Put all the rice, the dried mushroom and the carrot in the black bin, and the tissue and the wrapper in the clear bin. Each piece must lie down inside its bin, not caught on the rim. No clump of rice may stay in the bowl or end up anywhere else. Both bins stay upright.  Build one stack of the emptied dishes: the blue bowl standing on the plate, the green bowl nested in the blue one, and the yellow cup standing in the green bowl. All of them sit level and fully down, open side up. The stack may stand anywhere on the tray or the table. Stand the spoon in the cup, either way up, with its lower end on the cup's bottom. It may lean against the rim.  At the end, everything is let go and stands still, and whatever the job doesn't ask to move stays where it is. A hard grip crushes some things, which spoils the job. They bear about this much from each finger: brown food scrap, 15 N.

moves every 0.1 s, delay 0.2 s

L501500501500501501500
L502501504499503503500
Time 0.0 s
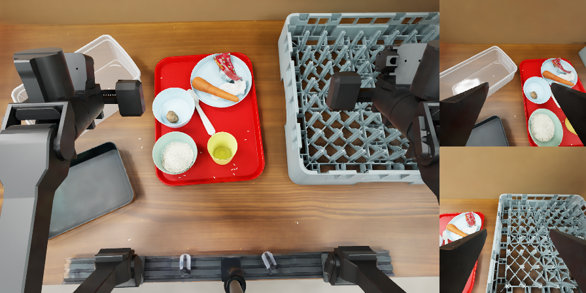C571 R570618326501560580600500499087 L442625325497566575600502501087

L504502509497506506500
L506505514496509510500
L509506518495512513500
L513508522494514516500
L515512525493517518500
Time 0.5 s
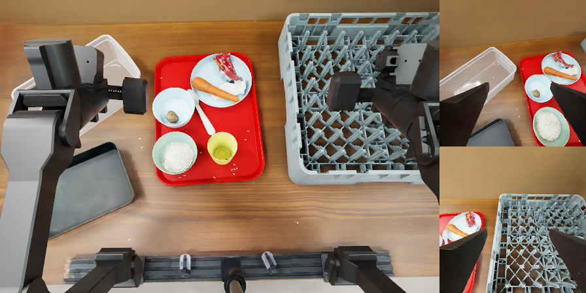C571 R570618326501560580600500499086 L444627329498570572599512491086

L518515527492519520500
L520518528492521521500
L524521528491524522500
L527524529491526523500
L528527528491527524500
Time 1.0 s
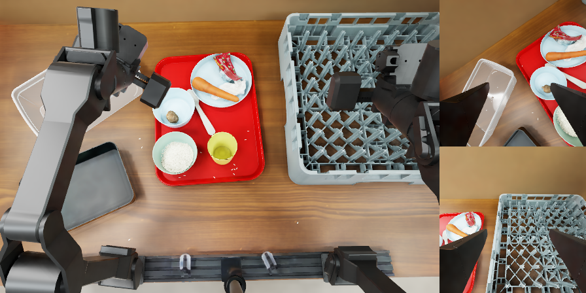C571 R570618326501560580600500499086 L453635342496578563582538457086

L531531526490528524500
L532533524490528523500
L533535521490528522500
L533536517491528521500
L531535514491527520500
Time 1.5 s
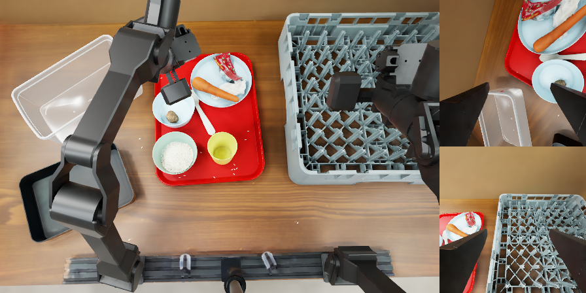C571 R570618326501560580600500499086 L470653356491586550526550418086

L529535512491526519500
L528532509492524517500
L524529507493521515500
L522525504494518512500
L517521502495515510500
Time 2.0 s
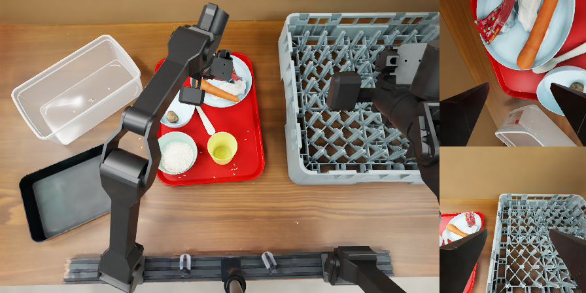C571 R570618326501560580600500499086 L485670361484590541473536411086

L513517501496511507500
L507508501499506504500
L502502501
hold
hold
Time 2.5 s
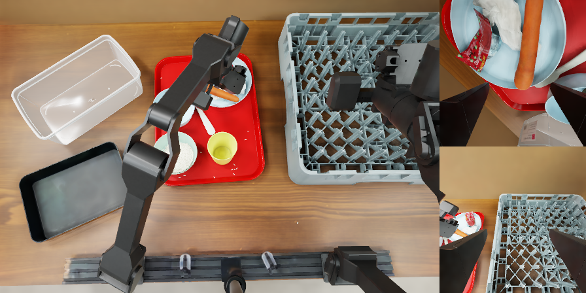C571 R570618326501560580600500499086 L490678361481590539456528415086

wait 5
L500505500499503504495
L502510499498506507495
L501512499497508509495
L501512499497508509495
L501511500499504505495
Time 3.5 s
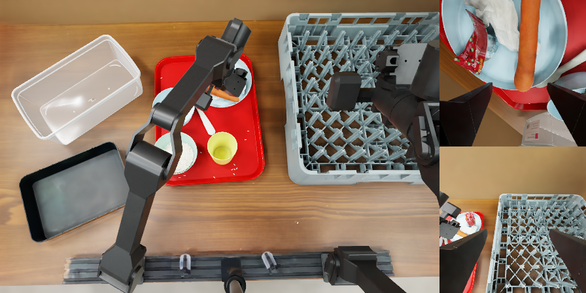C571 R570618326501560580600500499086 L491680361477589539449523417080

L500512500499501502495
L500512500500500500495
L500512500500500500495
L500512500500500500495
L502511500500500500495
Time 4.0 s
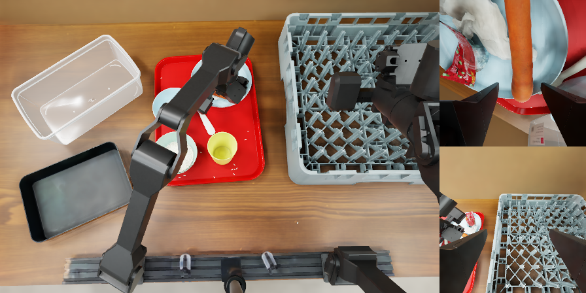C571 R570618326501560580600500499086 L490686361474589539444519419063

L501510500500500500495
L500510500499500500495
L500505500500500500495
L500502500500500500495
L500500499500500500495
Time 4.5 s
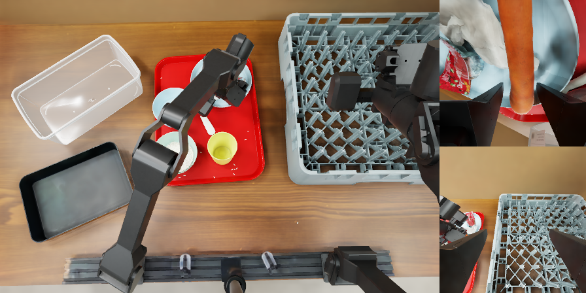C571 R570618326501560580600500499086 L491690361474589538444519419048

L500501499500500500495
L500500500500501500495
L500500500500501500495
L500500500500500500495
L500500500500500500495
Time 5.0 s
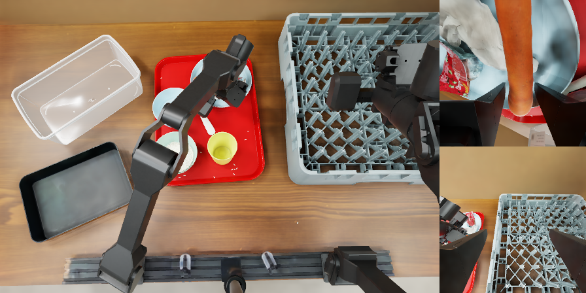C571 R570618326501560580600500499086 L491691361475589539444519419037

L500500500500500500495
L500500500500500500495
L500501500500500500495
L500501500500500500495
L500499500500500500495
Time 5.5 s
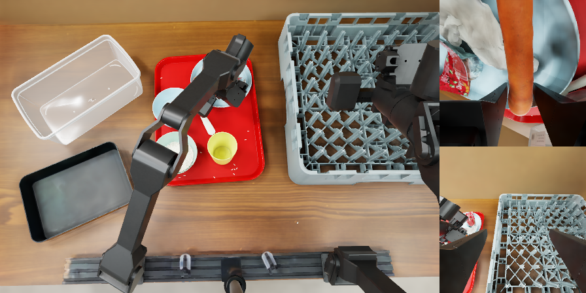C571 R570618326501560580600500499086 L491690361475589539444519419033

L500500500500500500495
L501500500500500500495
L500494499500500501508
L500488500
L500485500
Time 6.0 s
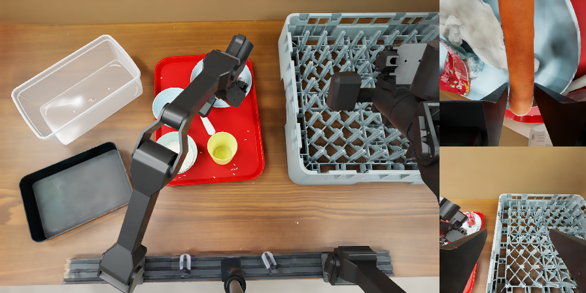C571 R570618326501560580600500499086 L491690361474589539444519419032

L500484500
L499484501
L499484500
L499484500
L499484500
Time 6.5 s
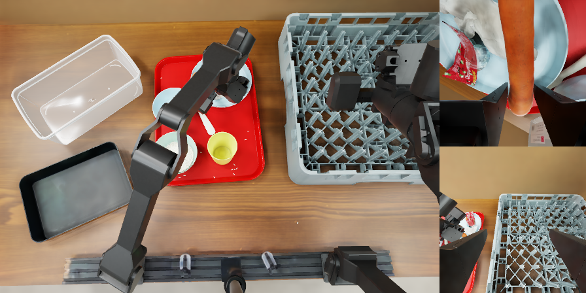C571 R570618326501560580600500499086 L491684361474588539444519419032

L500484500
L500483500
L500491499
L500497500
hold
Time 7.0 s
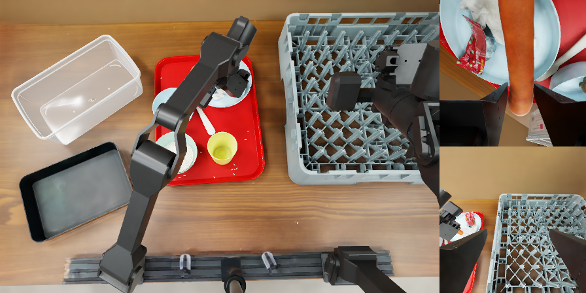C571 R570618326501560580600500499086 L491676361474588539444519419032

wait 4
L498500499499499499500
L490500497499495498500
L479499495499489497500
L468499491499483496500
L459498488499478494500
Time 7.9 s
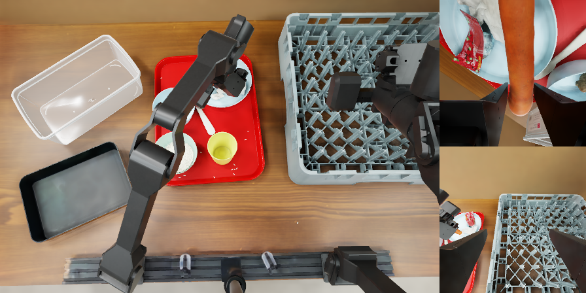C571 R570618326501560580600500499086 L488676360474589537448519417032

L452499482498475493500
L447498476499471493500
L443499470499467493500
L442500463498464493500
L443501457498462493500
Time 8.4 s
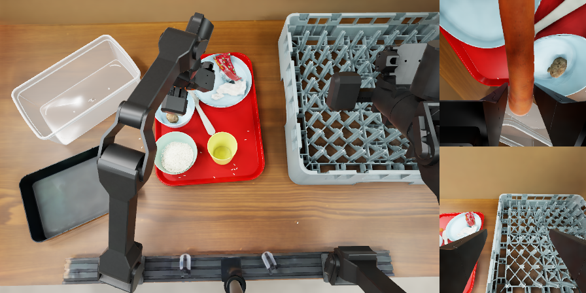C571 R570618326501560580600500499086 L462674350469593521495520402032

L446501451499460494500
L450502446499459495500
L456504443498459496500
L462505441498460496500
L468505440498461497500
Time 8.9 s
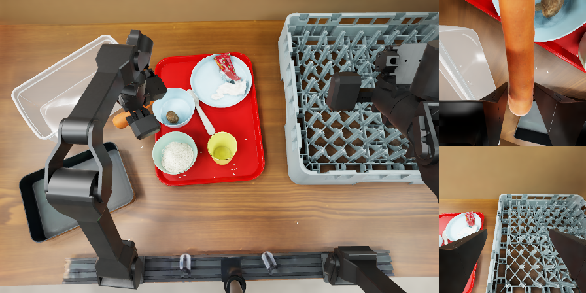C571 R570618326501560580600500499086 L436675326471596497560516422032

L475506442498463498500
L481506446498466499500
L488506450498470499500
L492505457498474500500
L496505465498479500500
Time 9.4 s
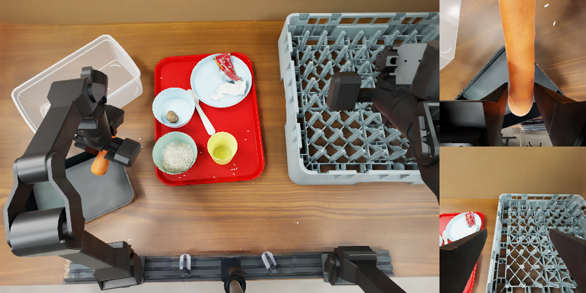C571 R570618326501560580600500499086 L423677299481596479595513472032

L498504475499485500500
L499503485499491499500
L500501494500497500500
hold
hold
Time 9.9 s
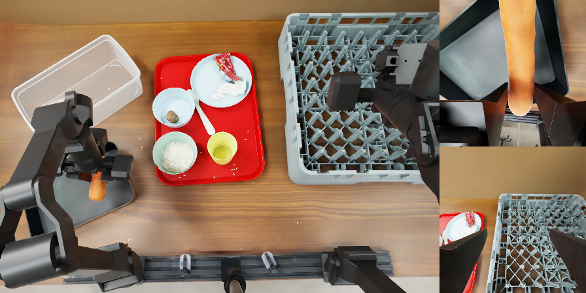C571 R570618326501560580600500499086 L422678288486595474599513494032

hold
hold
L499505500
L500510499
L500512500
L500512500
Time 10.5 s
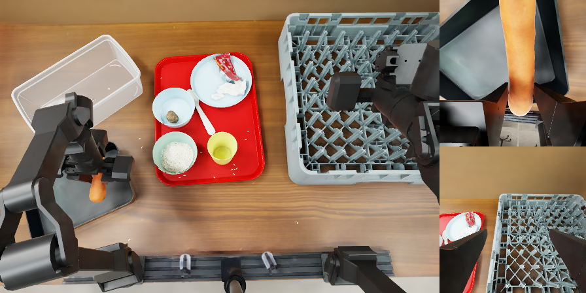C571 R570618326501560580600500499086 L422679288486596474599513494032

L500513500
L500513500
L500513500
L500512500
L500510500499501500500
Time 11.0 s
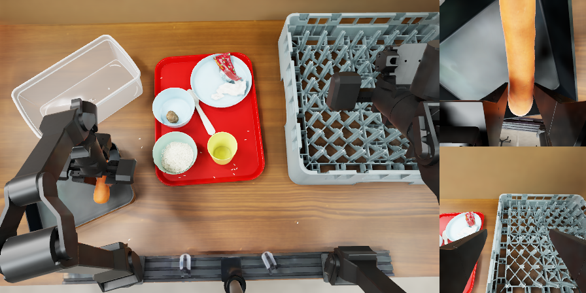C571 R570618326501560580600500499086 L422686287486596474599513494032

L501509500
L500505499499501500522
L501502499500500500522
L500500500500500500514
hold
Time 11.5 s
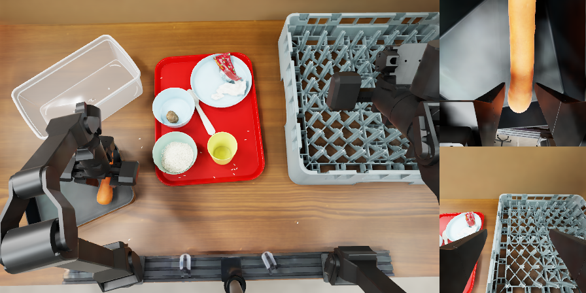C571 R570618326501560580600500499086 L422689287486595473599513493049

hold
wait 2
L500494500
L500489500
L500485499
L500485500
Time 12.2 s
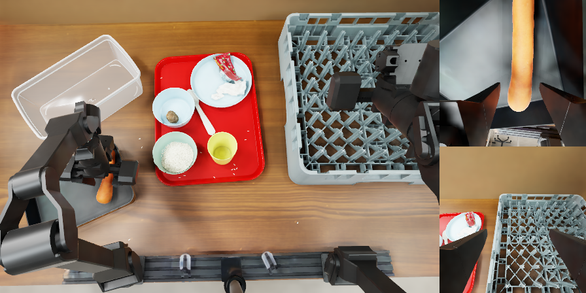C571 R570618326501560580600500499086 L422687288486595474599513493055

L500485500500500500512
L501485500500500500512
L500485499500500500506
L500485500
L500484500
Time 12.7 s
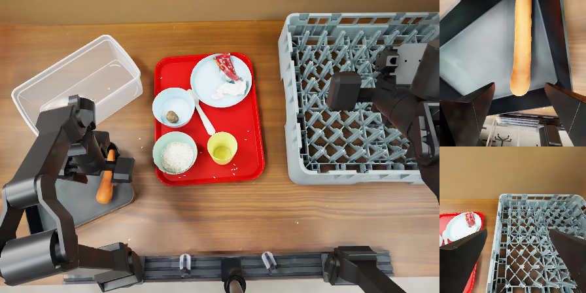C571 R570618326501560580600500499086 L422681288486595473599513493068

L500484500
L500491500
L500497500
hold
hold
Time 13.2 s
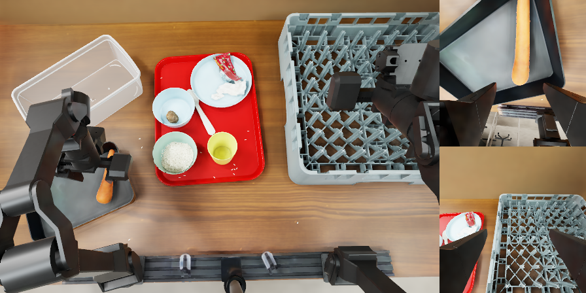C571 R570618326501560580600500499086 L422674287486595473599513493065

L500500505501500501500
L502500521504501503500
L504500543509501505500
L510499565515500507500
L519499582519500508500
L532499593522500507500
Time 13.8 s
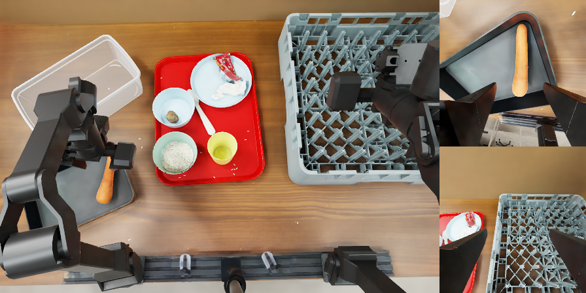C571 R570618326501560580600500499086 L424675302480597484598519494065

L546499599525500505500
L562499601527499502500
L577499596528499498500
L588498586528499495500
L595498572527500492500
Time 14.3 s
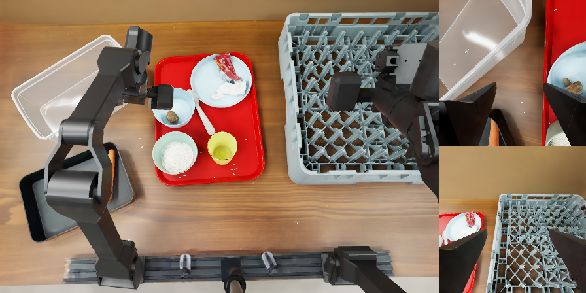C571 R570618326501560580600500499086 L446675345473594520596527503065

L596499557524500490500
L589498541521500489500
L578498528517500489500
L558499517512500491500
L534499509506500494500
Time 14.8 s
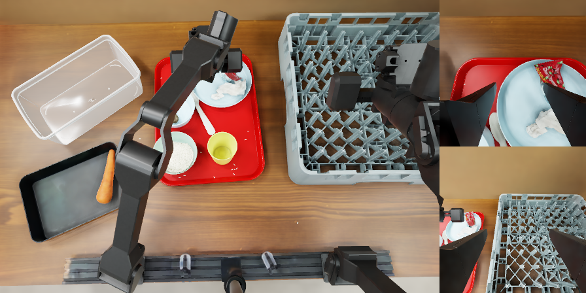C571 R570618326501560580600500499086 L495676376487579560599508512065

L514500503502500498500
hold
hold
hold
hold
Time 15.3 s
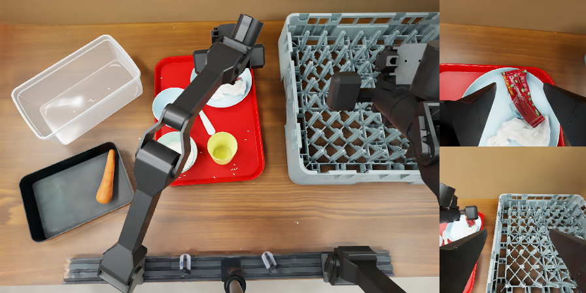C571 R570618326501560580600500499086 L504676378490576564599503512065

L500504496499499500500
L501506492497499499500
L501508490496499499500
L502508490496500499500
L502508490496500499500
L502508490495500500500
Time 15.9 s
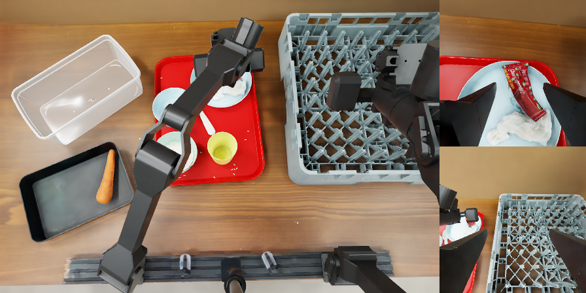C571 R570618326501560580600500499086 L503679375490579560599502513065

L501509497
L500510503
L500512505
L499511506
L499511506
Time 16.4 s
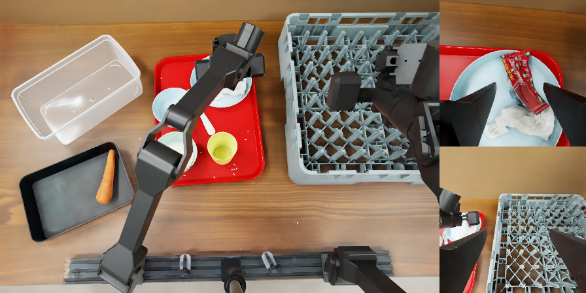C571 R570618326501560580600500499086 L504683373490582557599503513065

L500510506
L500511506
L499511507
L500509505
L500507504
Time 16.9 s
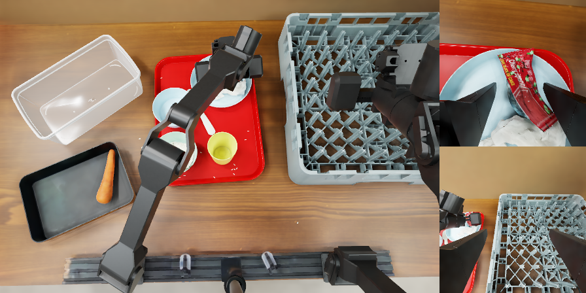C571 R570618326501560580600500499086 L504689376490582557599503513065

L500503502501500499495
L500501501501500499495
L500500500500500500494
L499500500500499501494
L500499500500500500494
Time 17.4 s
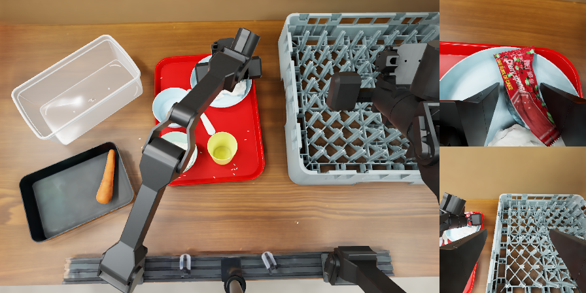C571 R570618326501560580600500499086 L503691377491582557599502513060

L499500501500500500494
L501500500500500500494
L500500500500500500495
L500501499500500500494
L500501500500500500495
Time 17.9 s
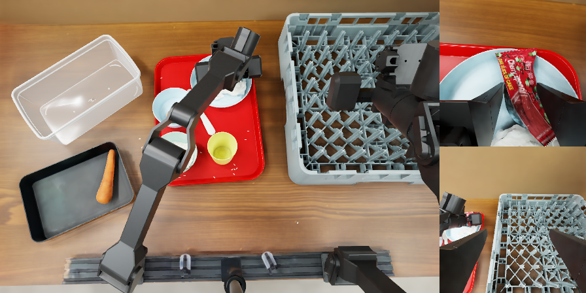C571 R570618326501560580600500499086 L503691377490582557599502514045

L501501500499500500495
L500495497500500500507
L501490494
L501487493
L501485494
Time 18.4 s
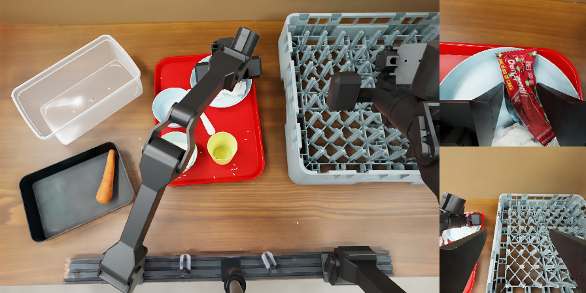C571 R570618326501560580600500499086 L503691376490582557599503513044

L501486493
L499486494
L501486494
L500486493
L501485493
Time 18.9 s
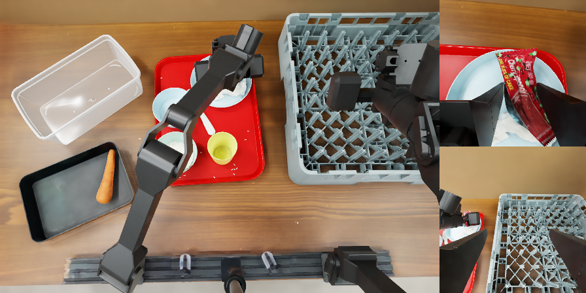C571 R570618326501560580600500499086 L504684373490582557599503513044

L502486493
L501491496
L500496499
hold
hold
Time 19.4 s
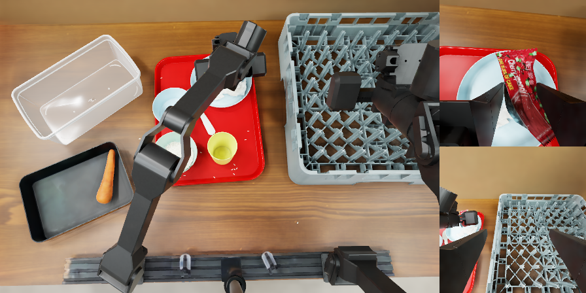C571 R570618326501560580600500499086 L504678371490582557599503513044

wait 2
L492498502499499500500
L470493507497498500500
L440487511495496501500
L411479512494495501500
L393476505493494501500
L383475495492493500500
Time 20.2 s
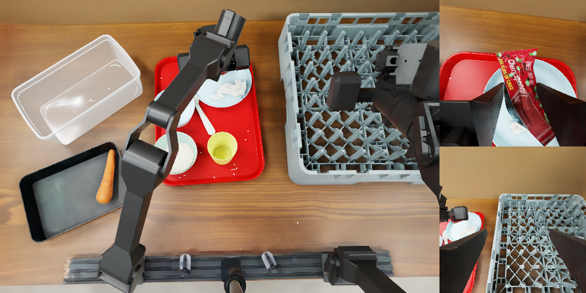C571 R570618326501560580600500499086 L488675374488584553598504517044

L381474483492493499500
L388474472493493497500
L402476466495493497500
L420480464496495497500
L441484469497496498500
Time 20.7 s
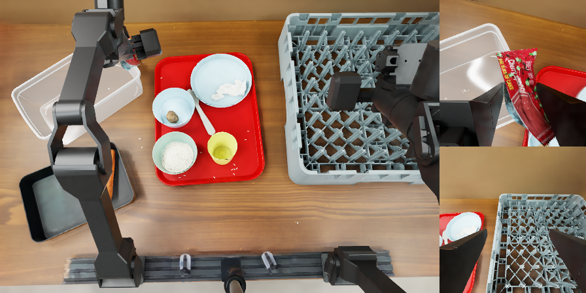C571 R570618326501560580600500499086 L427660366484591539595503530044

L466490479498498498500
L488496492
L499499499
hold
hold
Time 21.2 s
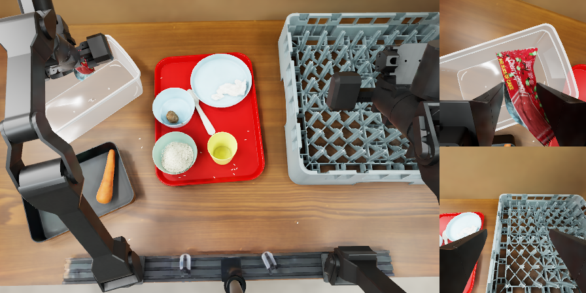C571 R570618326501560580600500499086 L411655357486592536594502533044

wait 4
L498519505498500500500
L496563513493499498500
L497599515488499497500
L498589509489500497500
L499541503495500498500
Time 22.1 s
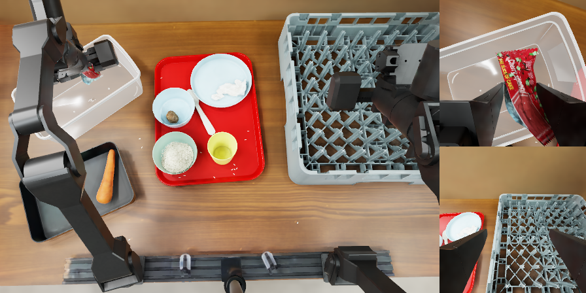C571 R570618326501560580600500499086 L411671360487594531594502533044

L500507502
L499497502
hold
hold
hold
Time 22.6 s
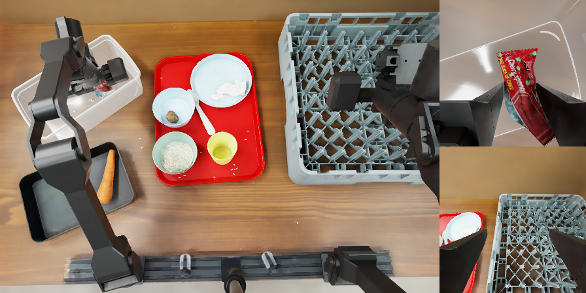C571 R570618326501560580600500499086 L410688362489597523594503533044

L501500500500500500522
L501500500500500500522
L500500499500500500514
hold
hold
hold
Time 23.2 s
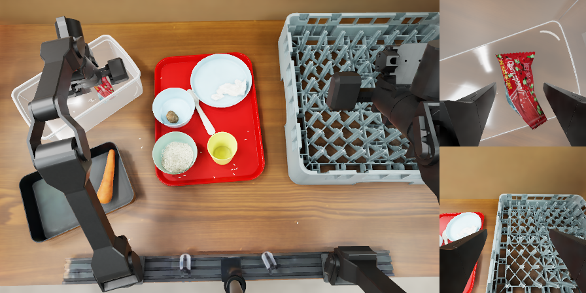C571 R570618326501560580600500499086 L410688361489597523594503533065

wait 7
L500489500501503502500
L500462498503511505500
L501432494505520508500
L502416489506525511500
L505424485505524511500
L503449486503516508500
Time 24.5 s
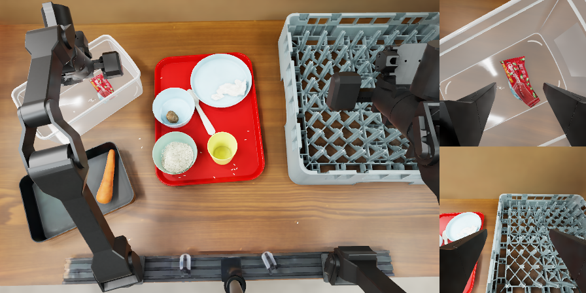C571 R570618326501560580600500499086 L411665360487594532599510512065

L501478493501507504500
L500496498
hold
hold
hold
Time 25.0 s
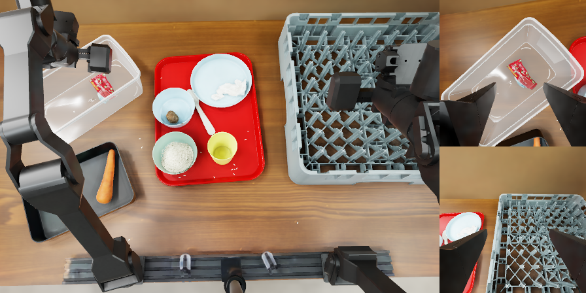C571 R570618326501560580600500499086 L412652357485592537599517497065

L511504505499505500500
L542514515498518499500
L581527525496533497500
L616539525494546496500
L636545515494553496500
L641546499495555496500
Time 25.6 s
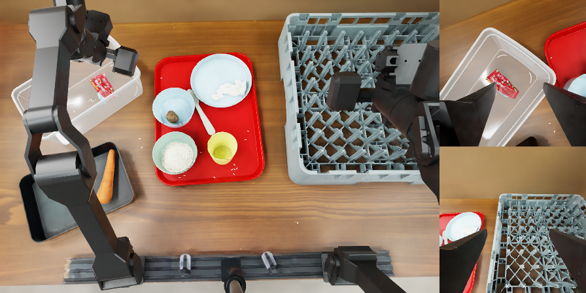C571 R570618326501560580600500499086 L433660363499593536593514467065

L630542484496551496500
L604534478497541496500
L564520482499525497500
L525508492500510499500
L503502499
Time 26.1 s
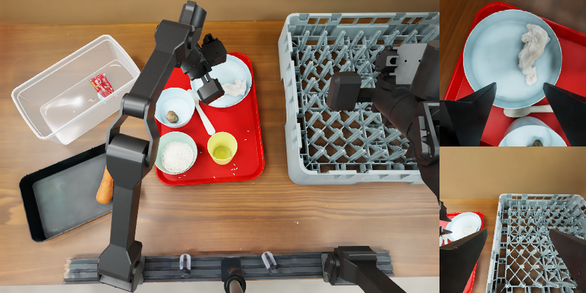C571 R570618326501560580600500499086 L494680359529594515539503408065

hold
hold
hold
hold
L502503501500502497495
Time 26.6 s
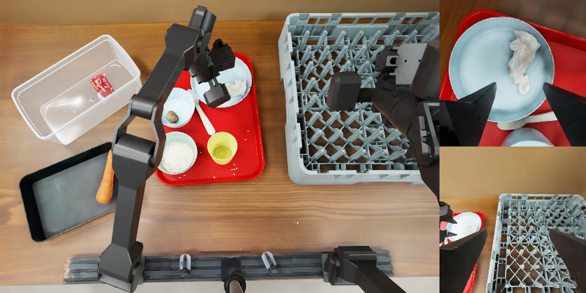C571 R570618326501560580600500499086 L497681358530594514535503406065

L505505503501504495495
L506506504502505494494
L505508503502505494500
L505509502502504496500
L505510502
L505509503
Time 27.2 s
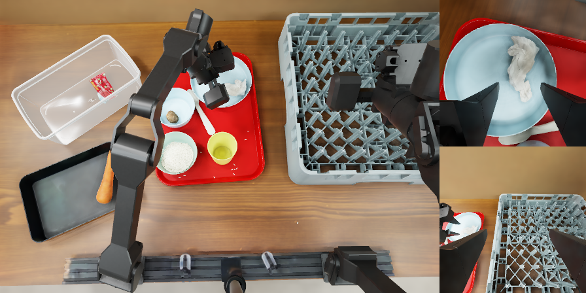C571 R570618326501560580600500499086 L499685359540591514528502404057

L506510503
L505510502
L505511502
L504508502
L503507502
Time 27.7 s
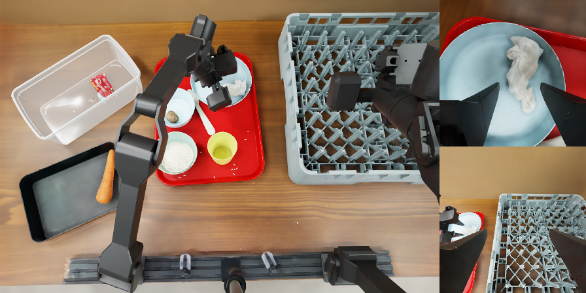C571 R570618326501560580600500499086 L502689360540591514527503404057

L502503501500499500495
L501502501500499500495
L500501499499500500494
L501499500500500500494
L500500500500500500494
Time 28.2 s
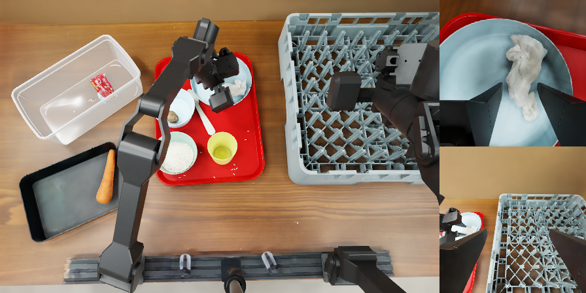C571 R570618326501560580600500499086 L503692361539591514528503404050

L500500501500500500494
L500500500500500501494
L501500500500500500494
L499500500500500500494
L500500500500500500494
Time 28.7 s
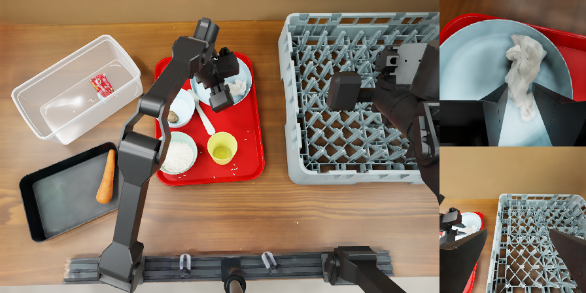C571 R570618326501560580600500499086 L503692361539591514528503404035

L500501500500500500494
L500499500500500500494
L500500500500500500495
L500500500500500500495
L498494499500500500507
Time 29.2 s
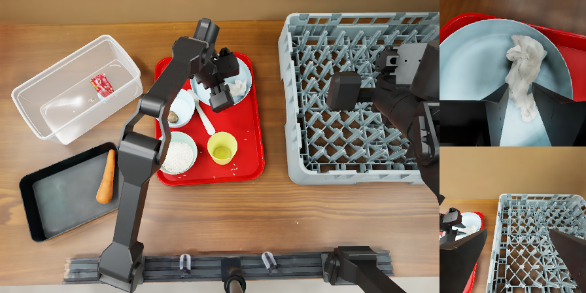C571 R570618326501560580600500499086 L503692361539591514528503404030

L495489499
L493487498
L493487497
L494486497
L494487497
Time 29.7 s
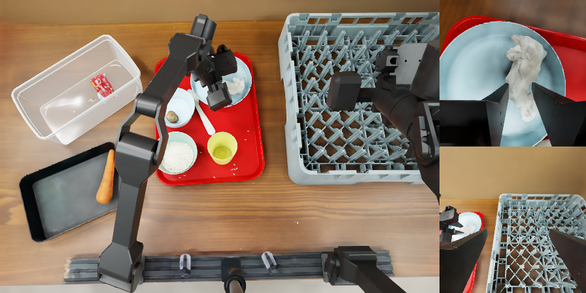C571 R570618326501560580600500499086 L501688360539591514528503404030

L494487497
L493487498
L493487498
L493487497
L494486497
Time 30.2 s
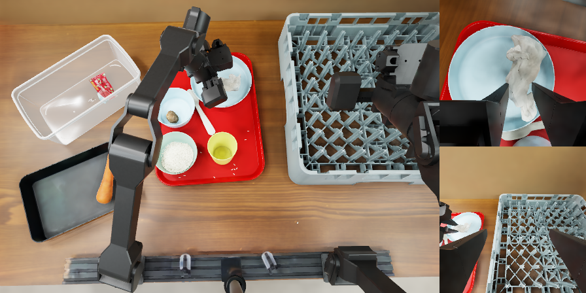C571 R570618326501560580600500499086 L498681359539591514528502404030

L494487498
L493486498
L493486498
L496493498
L499497499
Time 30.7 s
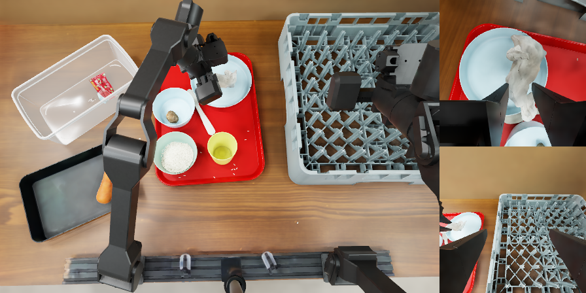C571 R570618326501560580600500499086 L494674358539591514528502404030

hold
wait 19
L497499501500498500500
L490499502499495501500
L479497505498489502500
L468495508496482502500
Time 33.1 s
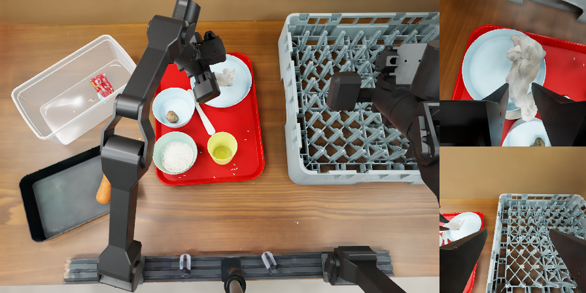C571 R570618326501560580600500499086 L493673358539591514529502404030

L458493509495476502500
L450491508495472502500
L442490507495468503500
L436490504494465503500
L432488502495462502500
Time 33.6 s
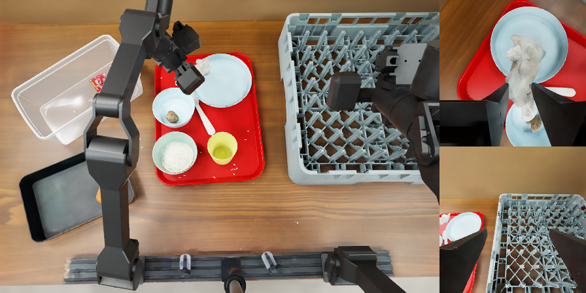C571 R570618326501560580600500499086 L471669362527594521566498425030

L430487498495460502500
L428486494496459502500
L429486489496460502500
L431485486498460501500
L434485482499461501500
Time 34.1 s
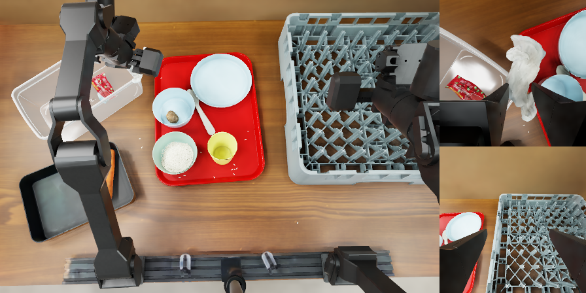C571 R570618326501560580600500499086 L440664361508596525597498477030

L439487480499462501500
L445488479499466502500
L452488479500469502500
L459490480501473501500
L468492482501478501500
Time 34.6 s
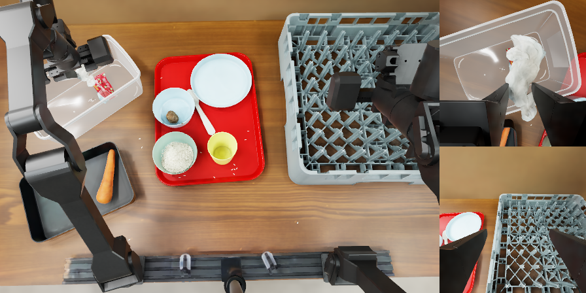C571 R570618326501560580600500499086 L407656351488597521590501544030

L476494486500484501500
L487496492500491501500
L494498497500496500500
hold
hold
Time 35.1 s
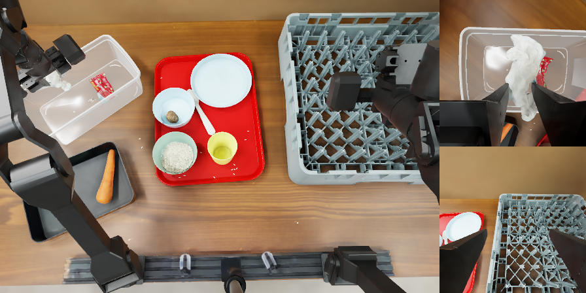C571 R570618326501560580600500499086 L397654346481597518577502564030

hold
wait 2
L499505501
L498518505
L498534508
L498548508
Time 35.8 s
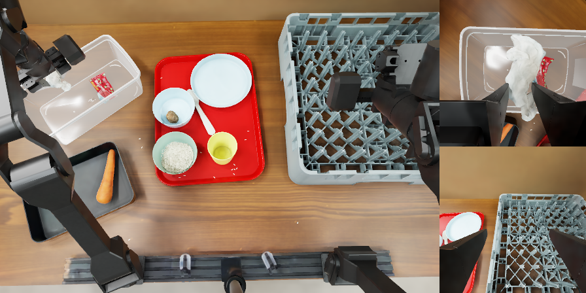C571 R570618326501560580600500499086 L397655346482597518577503564030

L498557505
L499558501
L502552496
L503543494
L502526496
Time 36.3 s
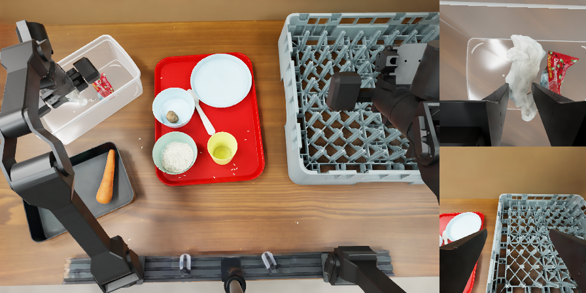C571 R570618326501560580600500499086 L396680347482597518576503564030

L502511498
L500502499
hold
hold
hold
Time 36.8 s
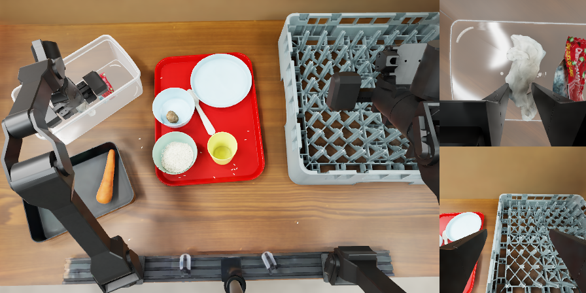C571 R570618326501560580600500499086 L397690345482597518576503564030

L500500501500500501522
L500500500500500501522
L500500500500500500514
hold
hold
hold
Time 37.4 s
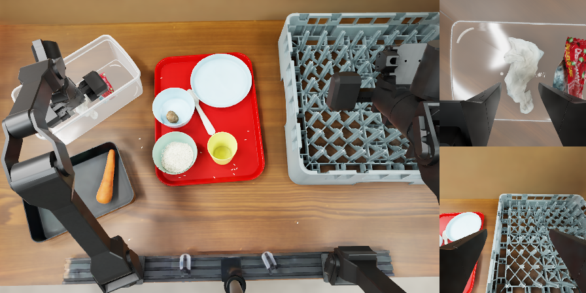C571 R570618326501560580600500499086 L397689346481597518576503564051

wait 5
L500493501
L499477503
L498456504
L499441502
L501438498
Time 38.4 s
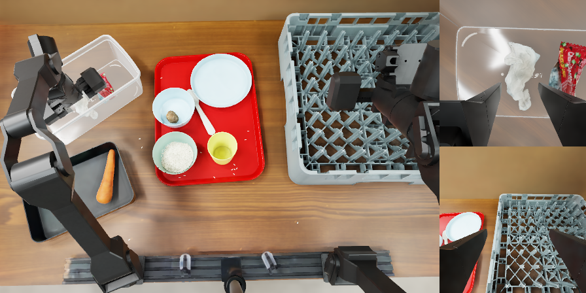C571 R570618326501560580600500499086 L397684346481597518576503564051

L502447494
L502465494
L501485497
L500497499
hold
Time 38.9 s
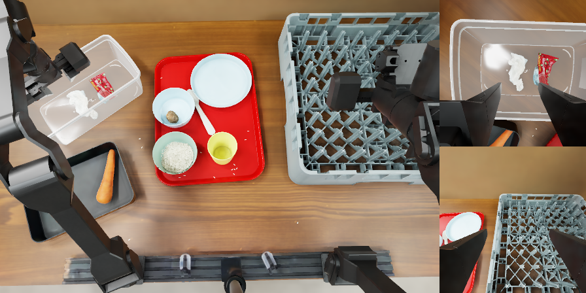C571 R570618326501560580600500499086 L397659345481597518576503564051

hold
hold
L503500501501501500500
L512500505503505499500
L526502508505509499500
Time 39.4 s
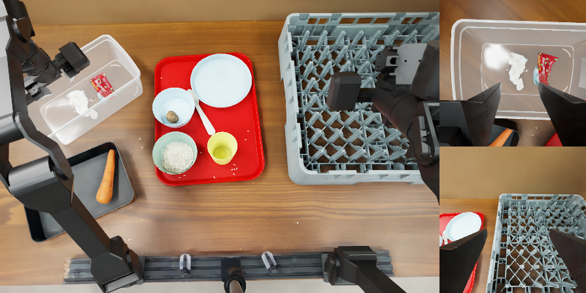C571 R570618326501560580600500499086 L397660345481597518577503564051

L538504509507514498500
L548506508508517498500
L554506505509519497500
L559507501510521497500
L558508496510521497500
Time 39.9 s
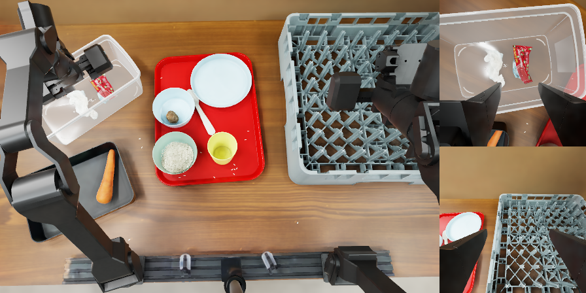C571 R570618326501560580600500499086 L414661349489594531588494547051

L556508491510520497500
L551508487509519498500
L543507486508517498500
L532506488506512498500
L520504492504507499500
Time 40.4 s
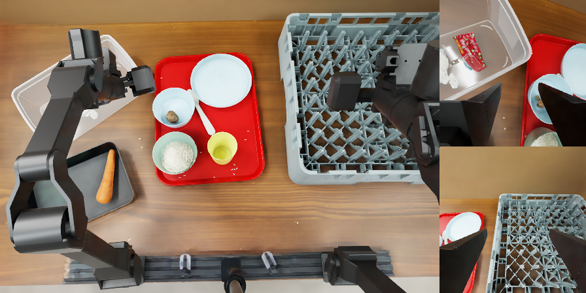C571 R570618326501560580600500499086 L441665345508588547598484513051

L508501497502503500500
hold
hold
hold
hold
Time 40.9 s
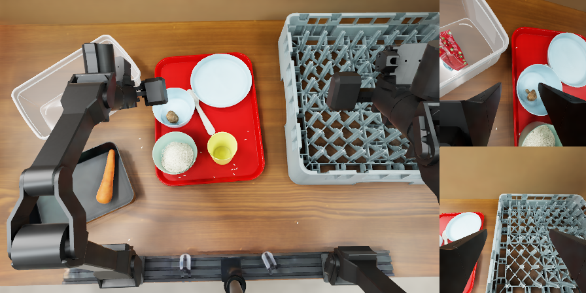C571 R570618326501560580600500499086 L448666342514585550598482503051

hold
L501506500500500500476
L502511500500500500476
L503514500500500500488
L503514500500500500509
L503515500
L502515500
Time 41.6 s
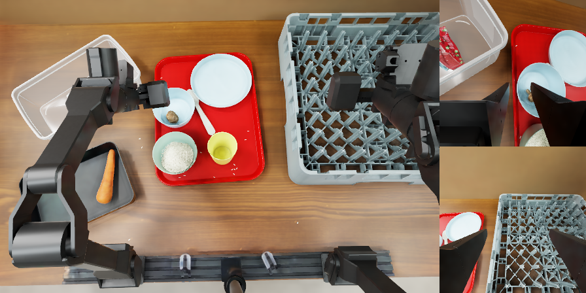C571 R570618326501560580600500499086 L449670342514585551598482503028

L503514501
L503514500
L503514500
L502514500
L502515500
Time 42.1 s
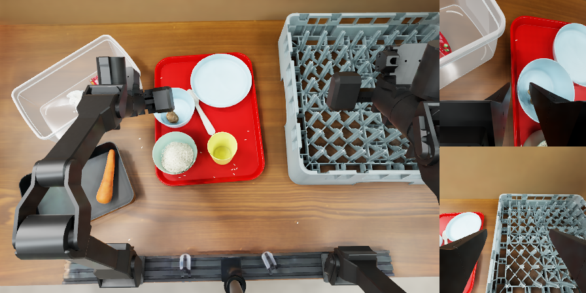C571 R570618326501560580600500499086 L450677342514585551598482503026

L503514500
L503514500
L502513500
L502509500
L501507500
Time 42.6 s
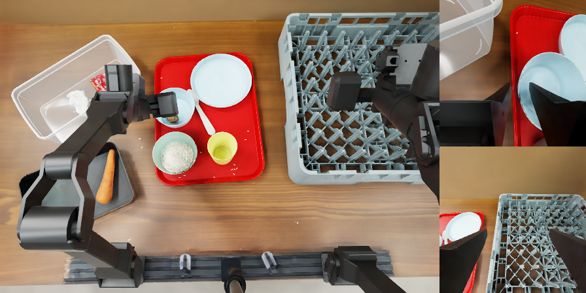C571 R570618326501560580600500499086 L452683342514585551598482503026

L501507500
L501506499499500500474
L500501500500500500473
L500500500500500500485
hold
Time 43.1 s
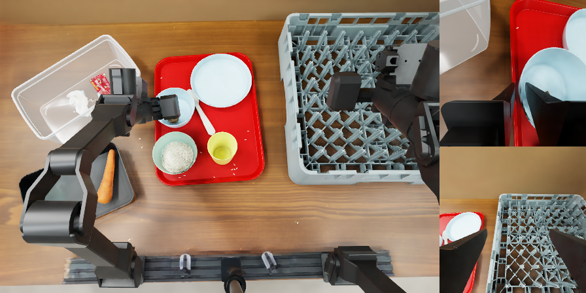C571 R570618326501560580600500499086 L452686342514585551598482503008

hold
hold
L500494500
L500488500
L500484500
L500484500
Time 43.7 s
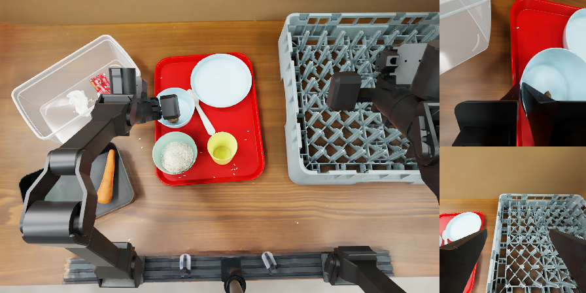C571 R570618326501560580600500499086 L452685342514585550598482503002

L499485500
L499485500
L500490500
L501497500
hold
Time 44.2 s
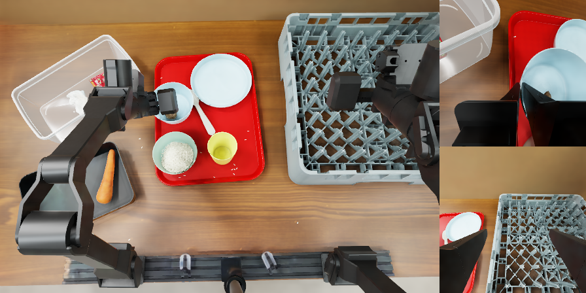C571 R570618326501560580600500499086 L452678342514585550598482503002

hold
L493495498501500501498
L473486490501499506498
L449474478502497511498
L432465464502496516498
L425461449501495519498
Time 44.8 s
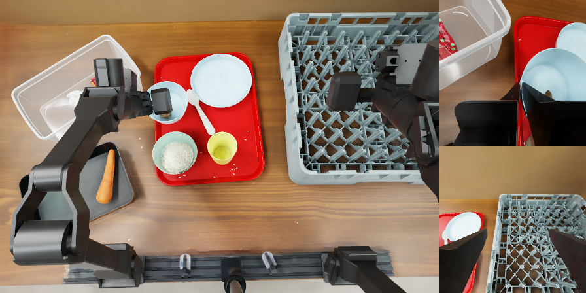C571 R570618326501560580600500499086 L446674340510585552599486504002

L428462438498495520498
L438467432496496520498
L453474434495496518498
L468482445495497514498
L483489464496498508498
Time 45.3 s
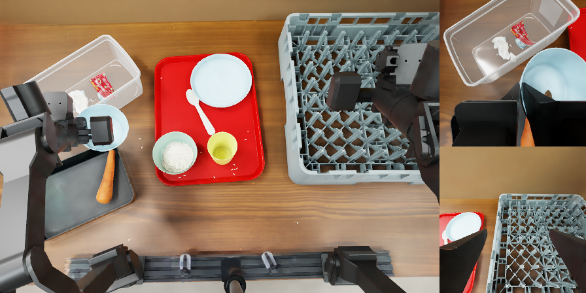C571 R570618326501560580600500499086 L412655313479584550598518511002

L494496485498499503498
L499499497
hold
hold
hold
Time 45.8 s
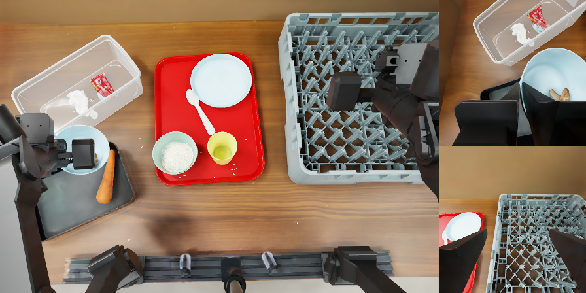C571 R570618326501560580600500499086 L406651301469583546595528512002

hold
hold
hold
hold
L500503500499505506498
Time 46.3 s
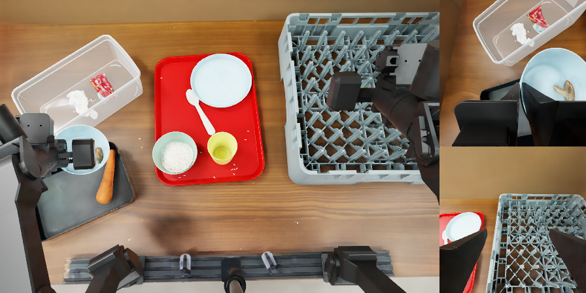C571 R570618326501560580600500499086 L406652301469583546595528512002

L499504500498509512498
L499505500498510515498
L499505501498510515498
L499505500497510515498
L499505500497511515498
L499504500498510515498
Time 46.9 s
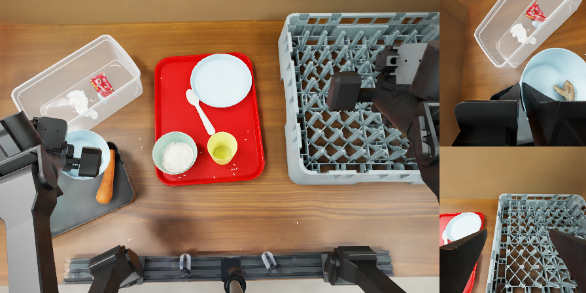C571 R570618326501560580600500499086 L406654301460578549588547497002

L499504500498510515498
L499505500498510515498
L499505500498510515498
L499505500497510516498
L500504501497511515498
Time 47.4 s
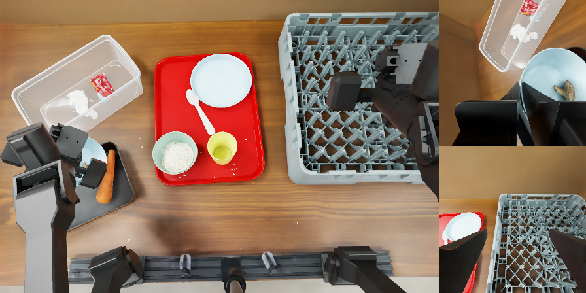C571 R570618326501560580600500499086 L406657301450567555569569479002

L500504501498511515498
L500504500498511515498
L500504500498510515498
L500504501498510515498
L502503500498510515498
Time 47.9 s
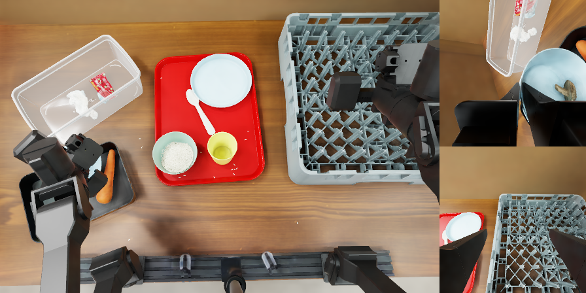C571 R570618326501560580600500499086 L406659301446557562547582466002

L505501500497510515498
L507501500497510515498
L507501500498510515498
L507500500498510514498
L507500500498510514498
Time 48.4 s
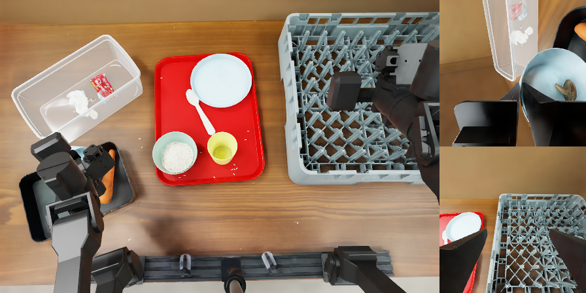C571 R570618326501560580600500499086 L409660301445546570517588456002

L507501499497510515498
L507501500498510515498
L507501500498510514498
L507500500498510514498
L504494500500506511498
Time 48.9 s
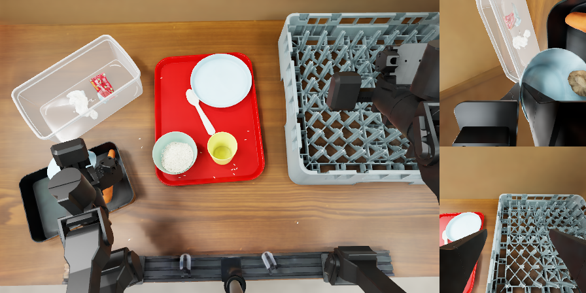C571 R570618326501560580600500499086 L412661301449534579485587453002

L501488500503502507498
L500484499504500505498
L500483500504500506498
L500484500504500506498
L500485500505499505498
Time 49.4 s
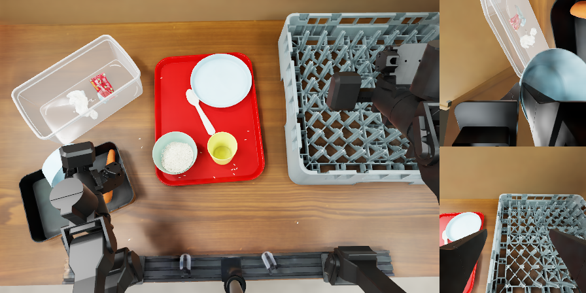C571 R570618326501560580600500499086 L413656301449524583470585456002

L500490499515495484498
L500496499525491463498
L500500500530490452498
L500499500531490452498
L499499500531490453498
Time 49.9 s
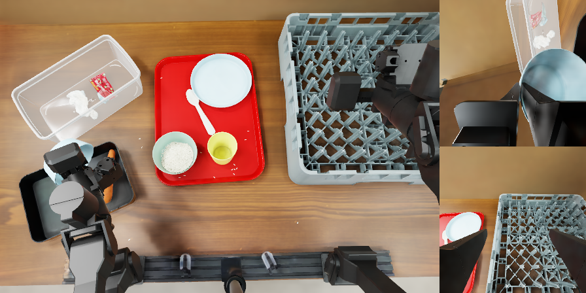C571 R570618326501560580600500499086 L414652301447518583508598483002

L500500500530490452498
L500499500518494471498
L500499500506498491498
hold
hold
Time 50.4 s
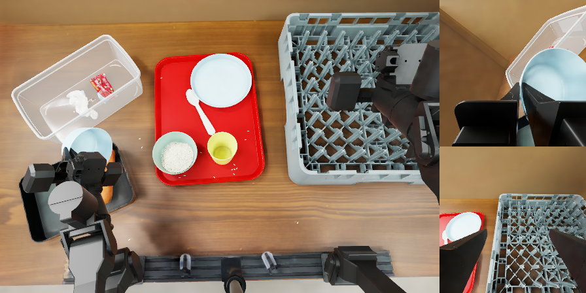C571 R570618326501560580600500499086 L413652300446519582561576522002

hold
hold
L501500502500500499498
L503497506500501496498
L506494512500503493498
L509491518500503490498
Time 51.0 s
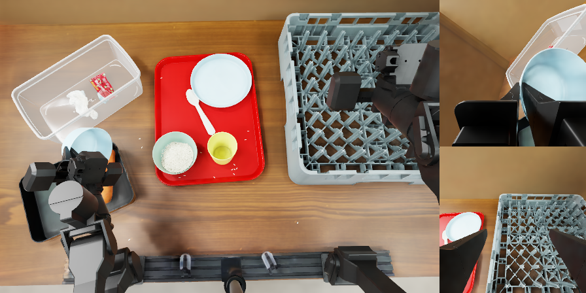C571 R570618326501560580600500499086 L413652301447519582561576521002

L513490525499504487498
L517488531499504484498
L520490536498505482498
L524491541497505480498
L529495546495504478498
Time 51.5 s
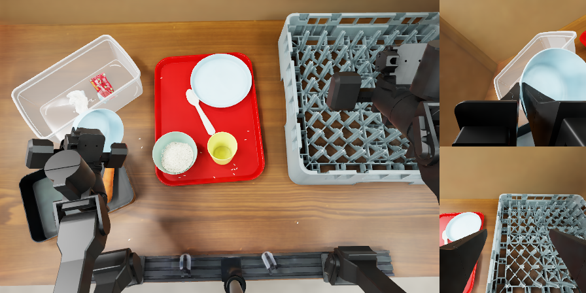C571 R570618326501560580600500499086 L420647314458533585579560516002

L534497548494502478498
L539502549493502478498
L542508549492501478498
L547513548490500478498
L550517545489498479498
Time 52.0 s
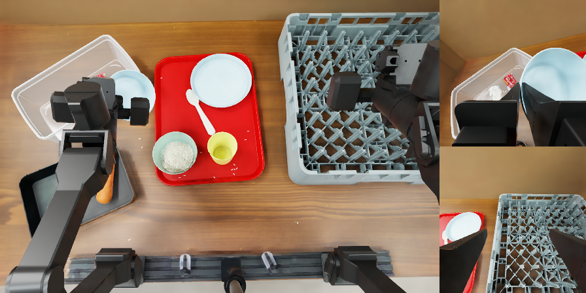C571 R570618326501560580600500499086 L435646335476552582595531509002

L552522541489497480498
L553526537489496482498
L554529531488496484498
L552531525488495486498
L548530519489495488498
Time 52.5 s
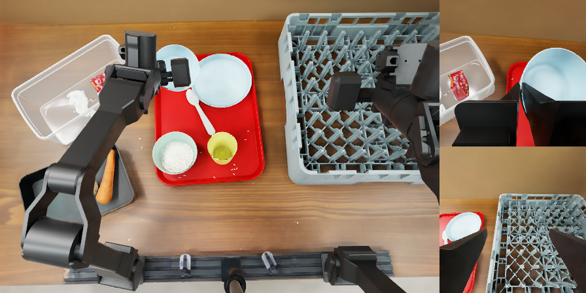C571 R570618326501560580600500499086 L460657356493572569599499511002

L543529515490495490498
L537527510492495492498
L530523506493496494498
L522516504495497496498
L512510502497498497498
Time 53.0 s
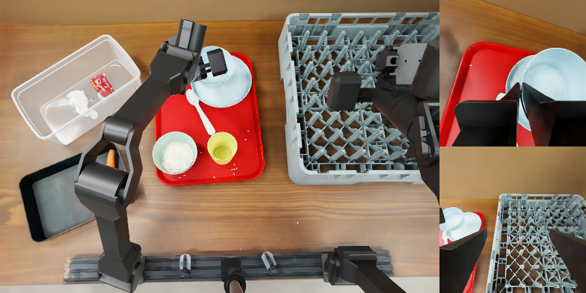C571 R570618326501560580600500499086 L482672364501583555597485521002

L505504501
hold
hold
hold
hold
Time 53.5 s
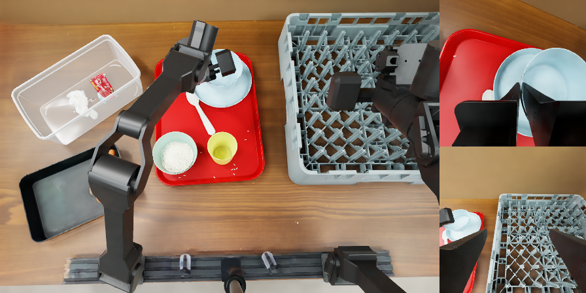C571 R570618326501560580600500499086 L486676364503585552595482524002

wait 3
L500505501
L499510500
L499513500
L500513500499500500498
L500512501
L500512500
L500507500
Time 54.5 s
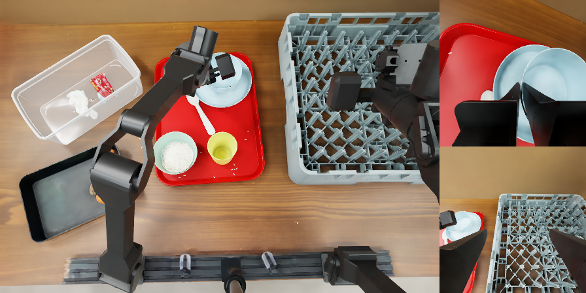C571 R570618326501560580600500499086 L486681365503585552595482524002

L500505500
L500505500
L500504500500500500516
L500502500499500500516
L500500501500500500514
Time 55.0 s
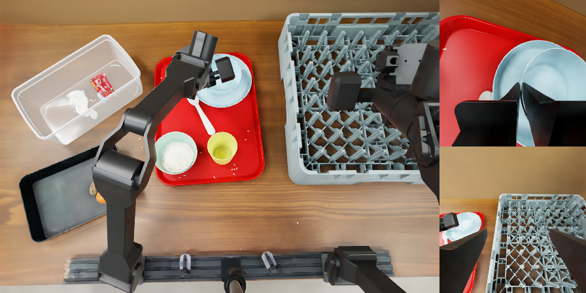C571 R570618326501560580600500499086 L486684365503586552595482524002

hold
hold
hold
hold
hold
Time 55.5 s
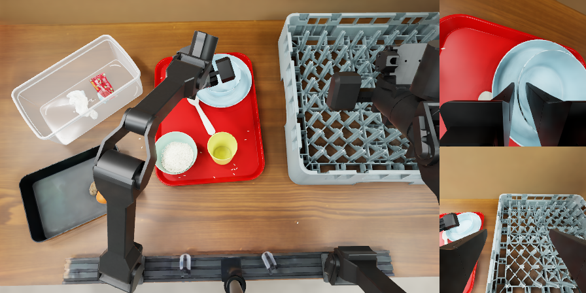C571 R570618326501560580600500499086 L486685365503586551595482524015

L499494499
L498489499
L497485499
L497483499
L498484499500500500512
L498483500500500500512
L498490500500500500505
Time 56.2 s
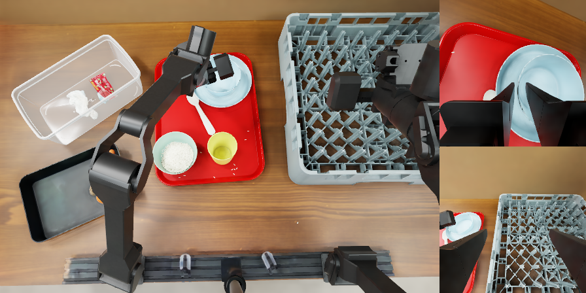C571 R570618326501560580600500499086 L485679364503586551595482525019

L499497500
L500500500
hold
L501498501
hold
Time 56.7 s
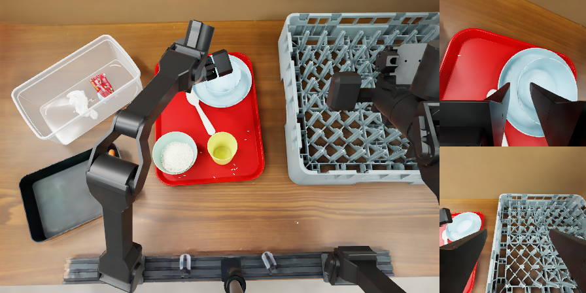C571 R570618326501560580600500499086 L484676364502586551595483525027

L497499499500501500500
L491499493499504500500
L481496486498508501500
L473495477497511502500
L467496469496514502500
L465497462497517502500
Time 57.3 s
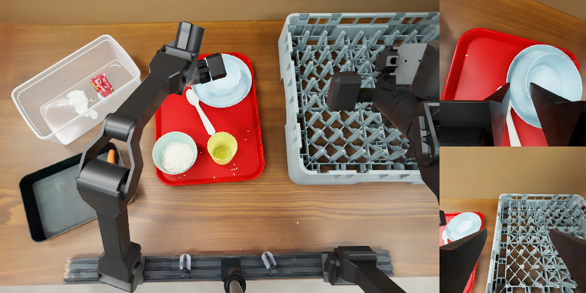C571 R570618326501560580600500499086 L478675359506587548597484516027

L465498456498518501500
L467499451499519500500
L471500449500519499500
L476502448501519498500
L482504451502517498500
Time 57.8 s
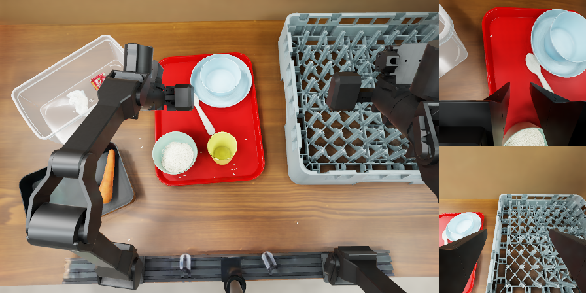C571 R570618326501560580600500499086 L460673337520589541598484486027

L487504455504515498500
L492505463504512499500
L495504472503509499500
L497503484502505499500
L499501494
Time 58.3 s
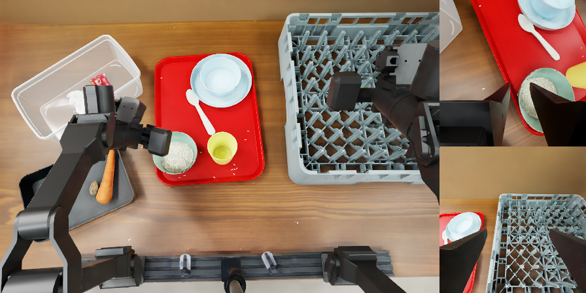C571 R570618326501560580600500499086 L454675318532586539592482465027

L500500499
hold
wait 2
L500504500
L501510499
L502513499
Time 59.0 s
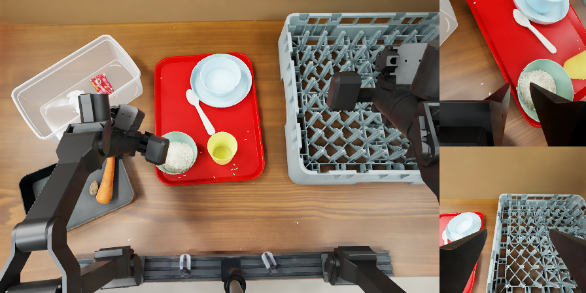C571 R570618326501560580600500499086 L454675315534585540590482461027

L503513499
L503513499
L503514498
L503513499
L502513499
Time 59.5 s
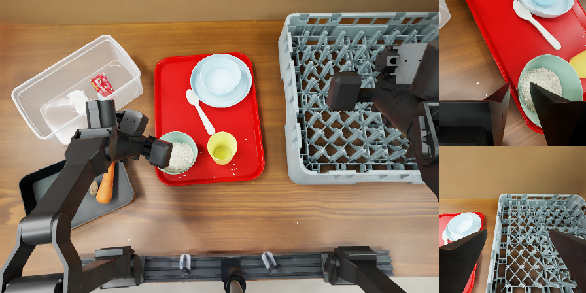C571 R570618326501560580600500499086 L455682314534585540590482461027

L501508499
L501506499
L501507499
L502505500500501500472
L501502500500500500472
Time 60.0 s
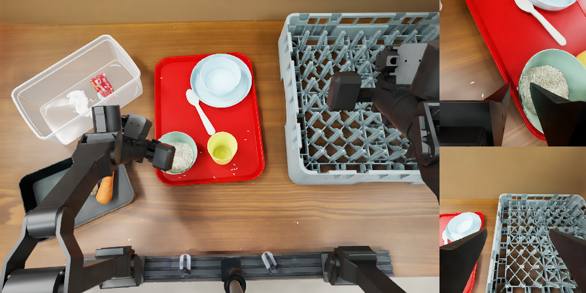C571 R570618326501560580600500499086 L456686314534585540590482461027

L500500500500500500485
hold
hold
hold
L501494500
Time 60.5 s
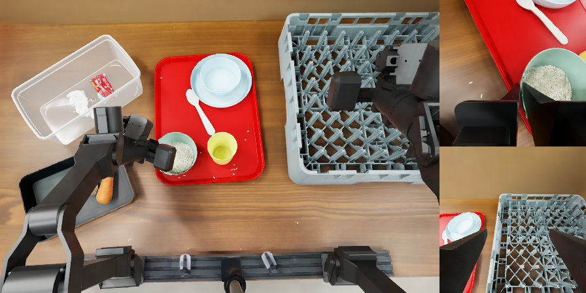C571 R570618326501560580600500499086 L456687314534585540590482461002

L500488500
L500485500
L500485499
L500485500
L500485500
L500491500
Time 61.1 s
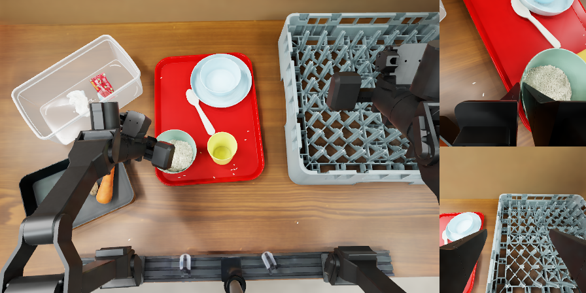C571 R570618326501560580600500499086 L456680314534585540590482461002

L499496501
hold
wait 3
L491497500500496501498
L467489500503487505498
L437478497506475511498
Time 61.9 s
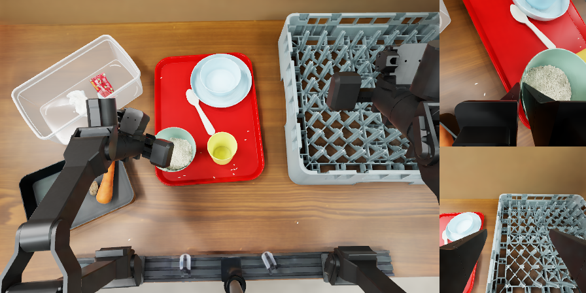C571 R570618326501560580600500499086 L455677314533585540591482462002

L412469486507463515498
L399463468507455517498
L399460450508452518498
L410461435507452518498
L429464430505456517498
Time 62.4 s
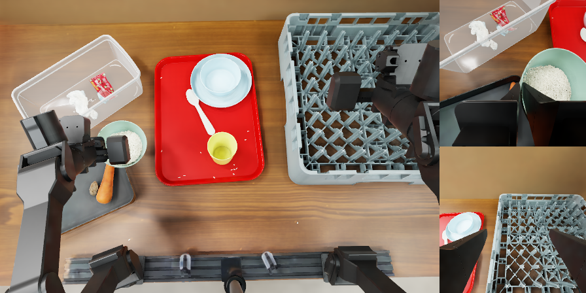C571 R570618326501560580600500499086 L414662303480581555597508523002

L452472439503465513498
L473483458502477508498
L490493482501490504498
L499499496
hold
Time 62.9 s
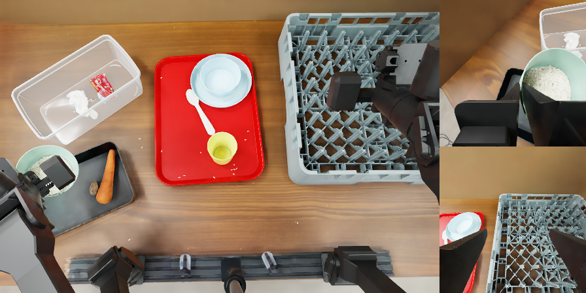C571 R570618326501560580600500499086 L393650279441571538570522567002

hold
hold
hold
L497502502496504505498
L494504504491507510498
L493505505488509512498
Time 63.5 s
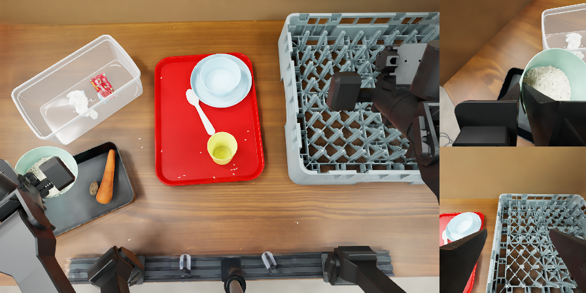C571 R570618326501560580600500499086 L393650279440570539571523567002

L493504505488509512498
L493504505488509512498
L492505504488509513498
L493505505488510513498
L493505504488509512498
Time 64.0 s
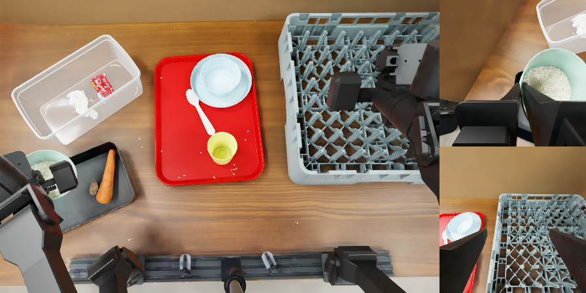C571 R570618326501560580600500499086 L390652282432565536572549549002

L493504505488509512498
L493505505488509512498
L493505505488509513498
L493505505488509513498
L492504505489509512498
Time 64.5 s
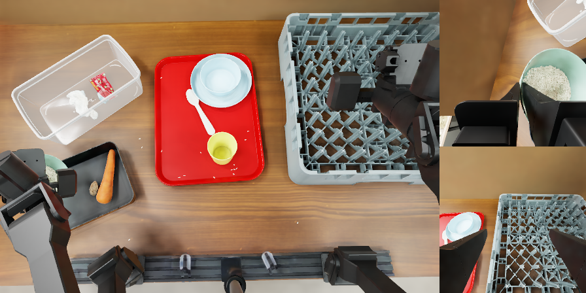C571 R570618326501560580600500499086 L386655284425556535566571525002

L492504505489509512498
L493505504488509513498
L494505505487509513498
L493504505488509512498
L492504505488509512498
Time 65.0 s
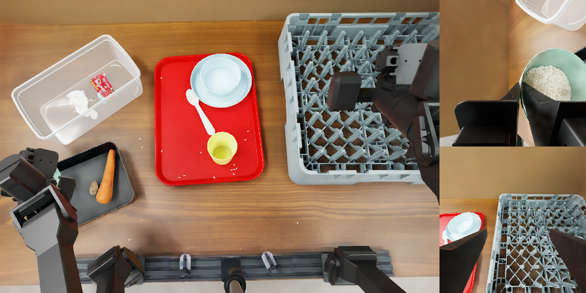C571 R570618326501560580600500499086 L383657287420547538550586499002

L498504504488509512498
L503503503489509512498
L506504502490508511498
L506503502490508511498
L506502503489508512498
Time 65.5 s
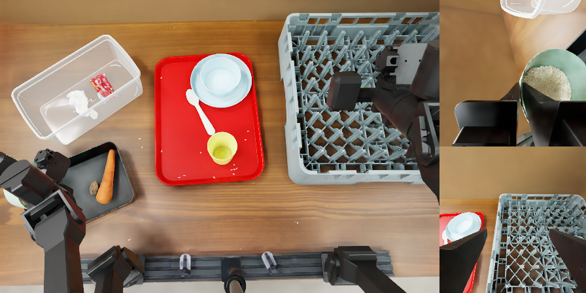C571 R570618326501560580600500499086 L382659289418538543530592475002

L505502502489508512498
L506504502489508511498
L506503503490508511498
L506503503490508511498
L506504502489508511498
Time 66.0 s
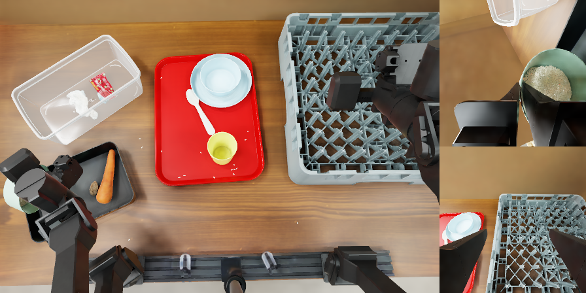C571 R570618326501560580600500499086 L385661290418530549505589455002

L506503503489508511498
L506503502489508511498
L503496501494505508498
L501489501498502505498
L500491500
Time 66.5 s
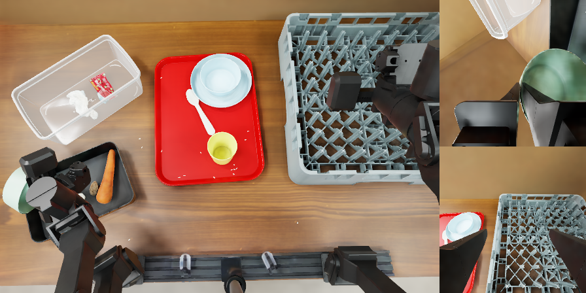C571 R570618326501560580600500499086 L388662291421524556482579441002

L500491500501500502498
L500488500501500503498
L500491500
L500490500500500502498
L501488500501500502498
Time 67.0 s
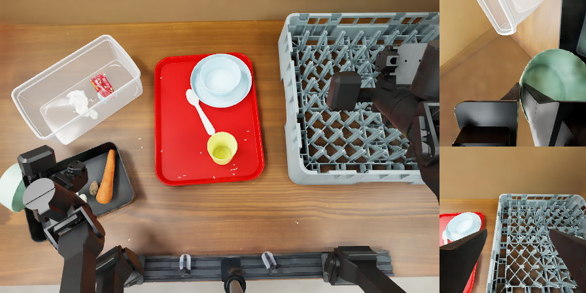C571 R570618326501560580600500499086 L388657291420520556480579443002

L500490500
L500491499501500502498
L500487500501500503498
L500485500500500503498
L500484500501500503498
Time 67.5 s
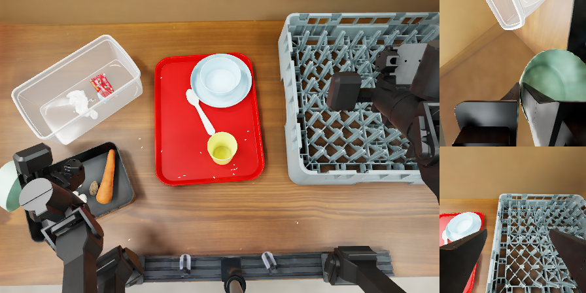C571 R570618326501560580600500499086 L388652291419516556477580444002

L500486499501500503498
L500485499501500504498
L500491500519498489498
L500497500538495475498
L500499500548494468498
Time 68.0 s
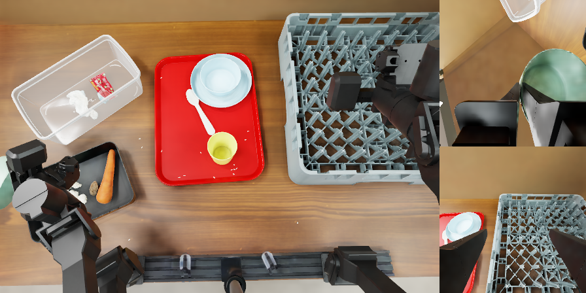C571 R570618326501560580600500499086 L388644291418511557476583449002

L501500500548494468498
L500501500547494468498
L500500500548495467498
L500501500547495468498
L500500500547494468498
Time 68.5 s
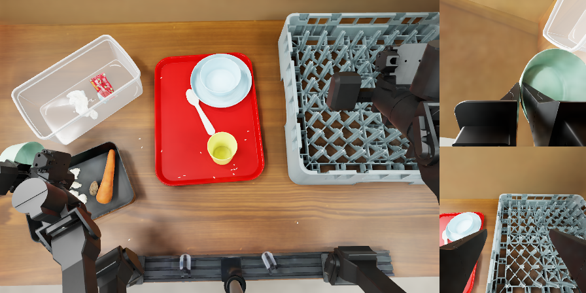C571 R570618326501560580600500499086 L388644291417510555526594522002

L500500500528497481498
L499499500509499494498
L500500500
hold
hold
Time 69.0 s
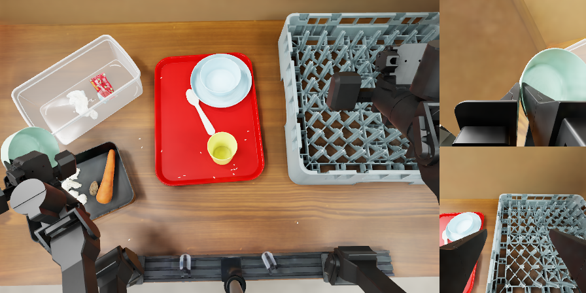C571 R570618326501560580600500499086 L388644290417511555550559563002

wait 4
L501500502500500499498
L502499509501502497498
L504497519502505494498
L508496529502507491498
L513495538502509489498
L517494546502511486498
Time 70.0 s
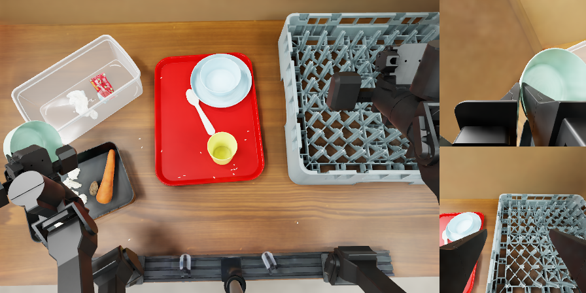C571 R570618326501560580600500499086 L389643297421516559557554562002

L523495552501512484498
L529499557500512482498
L536502560499512480498
L544504562498512479498
L552507562496512479498
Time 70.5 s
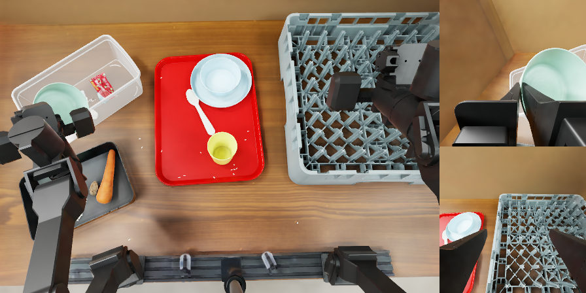C571 R570618326501560580600500499086 L399642320438533571578536551002

L559511560495510479498
L565514555493509479498
L570519548491508479498
L574522542490507480498
L576524534489506482498
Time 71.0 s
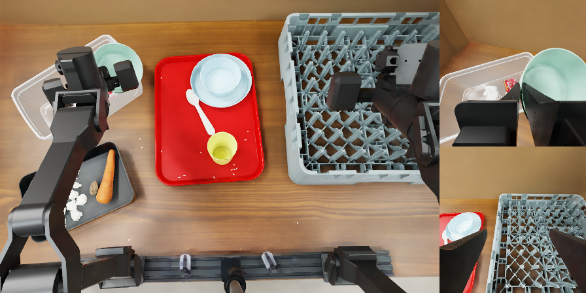C571 R570618326501560580600500499086 L427648349468558575594508534002

L575525527489504485498
L572527519489503487498
L567525512489502488498
L559524506489502490498
L552521502491501493498
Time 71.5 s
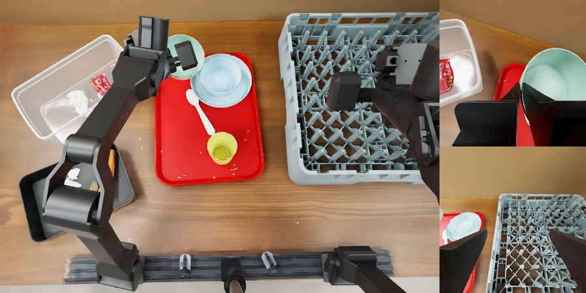C571 R570618326501560580600500499086 L464661363492577564595488528002

L542517500493500495498
L530513498494500496498
L517508499496500498498
L507504499
hold
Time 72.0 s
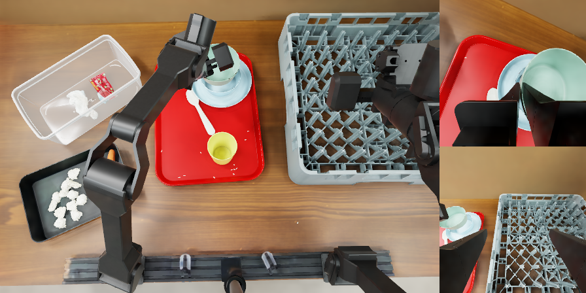C571 R570618326501560580600500499086 L485670364501585552594482529002

hold
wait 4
L500505501
L500510501
L500513500
L500513500
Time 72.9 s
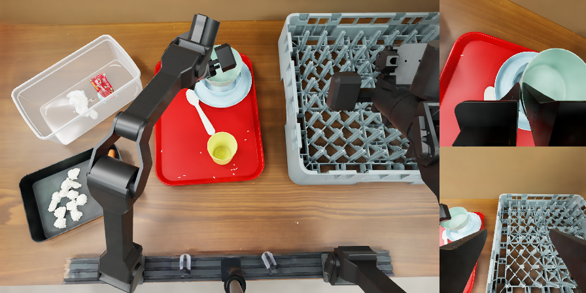C571 R570618326501560580600500499086 L486672364501586552594482529002

L500512500
L501512500
L500508500
L500507500
L501507500
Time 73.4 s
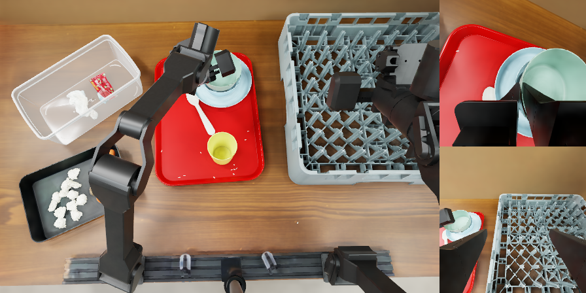C571 R570618326501560580600500499086 L486678364501586552594482529002

L501505500500500499516
L500502499499500499516
L499501500500500500514
L500500500
hold
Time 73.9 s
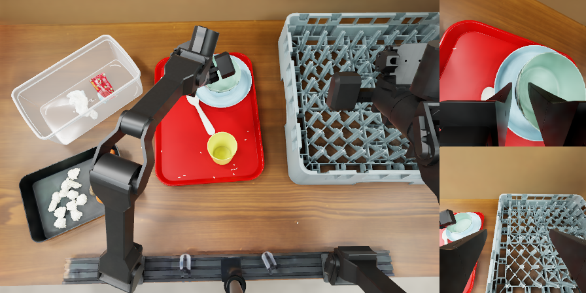C571 R570618326501560580600500499086 L486679364501586551594481529017

hold
hold
L499494499
L498488499
L497485499
L497485499
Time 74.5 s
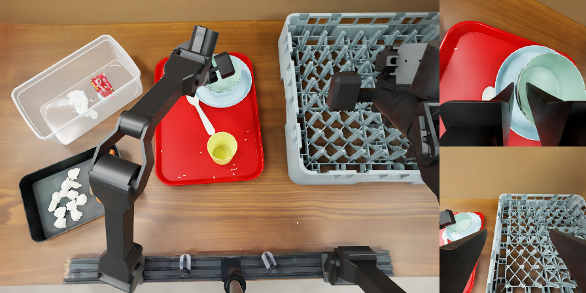C571 R570618326501560580600500499086 L485677363501586552594481529016

L497485499500500500511
L497486499500500500511
L499491500500500500505
L500497500
hold
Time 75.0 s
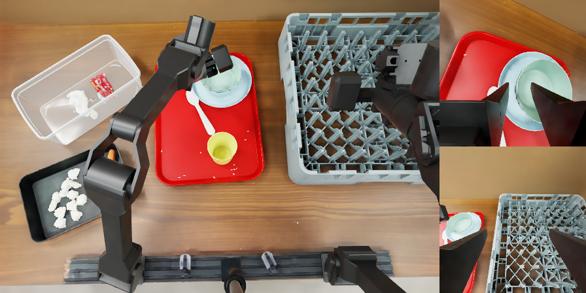C571 R570618326501560580600500499086 L484671363501586552594481530029

hold
L507500493500502501500
L524499473498506504500
L543496448497512508500
L553492426498517511500
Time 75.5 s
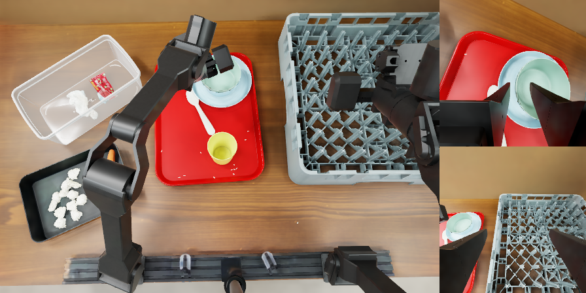C571 R570618326501560580600500499086 L487671359501586551595483527027

L550494413499520514500
L539495410500520515500
L526495417501519513500
L514497434501515511500
L506498460501510507500
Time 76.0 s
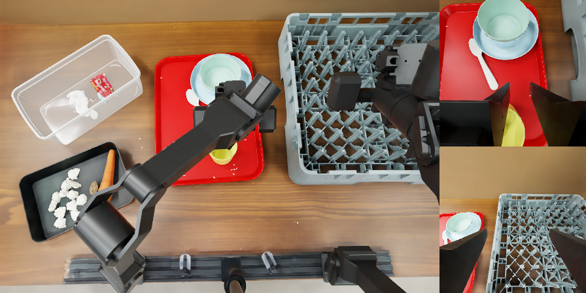C571 R570618326501560580600500499086 L509667319498587550600506494027

L501499484501504503500
L500499497
hold
hold
hold
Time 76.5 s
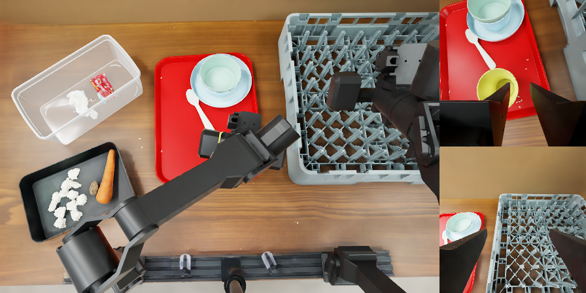C571 R570618326501560580600500499086 L511666308497586551598512485027

hold
L500505500
L499510500
L498514500
L498514500
L499513500
L498513500
L499513500
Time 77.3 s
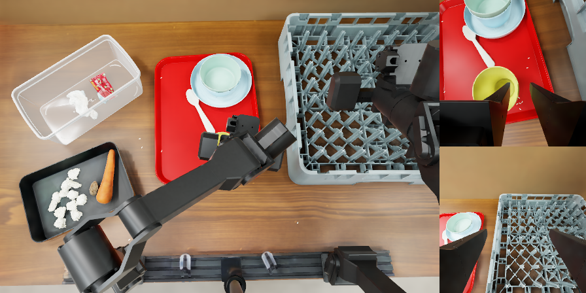C571 R570618326501560580600500499086 L510671309497586551598512486027

L498514500
L498511501
L499510500
L500505500499500500472
L500502499499500500472
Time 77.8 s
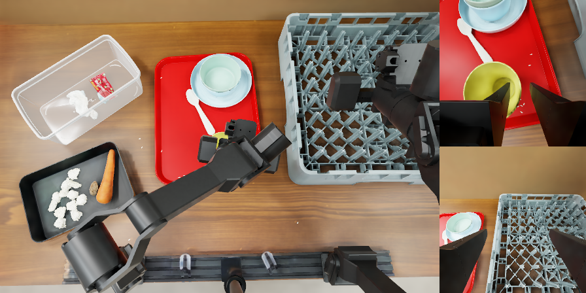C571 R570618326501560580600500499086 L509676309497586551598512486027

L500500499500500500486
hold
hold
hold
L499495499
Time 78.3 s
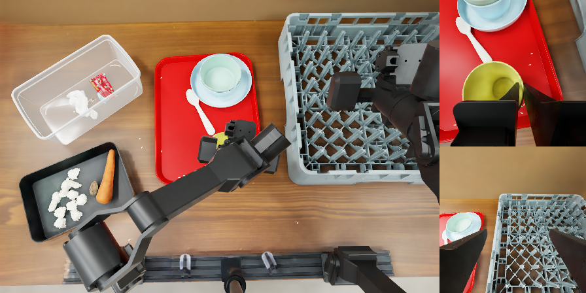C571 R570618326501560580600500499086 L509677309497586551598512486003

L499489500
L500485500
L500484501
L500484500
L501484500
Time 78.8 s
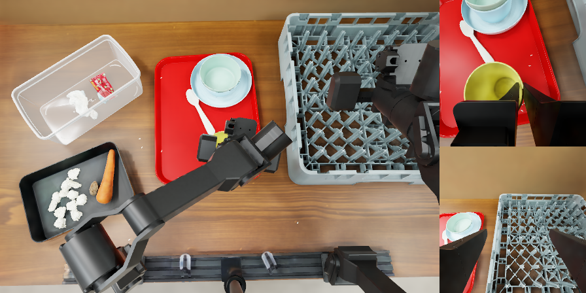C571 R570618326501560580600500499086 L509673309497586551598512486003

L500484500
L500484500
L499485500
L500485500
L500491500
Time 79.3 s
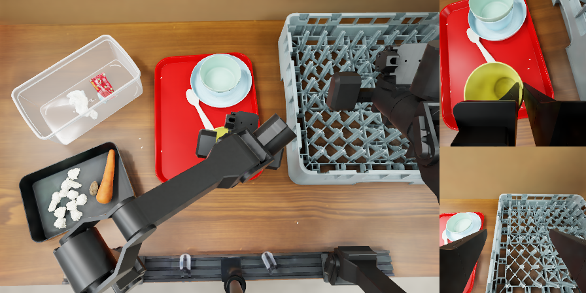C571 R570618326501560580600500499086 L509665309497586551598512486003

L500496500
hold
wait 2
L502498503
L504497510499502500496
L507494521499505500496
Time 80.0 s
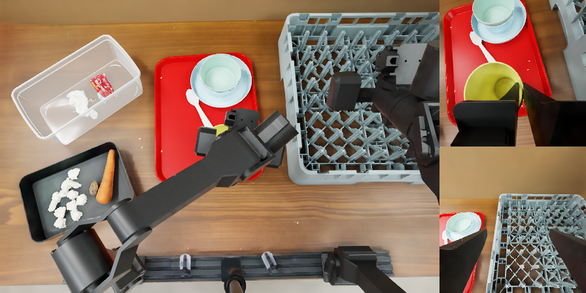C571 R570618326501560580600500499086 L509663309497586551598512486003

L509493531498507501496
L510492539498509501496
L508491546498510501496
L505491551499511501496
L501490555501511500496
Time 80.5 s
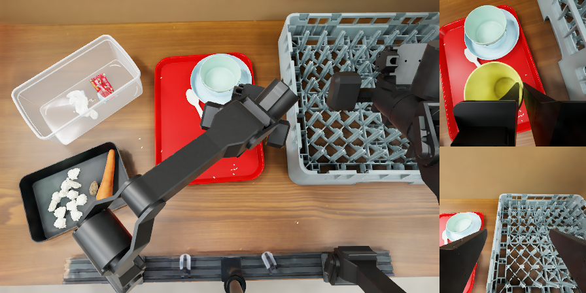C571 R570618326501560580600500499086 L513660322502587549596512475003

L497491556502512500496
L493494554502512501496
L490495550502511500496
L488497544503510500496
L487498536503509501496
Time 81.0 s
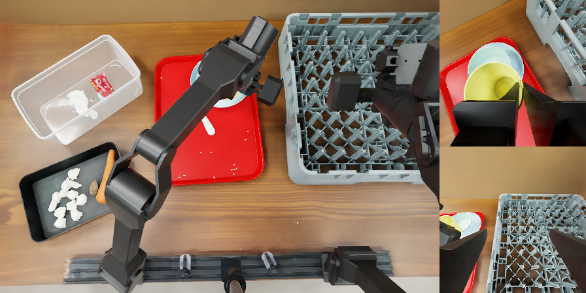C571 R570618326501560580600500499086 L512657349511587548589512457003

L490498527503507501496
L494499516502504500496
L498500506
hold
hold
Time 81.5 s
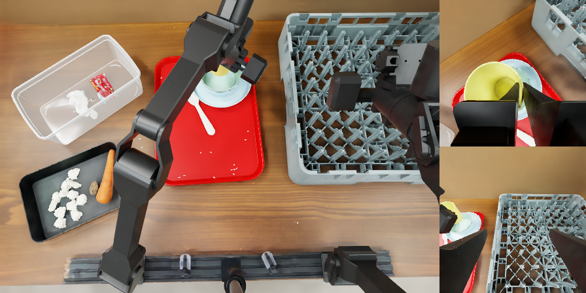C571 R570618326501560580600500499086 L507656364516585550584515448003

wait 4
L500506500500499500496
L501511501500497499496
L500515502500496498496
L500513502501496498496
L500513501
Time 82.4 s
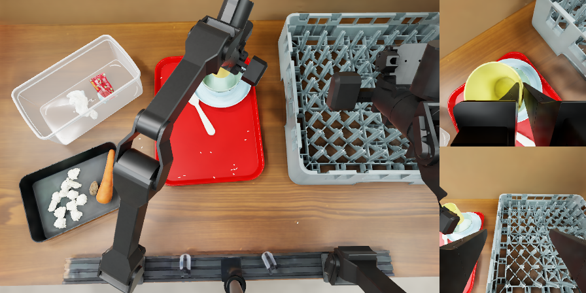C571 R570618326501560580600500499086 L508660364516585550585513450003

L500513501
L500514500
L500514500
L501514500
L501514501
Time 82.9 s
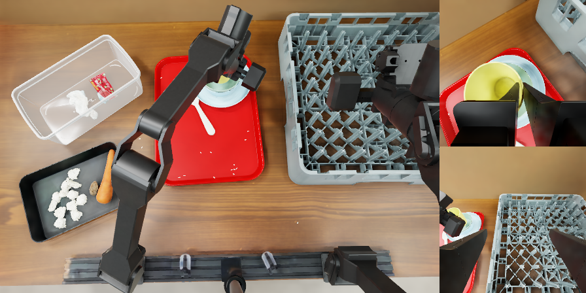C571 R570618326501560580600500499086 L507667364516585551587513452003

L500511501
L500509500
L499505500500500500514
L499502500500500500514
L499500500500500500513
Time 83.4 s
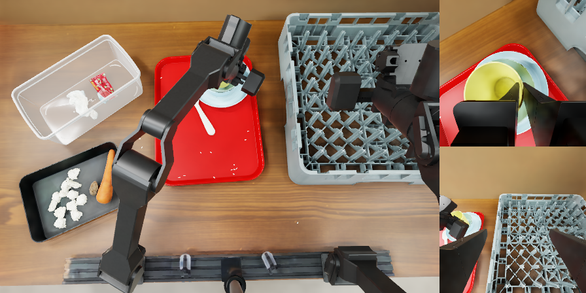C571 R570618326501560580600500499086 L507672364516585551587513452004

hold
hold
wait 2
L500494500
L501488499
L502484499
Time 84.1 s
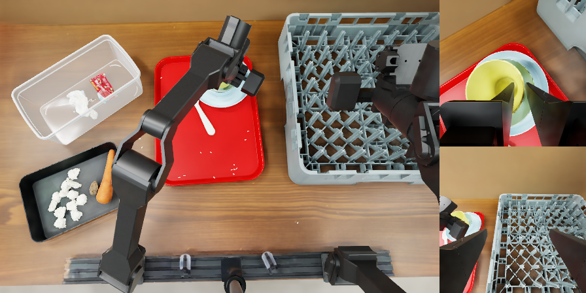C571 R570618326501560580600500499086 L507672364516585551587513452016

L502484499
L502485499499494497518
L501486499497489494518
L500485499497487491509
L500486499497487491500
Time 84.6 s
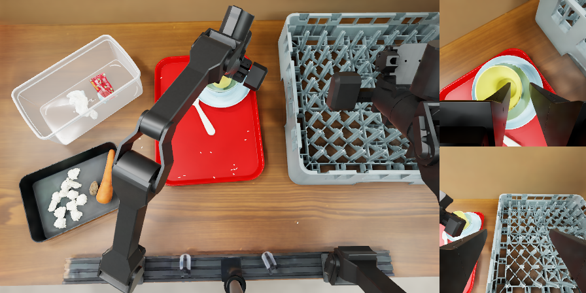C571 R570618326501560580600500499086 L508665364515585551589511456032

L501485499497486491500
L501485499497486492500
L501486499497487492500
L502485499497487491500
L501492499498492495500
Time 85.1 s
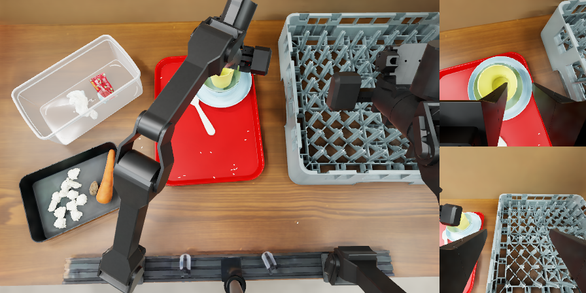C571 R570618326501560580600500499086 L509657363515585551597496478034

L500497500499497498500
hold
hold
hold
hold
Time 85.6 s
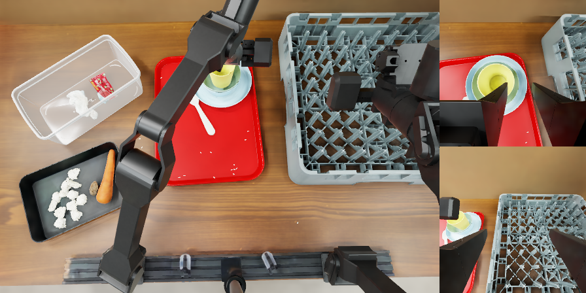C571 R570618326501560580600500499086 L509654363515585550599490488034

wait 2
L498504499499498500500
L493514492496493500500
L485526484492485501500
L478535475490478502500
L473539468489475502500
L470542462490473503500
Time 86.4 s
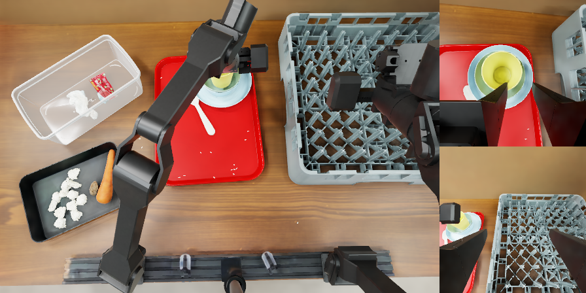C571 R570618326501560580600500499086 L505661358508589545599490502034

L468539461491474504500
L469533463494476505500
L474524469496481504500
L483514481498488503500
L494505492499496501500
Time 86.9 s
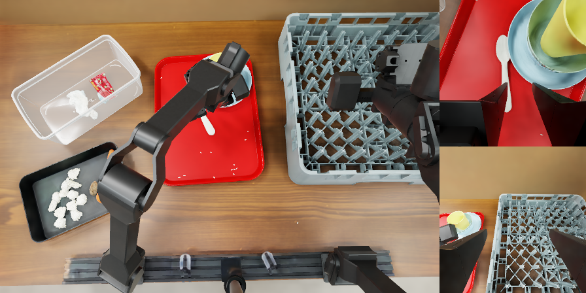C571 R570618326501560580600500499086 L489680339483594530588501547034

L498500498
hold
hold
hold
hold
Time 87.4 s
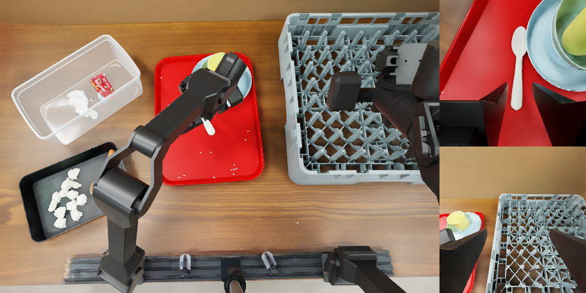C571 R570618326501560580600500499086 L487681337481594528586502550034

L500504500
L501508499500502500500
L501509500500503500500
L501509499500504500500
L501509500
L500511500
L500511501
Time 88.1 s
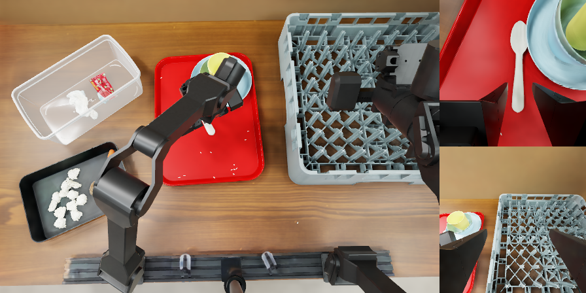C571 R570618326501560580600500499086 L487685336482594529588502547034

L500512501
L501511501
L501511500
L500510500
L500509500
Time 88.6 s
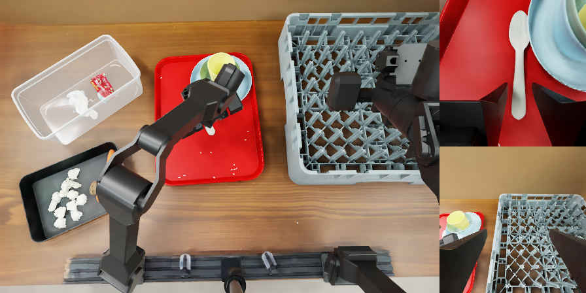C571 R570618326501560580600500499086 L488691336482594529588502547034

L500505500500500500466
L500502500500500500466
L500500500500500500479
L500499501500500500487
L500500500500500500487
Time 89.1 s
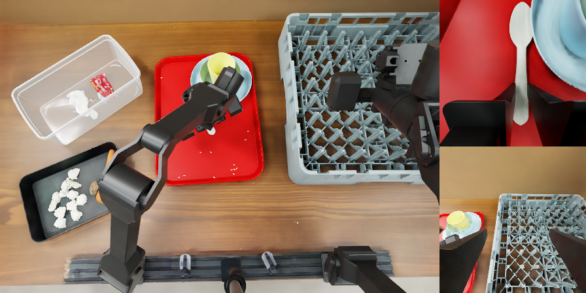C571 R570618326501560580600500499086 L487693336482594529588502547013

L500499501500500500487
L496499498
L492496495
L494493495
L498490498
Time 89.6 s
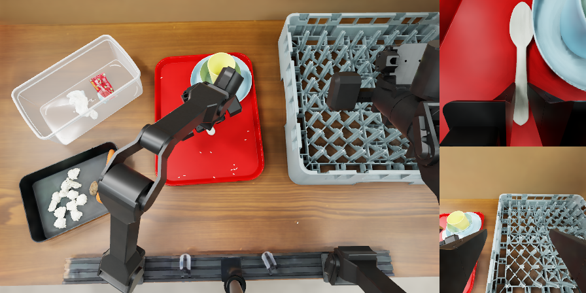C571 R570618326501560580600500499086 L486693335482594529588502547013

L500487500
L500487500
L500486499501498499490
L499485499501495499490
L499485499501494498490
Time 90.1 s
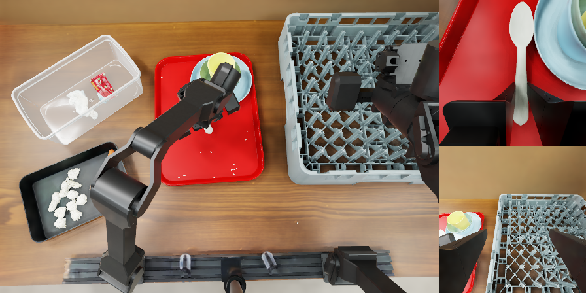C571 R570618326501560580600500499086 L485687335482594529588502547013

L500485500501494498490
L500485500501495498490
L499484500501495499490
L499485499500495499490
L500485499500495498490
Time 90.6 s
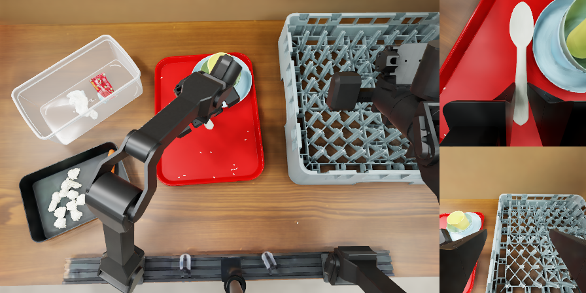C571 R570618326501560580600500499086 L486679335482594529583498556013

L500485499501494498490
L500485500501494498490
L499484500501495498490
L499484500501495498490
L500491499501496499490
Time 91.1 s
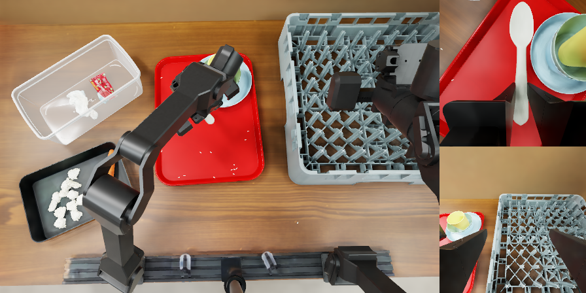C571 R570618326501560580600500499086 L486672335482594529578496563013

L500498499
hold
hold
hold
L500499501500499499490
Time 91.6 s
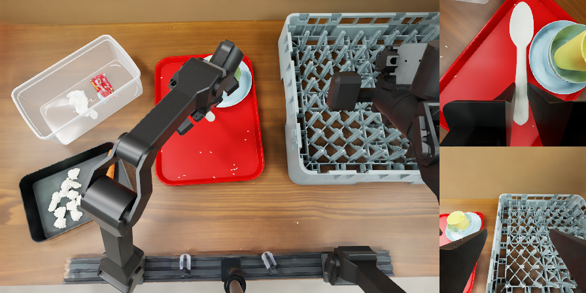C571 R570618326501560580600500499086 L486669335482594529575494566013

L503498504501497496490
L507496508502493493490
L510495511503489489490
L512492515504485485490
L515490518504483482490
L516488521503481480490
L518485523503479477490
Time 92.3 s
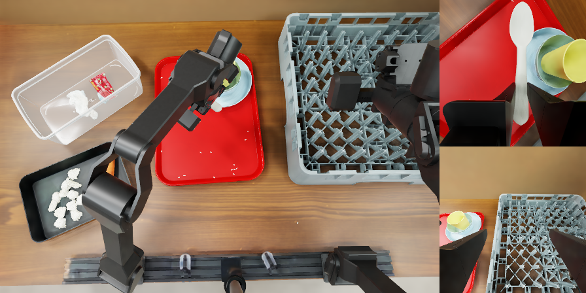C571 R570618326501560580600500499086 L490667340493595532560478577013

L518482524502479475490
L518480525502478473490
L517477526501478473490
L517476525499479472490
L515474524498481472490
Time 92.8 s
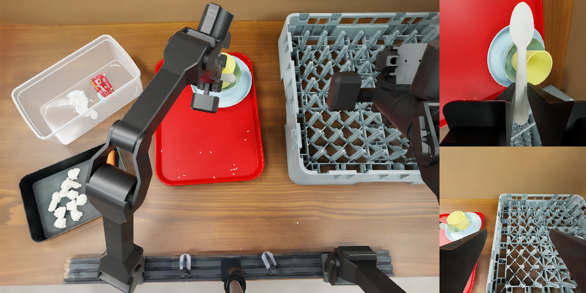C571 R570618326501560580600500499086 L498659352518591538514459590013

L513472522497482473490
L511473521496484474490
L510473518496486476490
L508475516496488477490
L506477514496490480490
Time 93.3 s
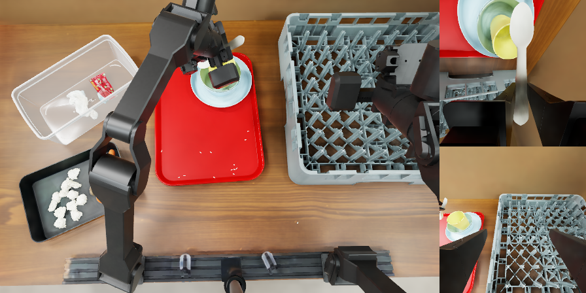C571 R570618326501560580600500499086 L505645364545576546463469588013

L505480511496492483490
L503484508496494486490
L502488505497496490490
L502493503498497494490
L501497501
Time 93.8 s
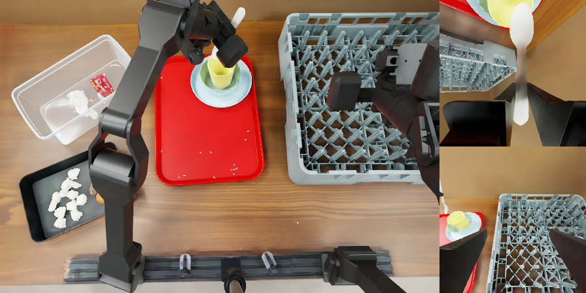C571 R570618326501560580600500499086 L507636369557566549445486583013

hold
hold
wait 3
L501505500
L501511500
L501513501
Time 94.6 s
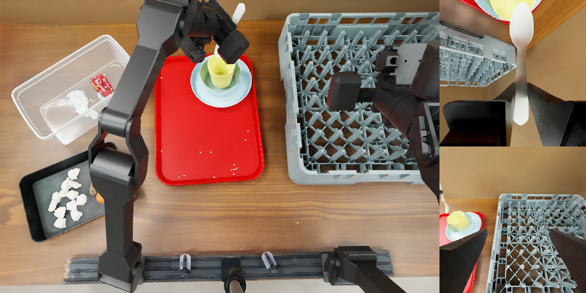C571 R570618326501560580600500499086 L507636370559564549443489582013

L500511501
L500512500
L500512500
L501512501
L500512501
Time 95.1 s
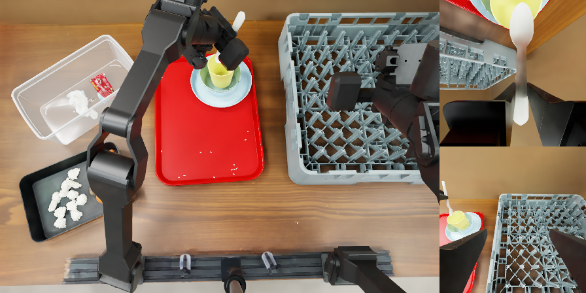C571 R570618326501560580600500499086 L508643370559564549444489582013

L500512501
L500514500
L500512501
L500513500
L500512500
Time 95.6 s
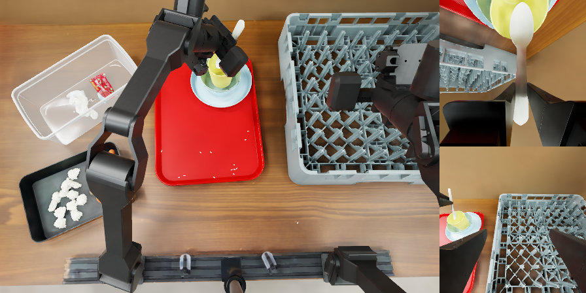C571 R570618326501560580600500499086 L508648370559564549444489582013

L500513500
L500512501
L500514500
L499512501
L499512501
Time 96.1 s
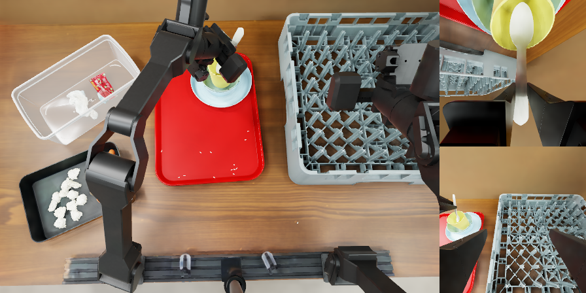C571 R570618326501560580600500499086 L508654370559564549443489582013

L500513500
L500513501
L500513501
L499514501
L499511501
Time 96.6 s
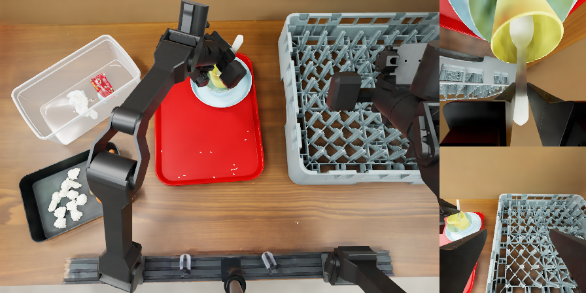C571 R570618326501560580600500499086 L508661370559564549444489582013

L500508501
L500504500500500500524
L500502500500500500524
L500501500500500500522
hold
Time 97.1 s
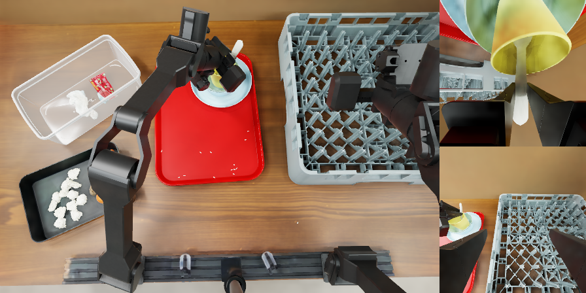C571 R570618326501560580600500499086 L508665370559564549444489582024

hold
hold
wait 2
L498494498
L495490496
L494488494
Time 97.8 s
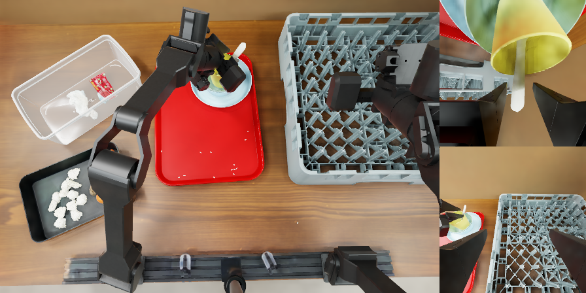C571 R570618326501560580600500499086 L508665370559564549443489582036

L494488494
L494489494500501500533
L494488495500501500533
L494489494500500500521
L494488494
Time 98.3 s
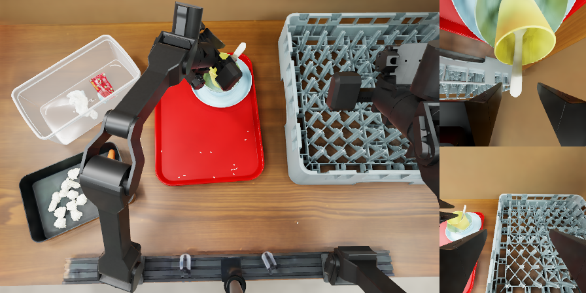C571 R570618326501560580600500499086 L505658367559564549444489582070

L494488494
L494488495
L494488495
L494488494
L496493496
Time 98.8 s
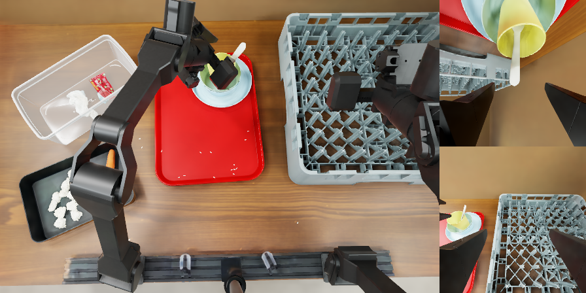C571 R570618326501560580600500499086 L502652365559564550443489582070

L499497498
hold
hold
hold
hold
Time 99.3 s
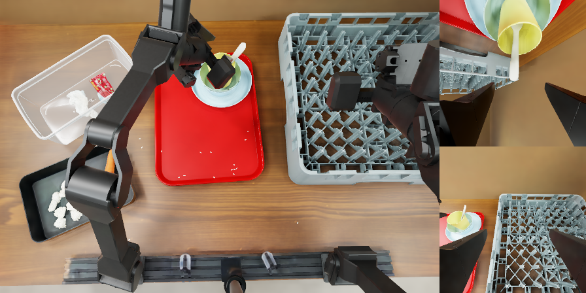C571 R570618326501560580600500499086 L501650364559564550443489581070

hold
hold
hold
hold
hold
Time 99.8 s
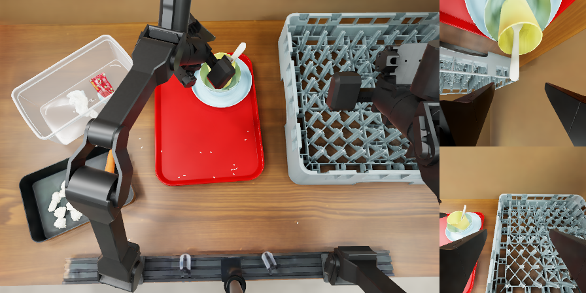C571 R570618326501560580600500499086 L501650364559564550443489582070

hold
hold
hold
hold
hold
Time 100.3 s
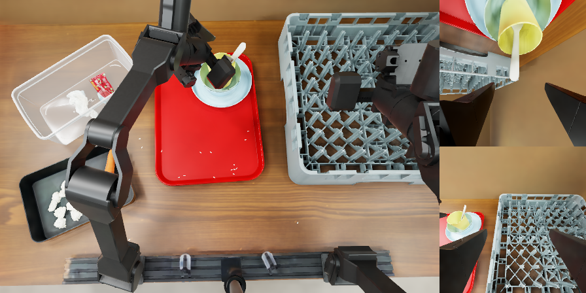C571 R570618326501560580600500499086 L501650364559564550443489582070

done
